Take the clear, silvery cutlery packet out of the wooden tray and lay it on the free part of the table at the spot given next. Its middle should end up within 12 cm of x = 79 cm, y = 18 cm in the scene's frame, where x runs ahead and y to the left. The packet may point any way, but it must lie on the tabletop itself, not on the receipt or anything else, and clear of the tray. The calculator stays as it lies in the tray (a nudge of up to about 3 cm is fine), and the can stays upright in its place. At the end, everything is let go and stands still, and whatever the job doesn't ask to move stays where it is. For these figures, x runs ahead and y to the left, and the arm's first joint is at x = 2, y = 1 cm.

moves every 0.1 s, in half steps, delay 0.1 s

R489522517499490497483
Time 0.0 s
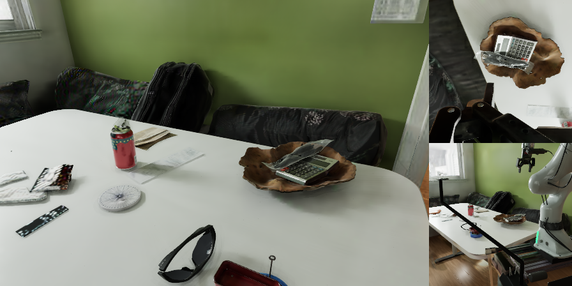C525 R588494383486597521431506428089e667430271

R478542534498480495483
R476544538500478496486
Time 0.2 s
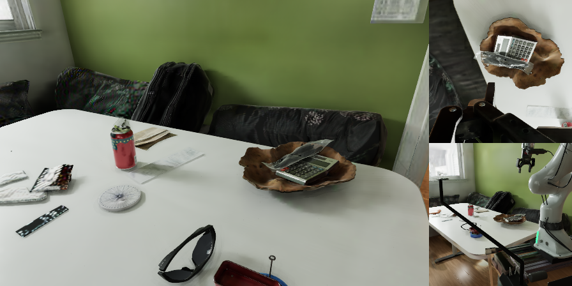C525 R588495383487597521432506427082e667430272

R471556551498474495495
R468560558498470495500
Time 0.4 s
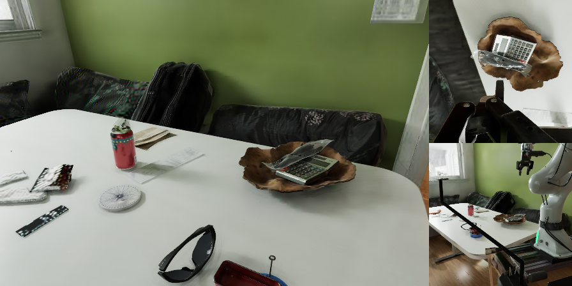C525 R586499386487597519436507423072e665429275

R464564563498466495500
R462566569498462495500
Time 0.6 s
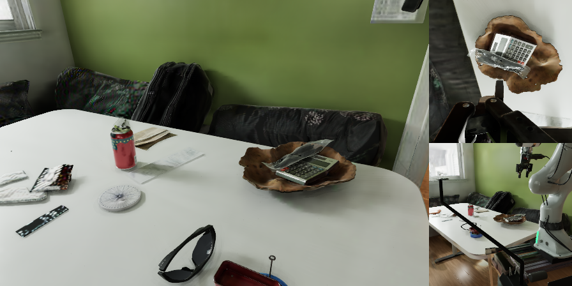C525 R585504389487598518442507419072e662427279

R458568572497462492500
R456568571496462494500
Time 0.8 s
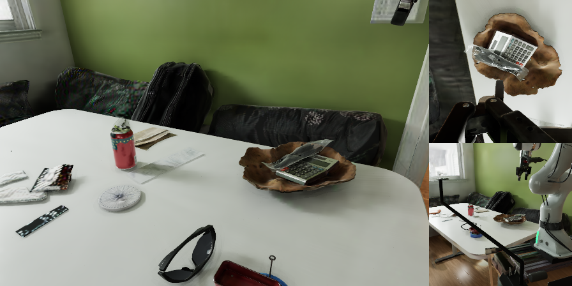C525 R583509393487598516449508414072e659425285

R454570572496462494500
R454570572498462495500
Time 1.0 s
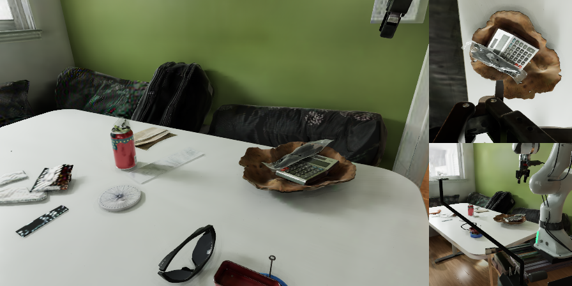C525 R579516398488598513460508409072e653424293

R454572572498462495500
R455572570498462495500
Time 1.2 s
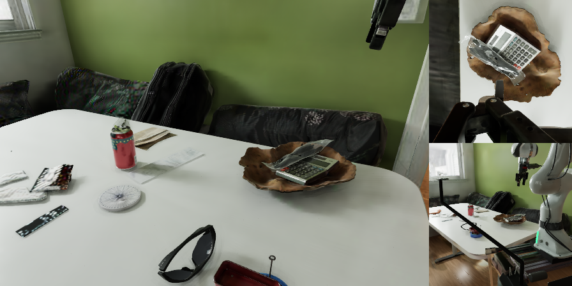C525 R578521401489599512466508406072e650424297

R457574569498462495500
R457574569498462495500
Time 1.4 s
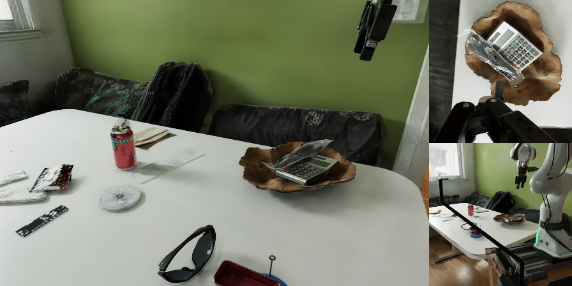C525 R575526405489599510475507403072e644424303

R459576570498462495500
R459576570498464495500
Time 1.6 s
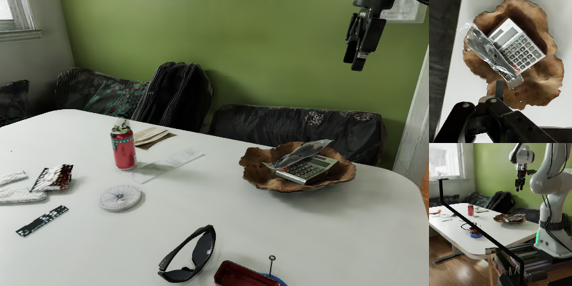C525 R573532408490599508484507402072e639425308

R459578570499464493500
R460580568499462493500
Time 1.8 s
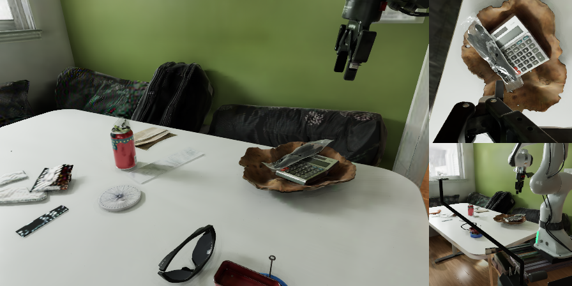C525 R570538412491599506493506400072e633426314

R461582566498462495500
R461584564498462495500
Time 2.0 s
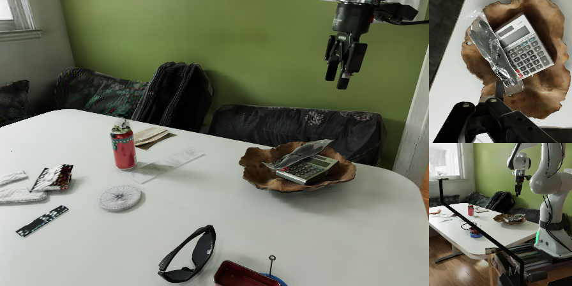C525 R568546417493600504504505400072e626430320

R464586563498462495500
R467588562500462496500
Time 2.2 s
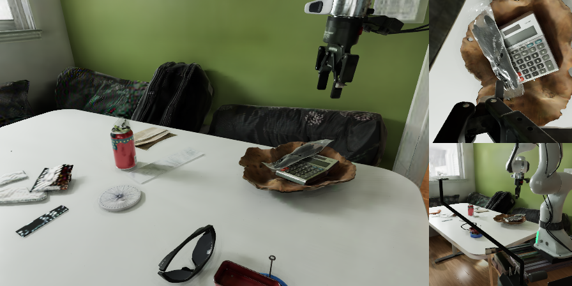C525 R566552420495600503514503401072e620433324

R467590560500464496500
R470592555497464497500
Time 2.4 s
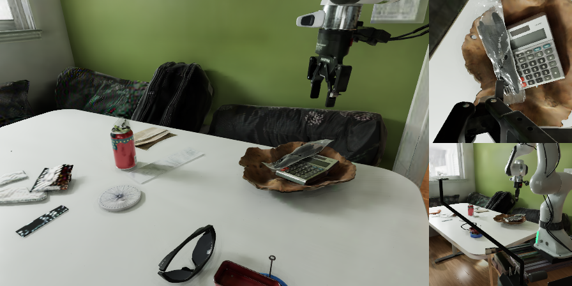C525 R564557422497600502520503402072e617436328

R472590547497466497500
R474580543498468499500
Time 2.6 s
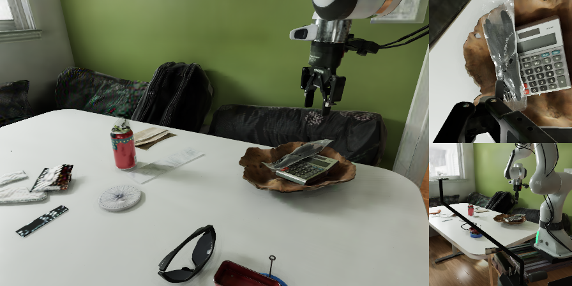C525 R563564425499600501529501404072e613440332

R476568538498472499500
R479554530499480502500
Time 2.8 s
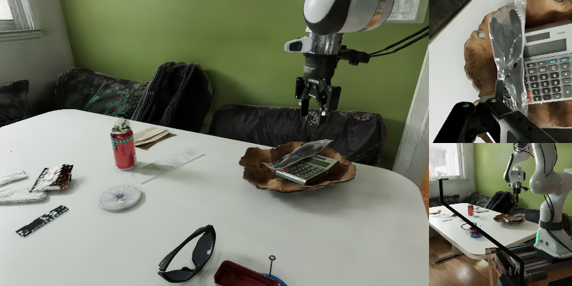C525 R562572427501600500538500407072e609444337

R483542526499486504500
R485532520500492504500
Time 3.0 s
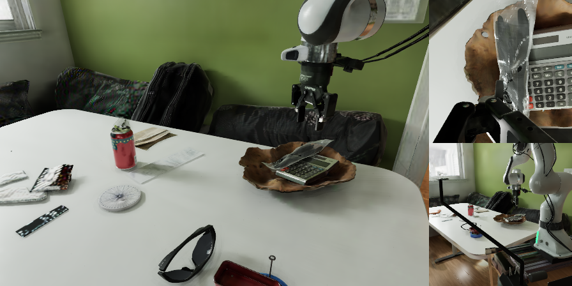C525 R561576428502600500541499409072e607447339

R488526519500494504500
R488522514500494504500
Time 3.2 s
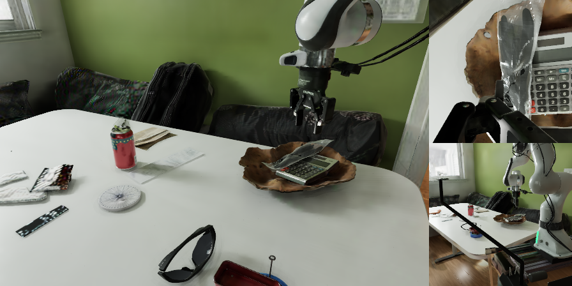C525 R561578429502600500542499409072e607448340

R488520514500494504500
R488520513500496506500
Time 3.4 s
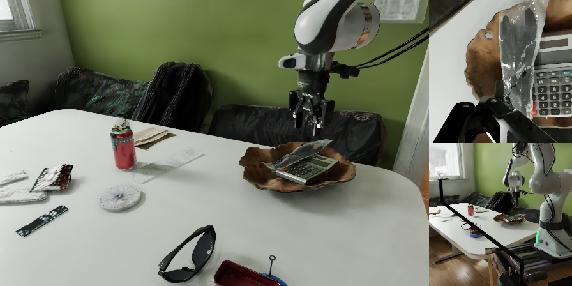C525 R561579429502600500543499410072e606449341

R490520513500496506500
R490516513500496506500
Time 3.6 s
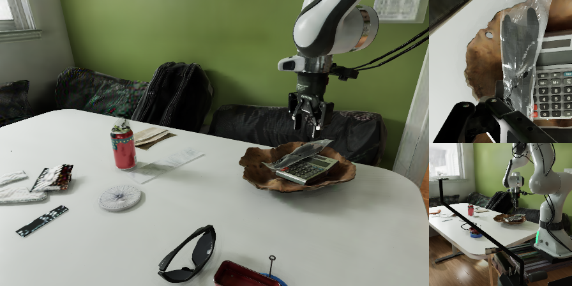C525 R561580429502600500544499410072e606450341

R490510513500496504500
R491506512
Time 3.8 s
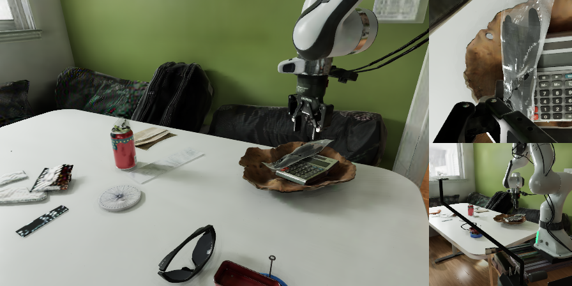C525 R561582429502600500544499410072e605450342

R489502511
R492500510
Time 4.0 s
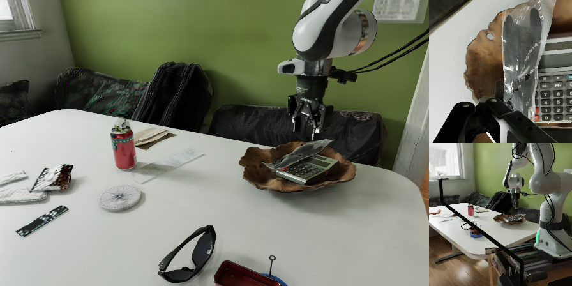C525 R561582429502600500544499410072e605451342

R492500510
R493500508
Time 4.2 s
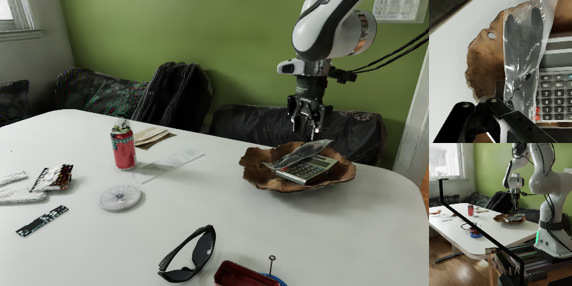C525 R560582430502600500545499411072e605451342

R495502507
R497502503
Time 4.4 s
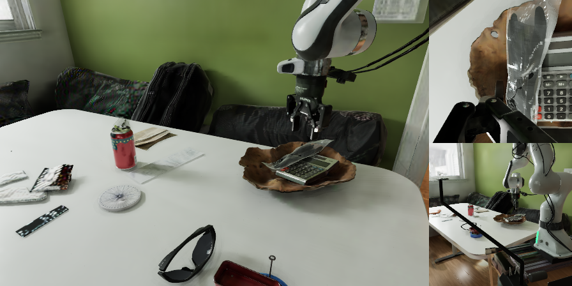C525 R560582430501600500545500411072e606451343

hold
hold
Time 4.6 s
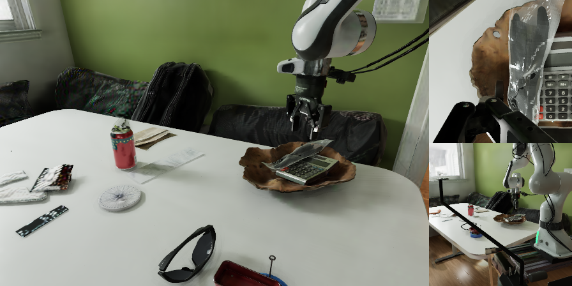C525 R560582431500600500545500411072e606451343

hold
hold
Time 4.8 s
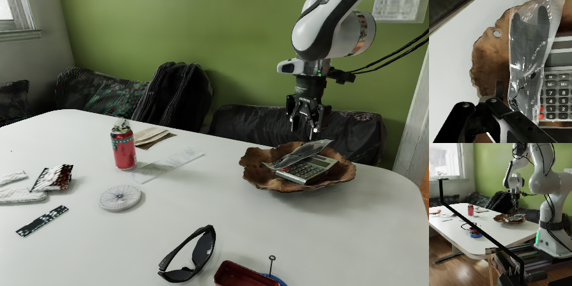C525 R559582431500600500545500411072e606451343

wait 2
R498524499
R494544498
R494548498
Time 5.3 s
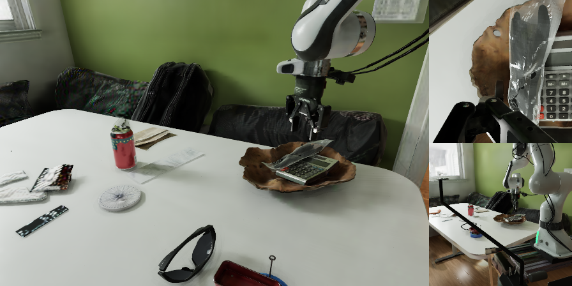C525 R559583431500600500545500411072e605452343

R496554499500502500500
R497548501
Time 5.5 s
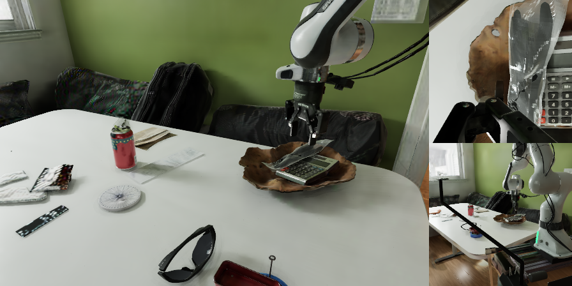C525 R559588430500600500545500411072e604454345

R497540503
R497532503
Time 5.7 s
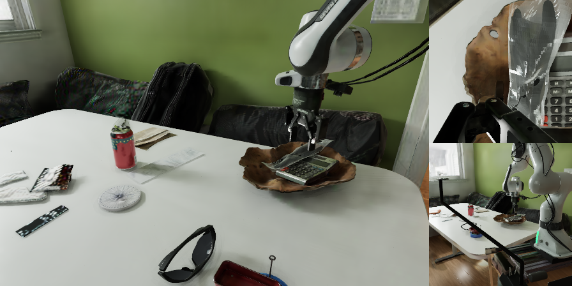C525 R559592430500600500545500411072e603456346

R497526503
R497518503
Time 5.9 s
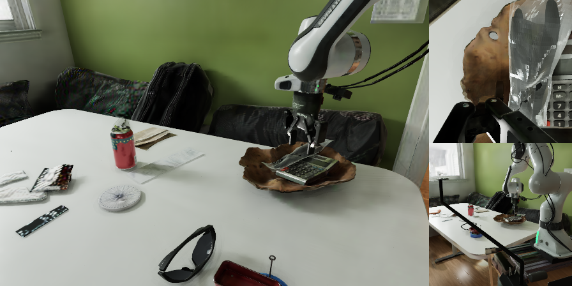C525 R559593430500600500545500411072e603457346

R499516504
R499516504
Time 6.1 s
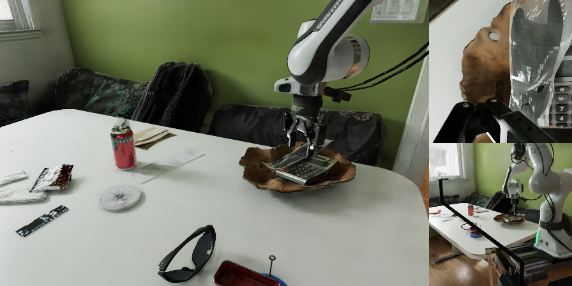C525 R558595430500600500545500411072e602458347

R499518502
R499520502
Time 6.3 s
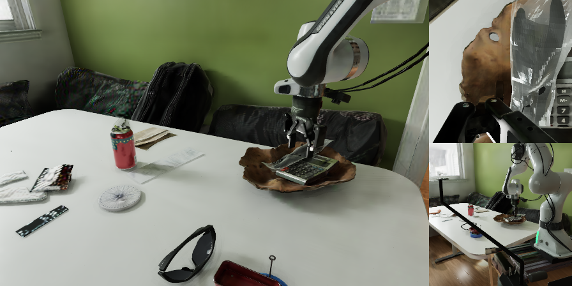C525 R558596430500600500545500410072e602459347

R499514502
R499510502
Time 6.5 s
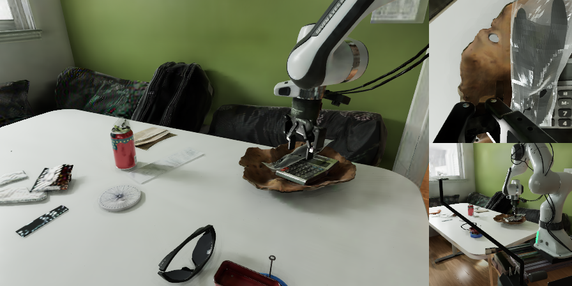C525 R558597430500600500544500410072e602459348

R499504502
hold
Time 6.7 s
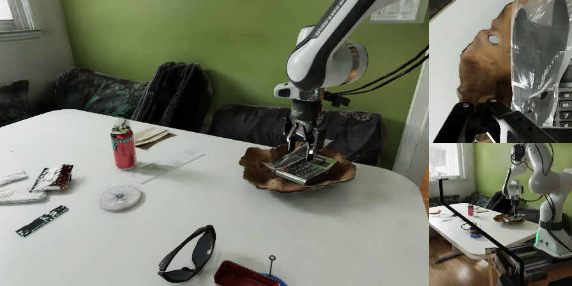C525 R558598430500600500544500410072e602460348

hold
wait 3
R500500500500500500460
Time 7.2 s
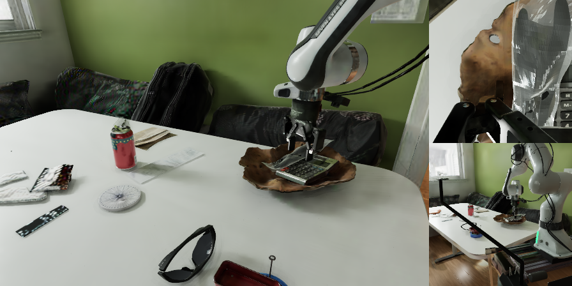C525 R558598430500600500544500410072e602460348

R500500500500500500460
R500500500500500500460
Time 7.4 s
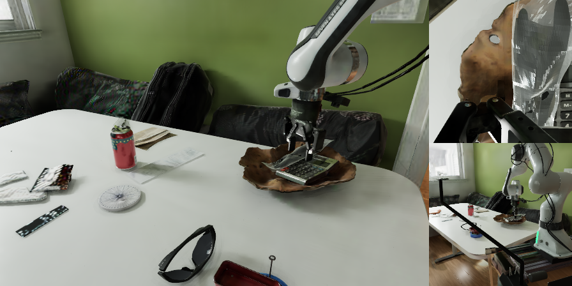C525 R558598430500600500544500410065e602460348

R500500500500500500460
R500500500500500500460
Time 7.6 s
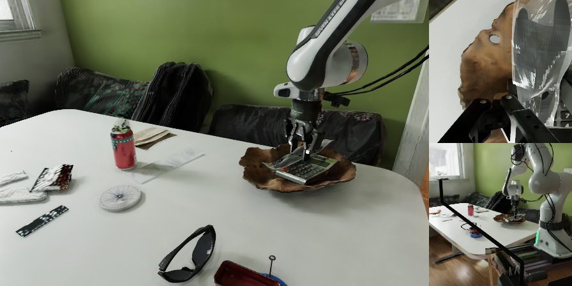C525 R558598430500600500544500410046e602460348

R500500500500500500460
R501502498500500500465
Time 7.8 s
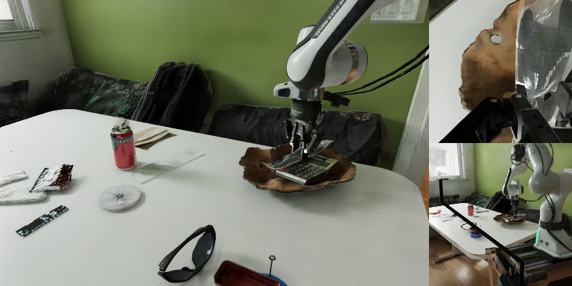C525 R558598430500600500544500410035e602460348

R501500498500500500465
R501500498500500500465
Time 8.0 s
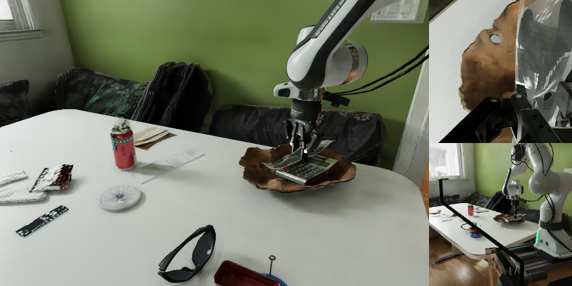C525 R558598430500600500544500410036e602460348

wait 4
R501482498
R500464500
R493434497
R489408496
R478396489
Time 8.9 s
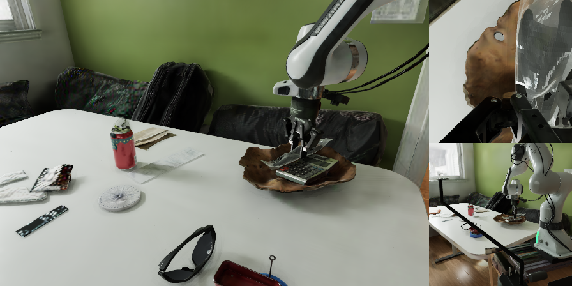C525 R557595431499600501544501410036e602459348

R473394481
R480422479496500494490
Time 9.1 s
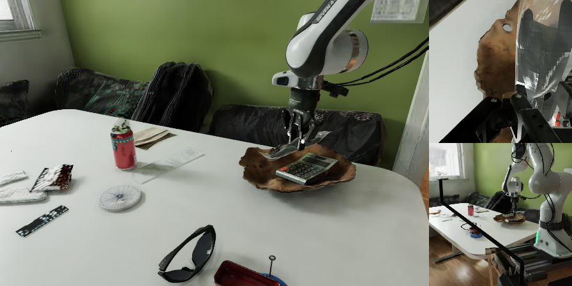C525 R555589432497600501545503411036e603456346

R493450480496502494490
R505474483497504492490
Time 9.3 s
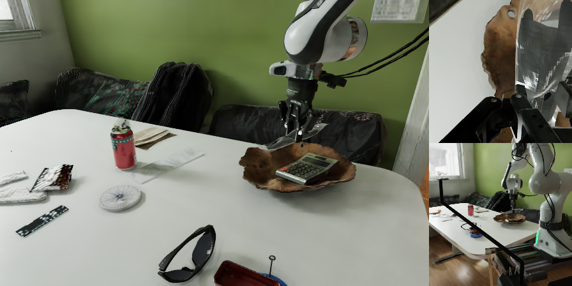C525 R552583431496600501546503411036e604454344

R510486485497504492490
R512488486497504492490
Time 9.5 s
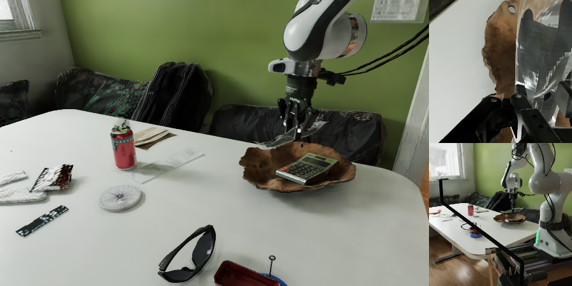C525 R552582431496600501546503411036e604453344

R512488486497504492490
R509486488499504493490
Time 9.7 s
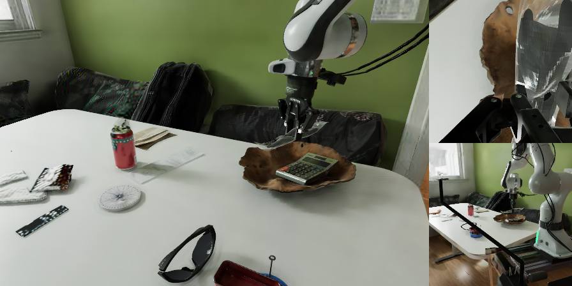C525 R553583430498600500545501411036e604453344

R505486493
R504488495
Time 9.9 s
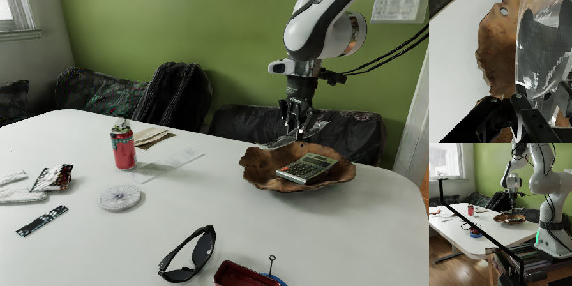C525 R553582430499600500545500410036e604453343

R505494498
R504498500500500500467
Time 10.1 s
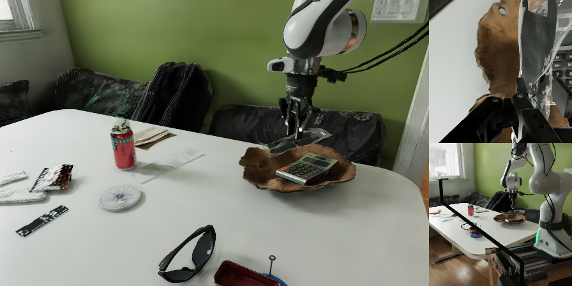C525 R553581429500600500544500410030e604452343

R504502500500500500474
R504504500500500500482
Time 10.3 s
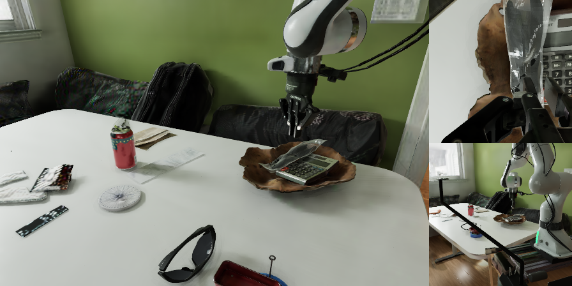C525 R553580430500600500544500410012e604452342

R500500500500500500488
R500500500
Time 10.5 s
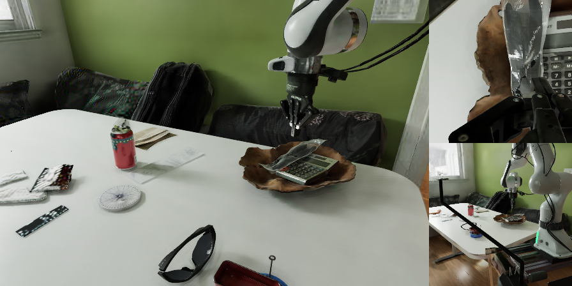C525 R553581429500600500544500410002e604452342

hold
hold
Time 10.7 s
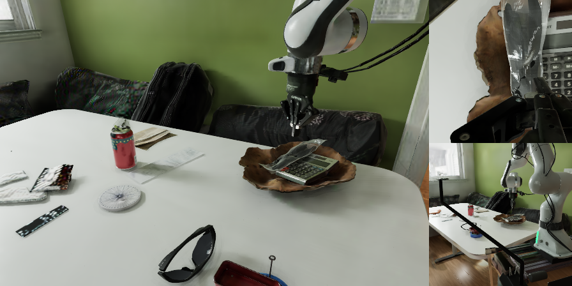C525 R553581429500600500544500410000e604452342

R499504502500498500540
R499510502499496502540
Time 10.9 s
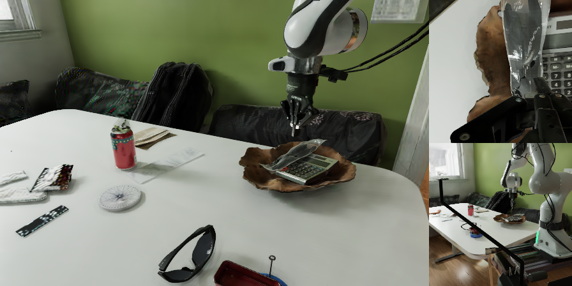C525 R554581429500600500544500410002e604452342

R501522503499494502540
R500532504497490503540
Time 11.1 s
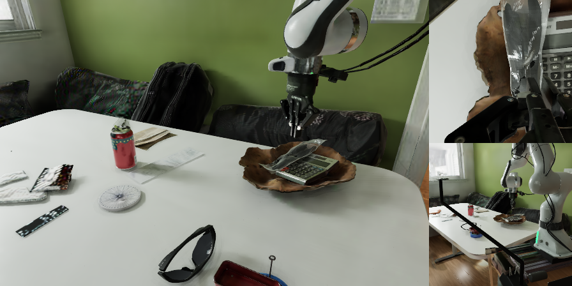C525 R554581429500600500544499410021e604452343

R500546506496486505540
R498560510495482507536
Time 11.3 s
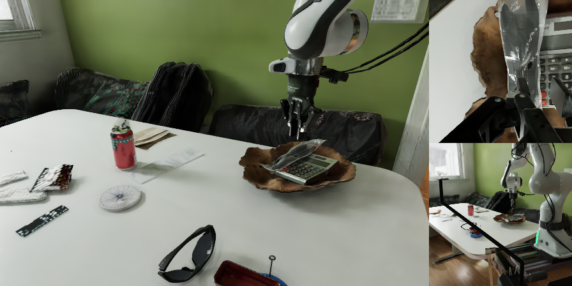C525 R555582429501600499545498411039e604452343

R495568513494482509527
R490570515496484511518
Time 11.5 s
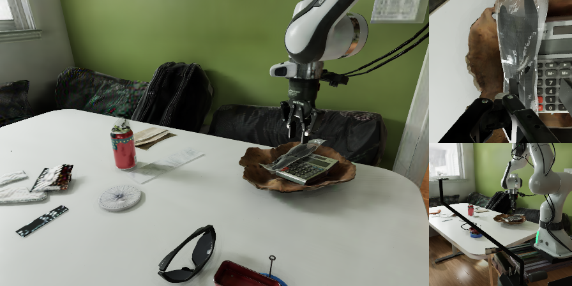C525 R556585428502600497548497412052e604453344

R483562521497486512509
R478554523499490513500
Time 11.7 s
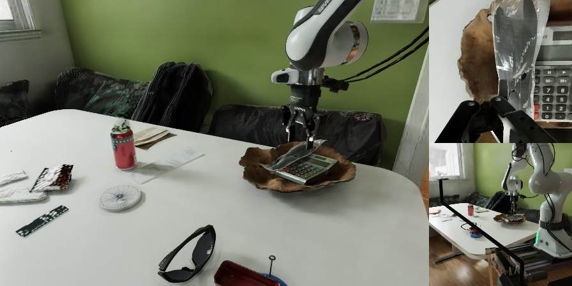C525 R557589427502600496551496414066e604455345

R476546523500492511500
R476540523502494512500
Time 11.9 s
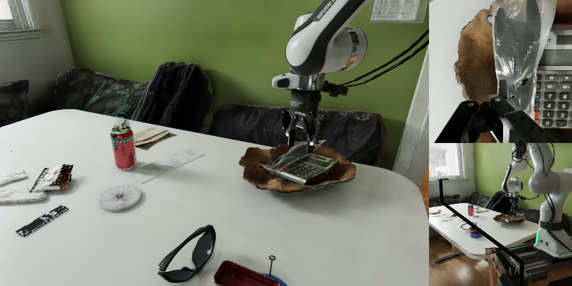C525 R557592427501600495553495415066e604456347

R476538523503496510500
R478536523503496510500
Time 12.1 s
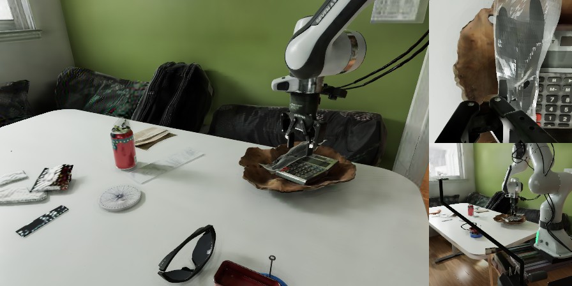C525 R557593427501600495553495415066e603457347

R478538522501498509500
R478536522501498509500
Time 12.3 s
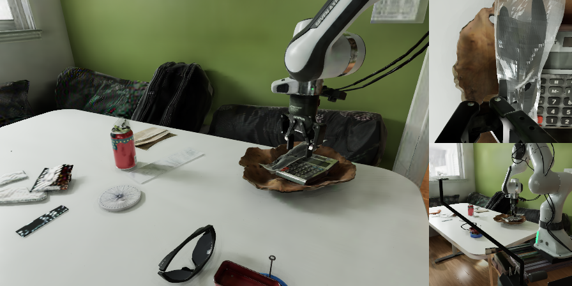C525 R557595427501600495553495416066e603458348

R478530522500498511500
R478524522502498512500
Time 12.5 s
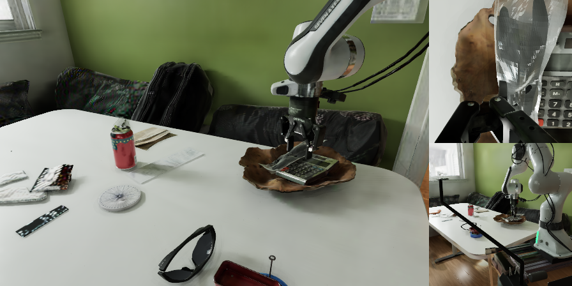C525 R557596427501600495553495416066e603459348

R478522522502498512500
R480520522503498510500
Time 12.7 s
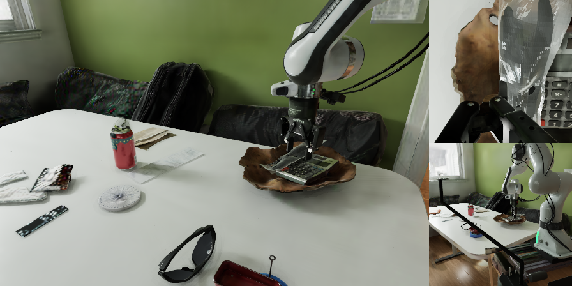C525 R557596428501600495553495415066e603459349

R479518520501496509500
R484518517501498509500
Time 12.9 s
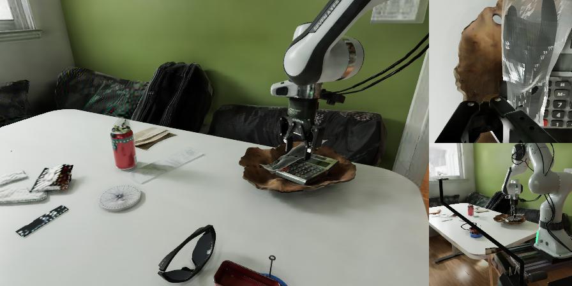C525 R556597428500600495553496416066e603460349

R488514513
R494508509
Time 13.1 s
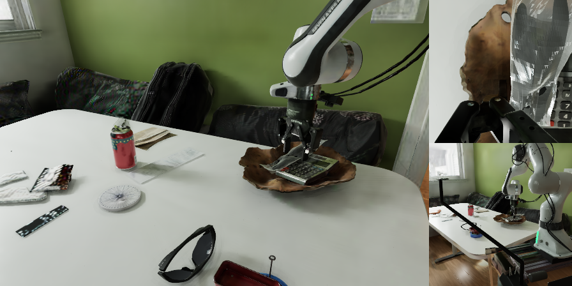C525 R554599430497600496554498416066e603462351

R497502503
R496496499
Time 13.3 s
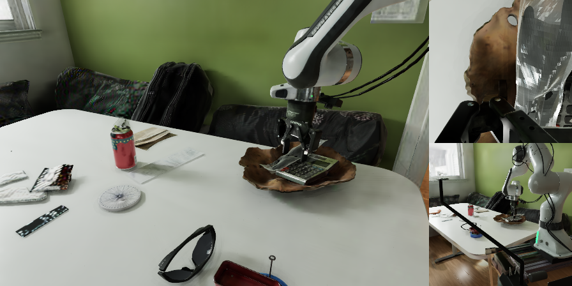C525 R554599430496600496554498416066e603462351

R497494497
R500496496
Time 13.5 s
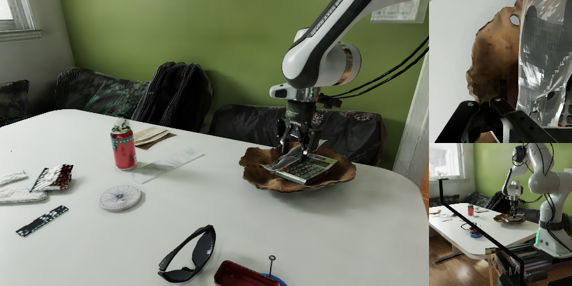C525 R554599431496600496554499416066e603462351

R502496494
R502496494
R502496494
R502496494
R502496494
R502496494
R502496494
R502496494
R502496494
R504496495
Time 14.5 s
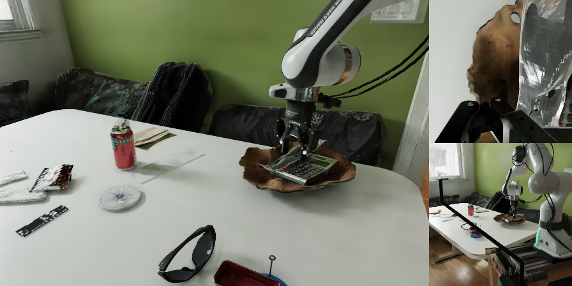C525 R554599431496600496554499416066e603462351

R505498498
R505498498
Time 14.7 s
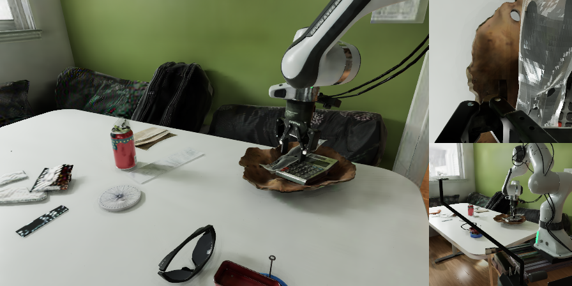C525 R553599430496600496554499416066e603462351

R504498500
R504500500
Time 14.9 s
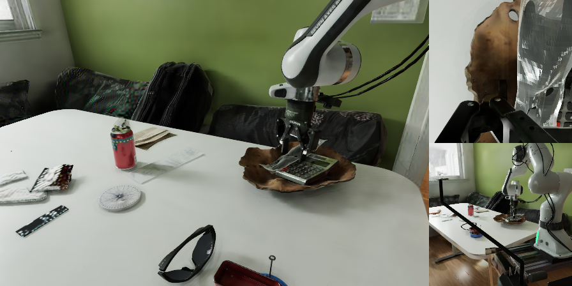C525 R554599430496600496554499416066e603462351

R504500501
R504500501
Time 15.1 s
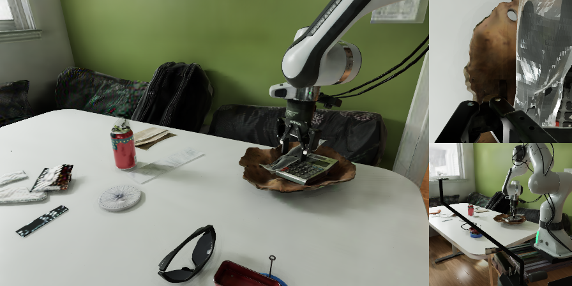C525 R554599430496600496554498416066e603462351

hold
hold
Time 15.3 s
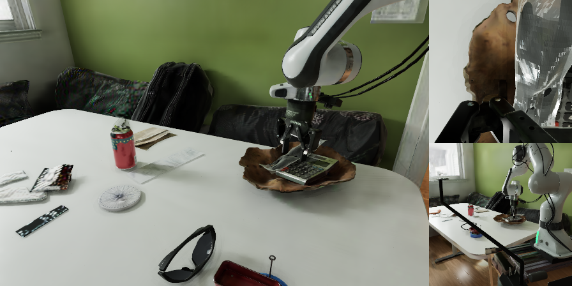C525 R554599430496600496554498416066e603462351

hold
hold
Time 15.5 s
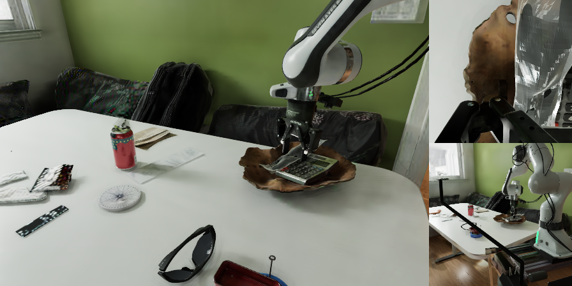C525 R554599430496600496554498416066e603462351

hold
R499500502501500498460
R499500502501500498460
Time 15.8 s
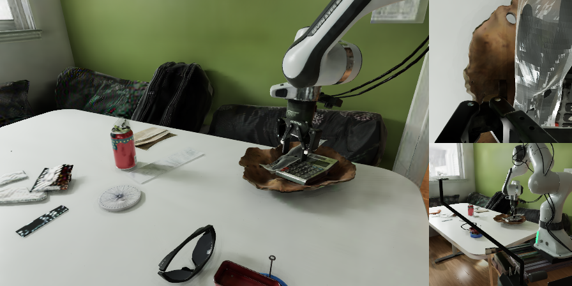C525 R554599430496600496554498416064e603462351

R499500502501500498460
R499500502500500500460
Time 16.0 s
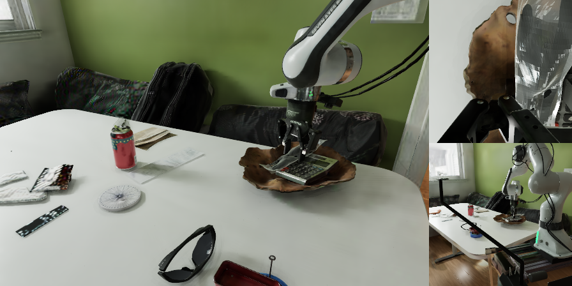C525 R554599430496600496554498416049e603462351

R499500502500500500460
R500502500500500500465
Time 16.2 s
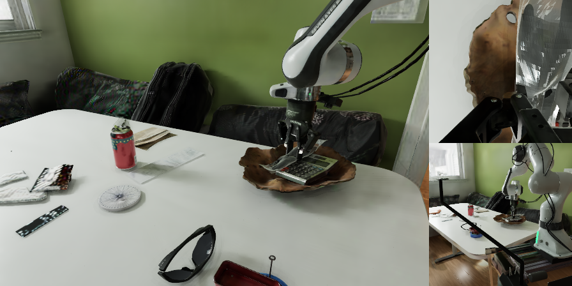C525 R554599430496600496554498416035e603462351

R500502500500500500466
R500502500500500500466
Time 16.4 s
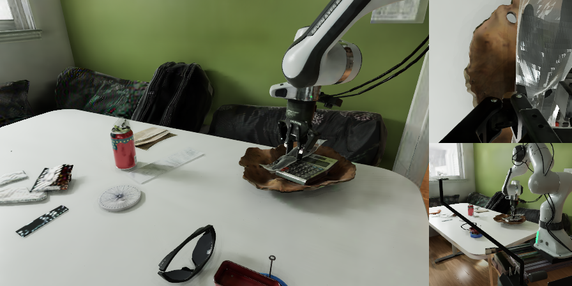C525 R554598430496600496554498416035e603462351

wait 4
R500482500
R498464499
R492432499
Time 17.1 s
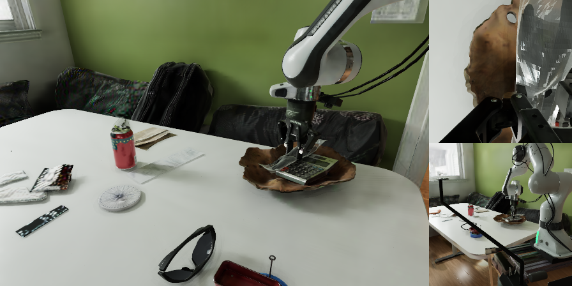C525 R554598430496600496554499416035e603461351

R489408496
R480400492
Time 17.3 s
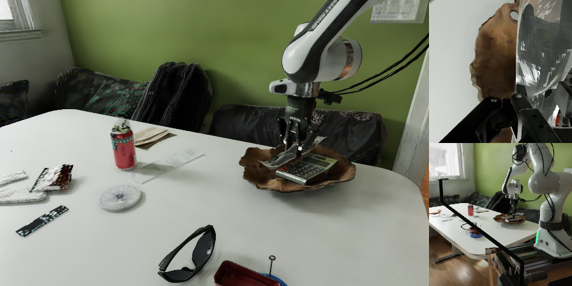C525 R553593431495600496554499416035e604459349

R471402486
R479432487
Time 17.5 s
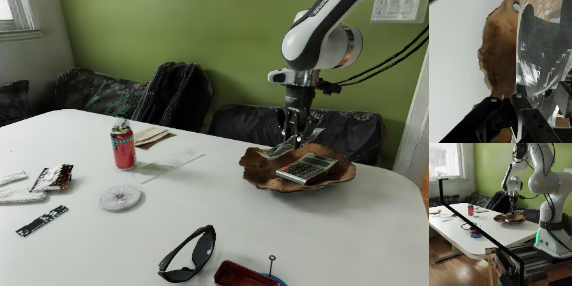C525 R550585430495600496554500416035e605456347

R489462489
R500488494
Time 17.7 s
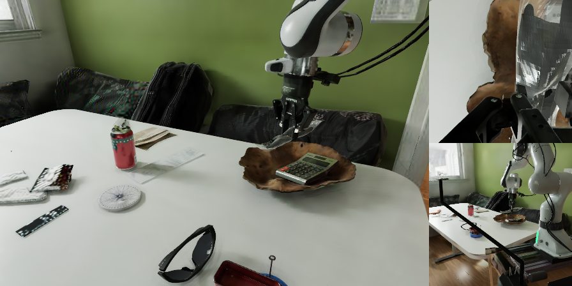C525 R549581430495600496554500416035e606454346

R507500499
R509502499
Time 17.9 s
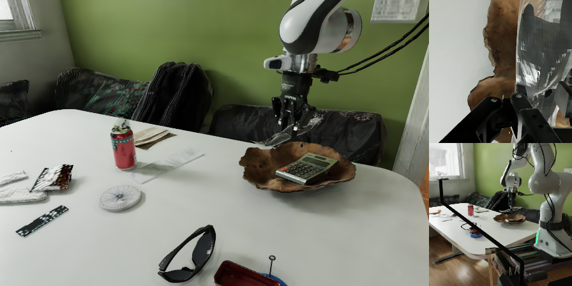C525 R548580429495600496554500416035e606453345

R508502501
R504500500
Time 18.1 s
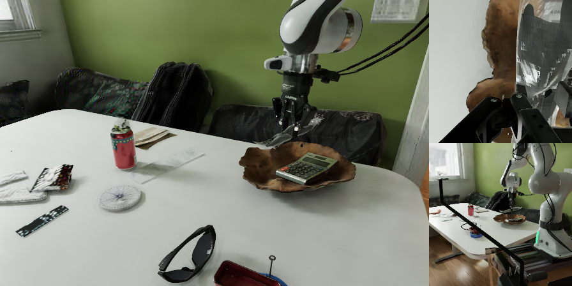C525 R549581429495600496554499416035e606453345

hold
hold
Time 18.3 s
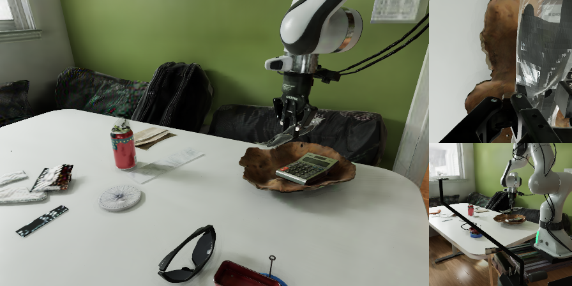C525 R549581429496600496554499416035e606453345

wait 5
R469496496499494502490
R439494491497490503490
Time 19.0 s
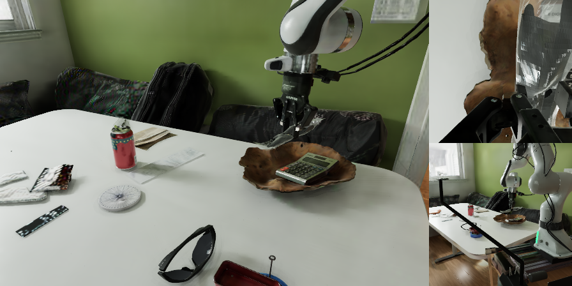C525 R549581429496600496554498416035e605453345

R433494490497488503490
R416500490498486506490
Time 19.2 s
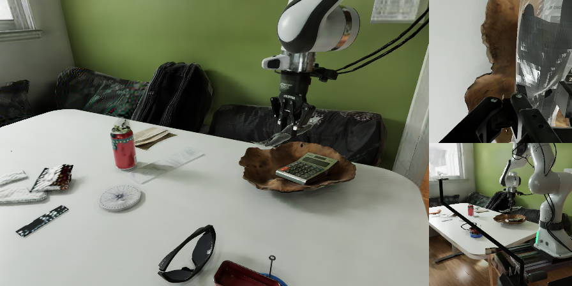C525 R546579428496600495556498417035e605454345

R409506491498484506490
R400510490495482507490
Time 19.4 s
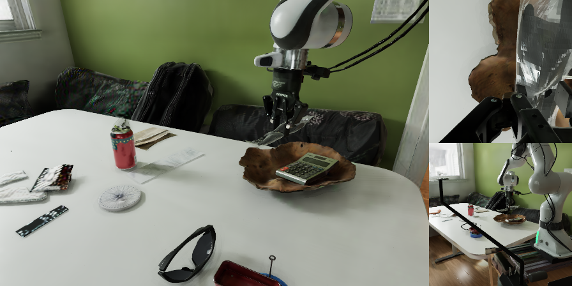C525 R540578426496600495559498419035e603454344

R418512495496486505490
R415514496495486507490
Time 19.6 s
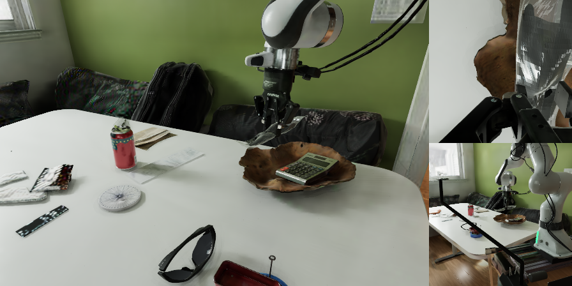C525 R534578425495600494562498421035e602456345

R413514497497484507490
R403514495495482507490
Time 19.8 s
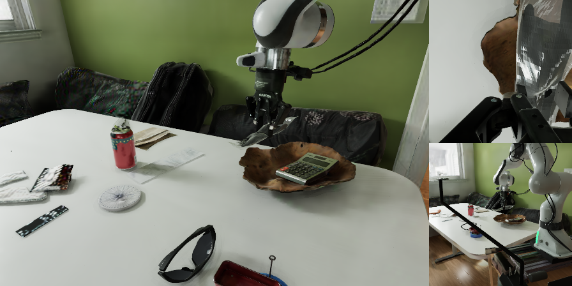C525 R529578423494600493564498423035e600458345

R416514499497484507490
R411516497497482507490
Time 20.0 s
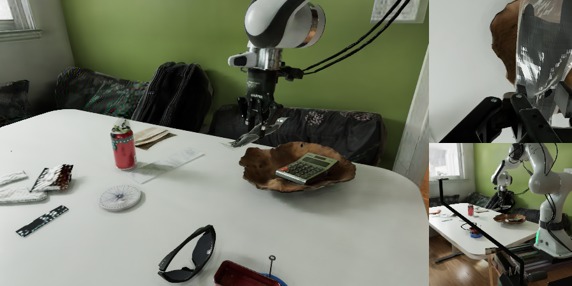C525 R521577422493599492567498426035e597462346

R408518498497482507490
R398520496494480509490
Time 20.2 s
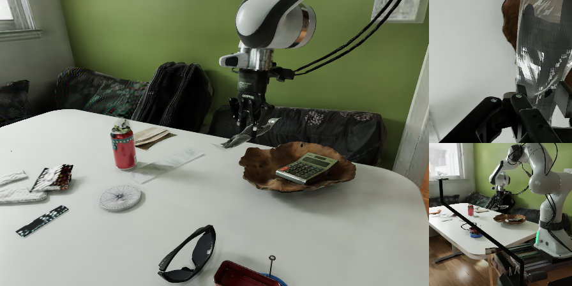C525 R517578421493599491568498427035e596464346

R415520498494482509490
R412528499496480509490
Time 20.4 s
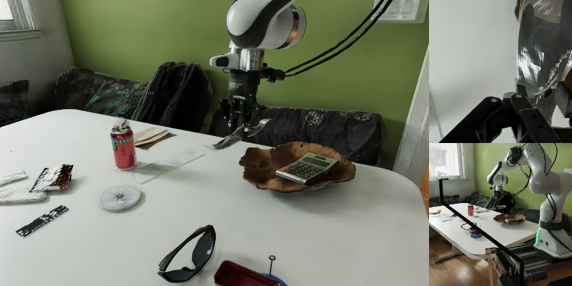C525 R511578420492599490571498429035e594467347

R409534500496480509490
R401540499496478509490
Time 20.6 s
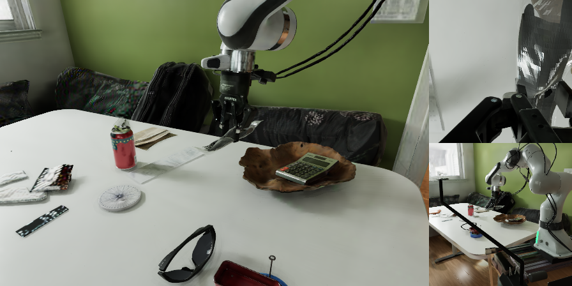C525 R504579419492599489574499433035e591473348

R416536501496482509490
R426558503496482509490
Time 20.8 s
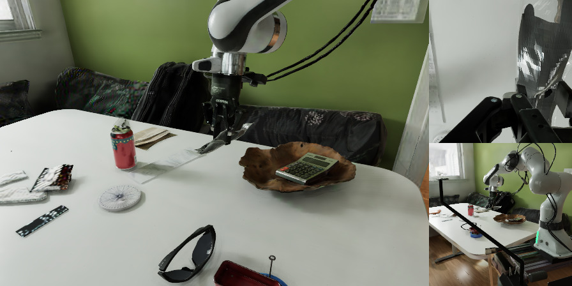C525 R499580417492599488576499435035e589477348

R438576505496480511490
R443590507496480511490
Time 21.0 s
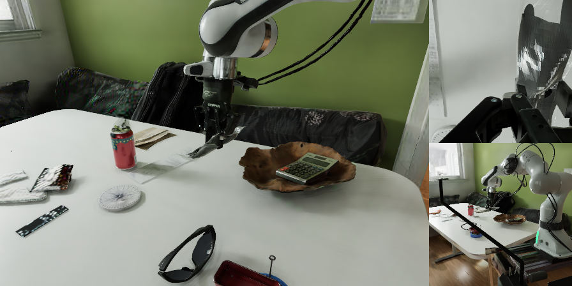C525 R494584416491599487579499438035e587485349

R453578509496482511490
R465576512496488509490
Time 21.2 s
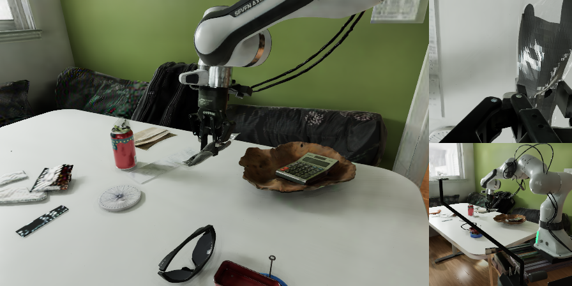C525 R492588416491599486580499441035e585491349

R473566513498492510490
R480560513498494510490
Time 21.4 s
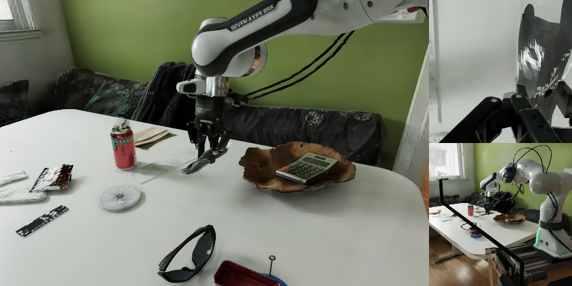C525 R490594416491598485582498442035e584500350

R485552511499494508490
R487544510499494508490
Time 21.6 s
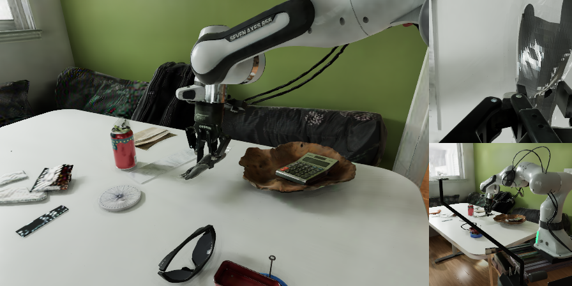C525 R489597416491598485582499442035e584504350

R488534508499494508490
R488530508499494508490
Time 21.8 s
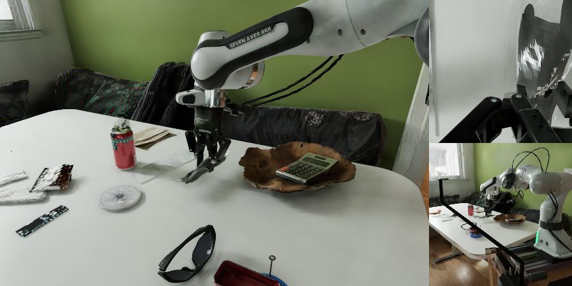C525 R489600417491598485582499443035e584508350

R489528506499496508490
R491528505499496508490
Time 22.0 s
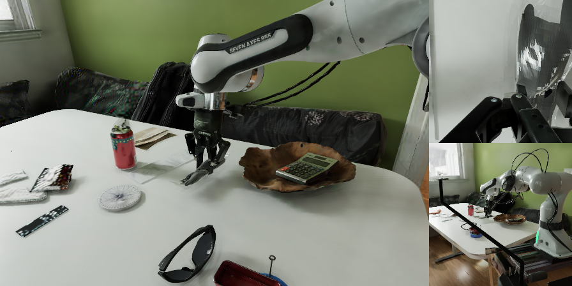C525 R489601417491598485582499443035e584512349

R493530506499496508490
R494530504497496507490
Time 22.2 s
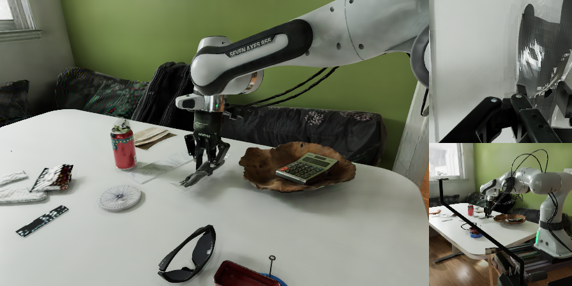C525 R488603417490598485582500443035e584515349

R494524504497496507490
R494518504498496506490
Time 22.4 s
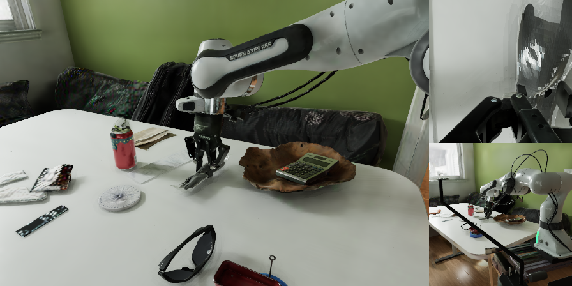C525 R488604417490598485582500443035e584516349

R494512504498496506490
R494510504498496506490
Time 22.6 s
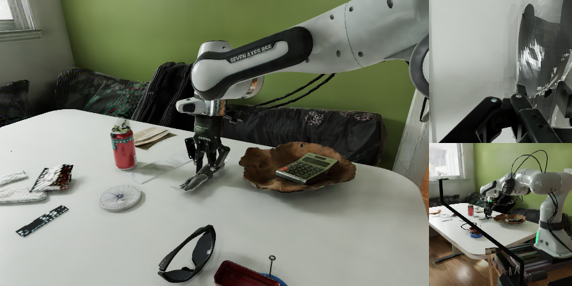C525 R488605417490598485582500443035e584517349

R494510504498496506538
R495510502496496505538
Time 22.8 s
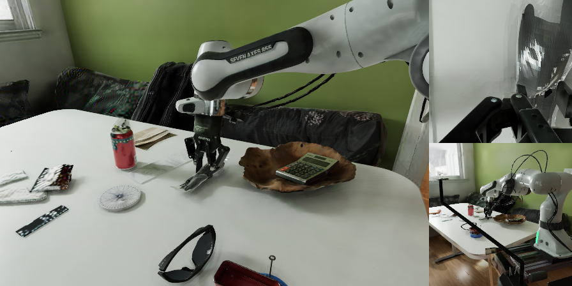C525 R488605417490598486582500443035e584517349

R499512504496496505538
R500508506496498505529
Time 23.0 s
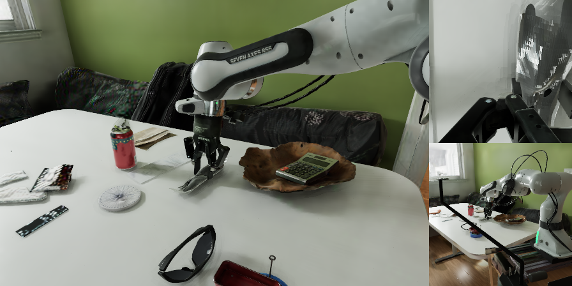C525 R488605417489598485583501444047e584518349

R501504507497498503520
R500500506499498502511
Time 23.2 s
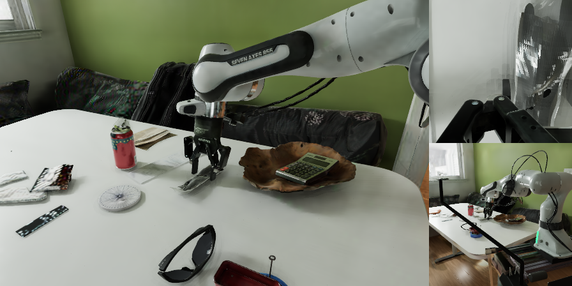C525 R488606417488598484583501444065e585519349

hold
R496498499
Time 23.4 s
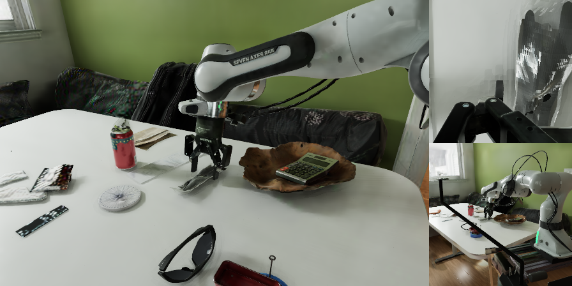C525 R488606418487598484583502444072e585520349

R495500496
hold
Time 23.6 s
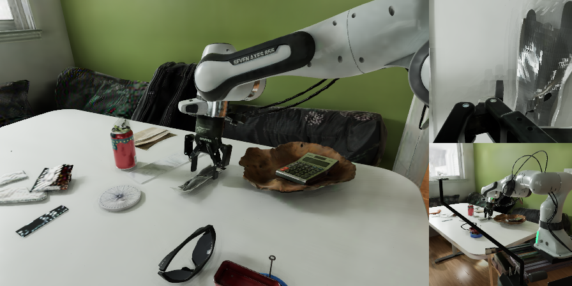C525 R488606418487598484583502445072e585520349

hold
hold
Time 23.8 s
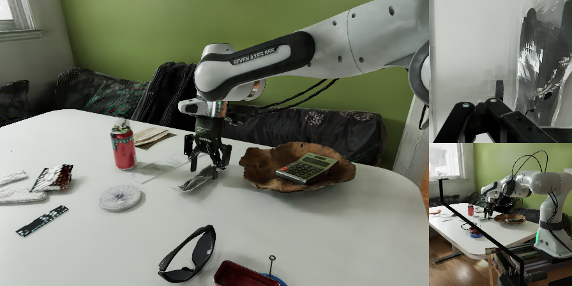C525 R488606417487598484583502445072e585520349

hold
hold
hold
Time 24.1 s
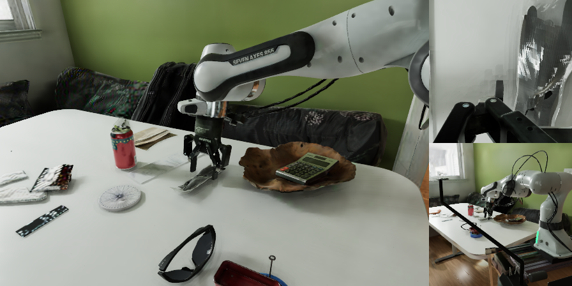C525 R488606417487598484584502445072e585520349

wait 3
R503474503
R505448504
R506404507e501354518
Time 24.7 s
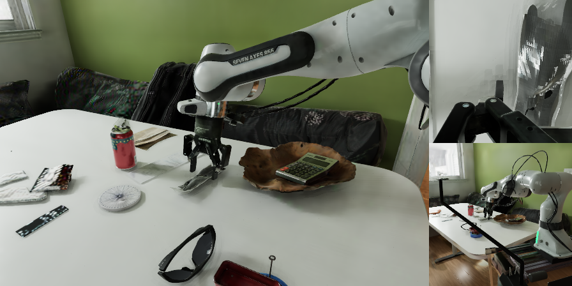C525 R487605417487598484584503445072e585519349

R510368506e506324517
R519344506e514316514
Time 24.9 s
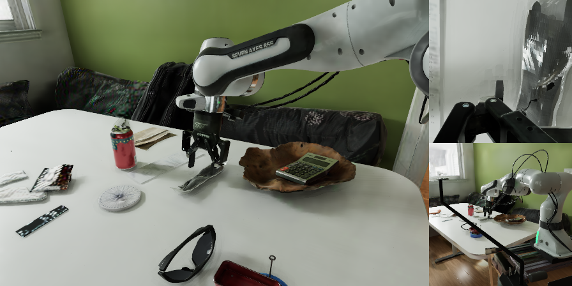C525 R486601418486598485584504445072e585515350

R527334502
R530382495495502496500
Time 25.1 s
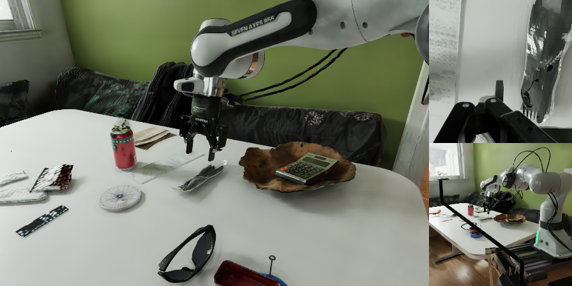C525 R485589420485598487584505446072e585505351

R531432487494502493500
R529476481494502493500
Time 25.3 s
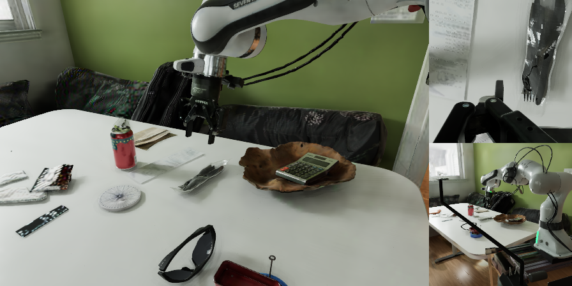C525 R486579421485598487584506446072e585497351

R525500480493502495500
R519504484493502495500
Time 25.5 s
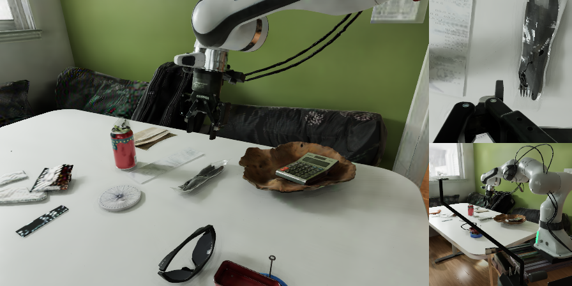C525 R487578420486598487584505446072e586494351

R514498491494502498500
R510490497
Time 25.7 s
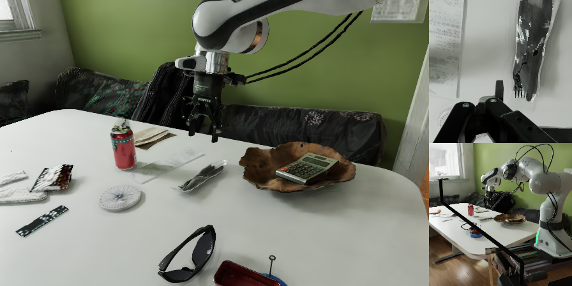C525 R488579419487598486584503446072e586493351

R505488498
R501490496
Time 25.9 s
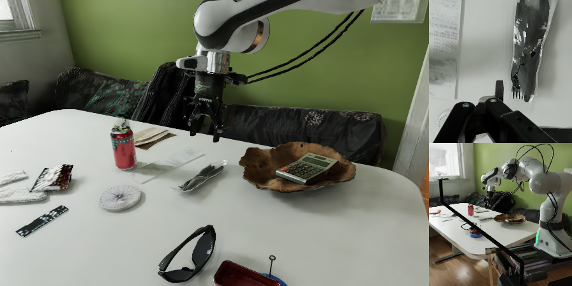C525 R489578420487598485584503446072e587492351

R499496493
R497500492
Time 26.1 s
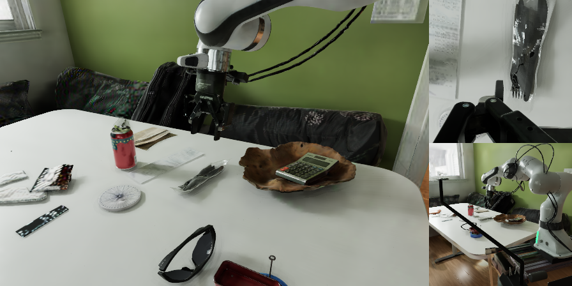C525 R489577420487598485584503445072e587491351

R497502492
R497502497
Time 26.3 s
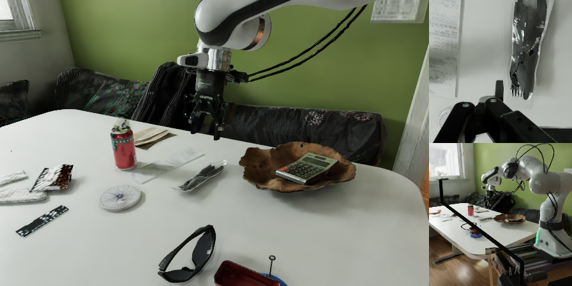C525 R489577419487598485584502445072e587491351

hold
hold
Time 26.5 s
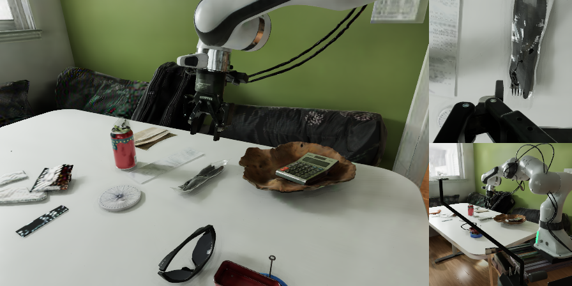C525 R489577419487598484584502445072e587491351

hold
hold
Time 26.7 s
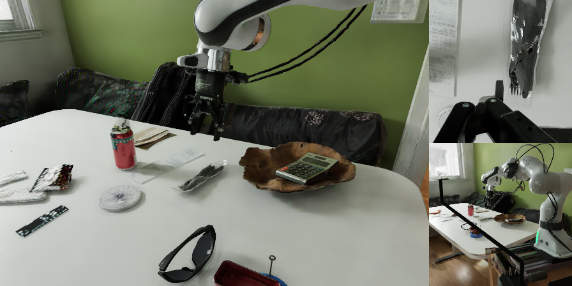C525 R489577418487598484584502445072e587491351

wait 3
R497502503
R497502503
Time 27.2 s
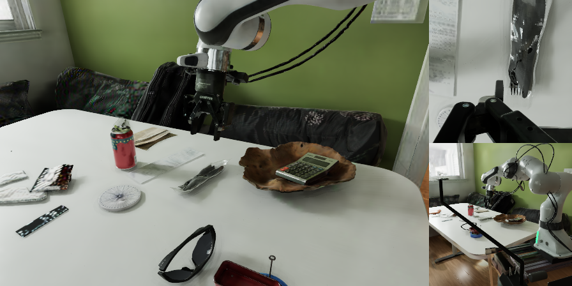C525 R489577418487598484584502445072e587491351

R497504501
R497506501
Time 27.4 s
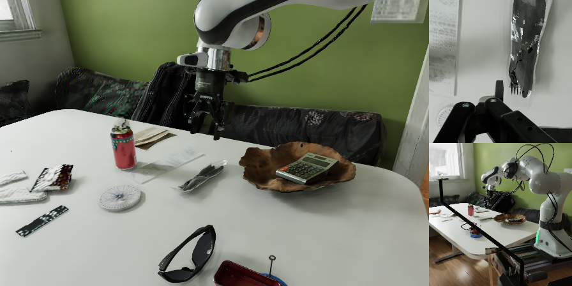C525 R489577419487598484584502445072e587491351

R497506501
R497504501
hold
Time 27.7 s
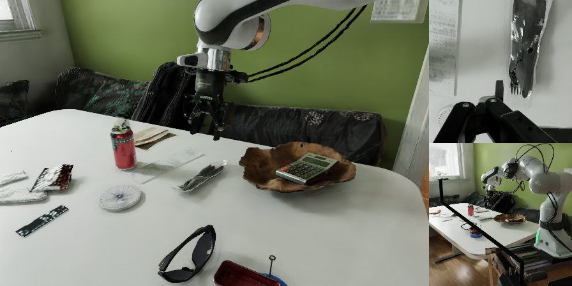C525 R489577419487598484584502445072e587491351

hold
hold
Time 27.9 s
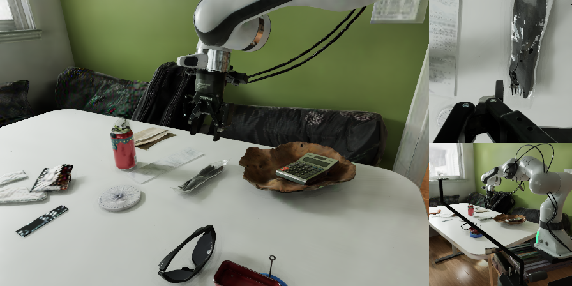C525 R489578419487598484584502445072e587491351

done
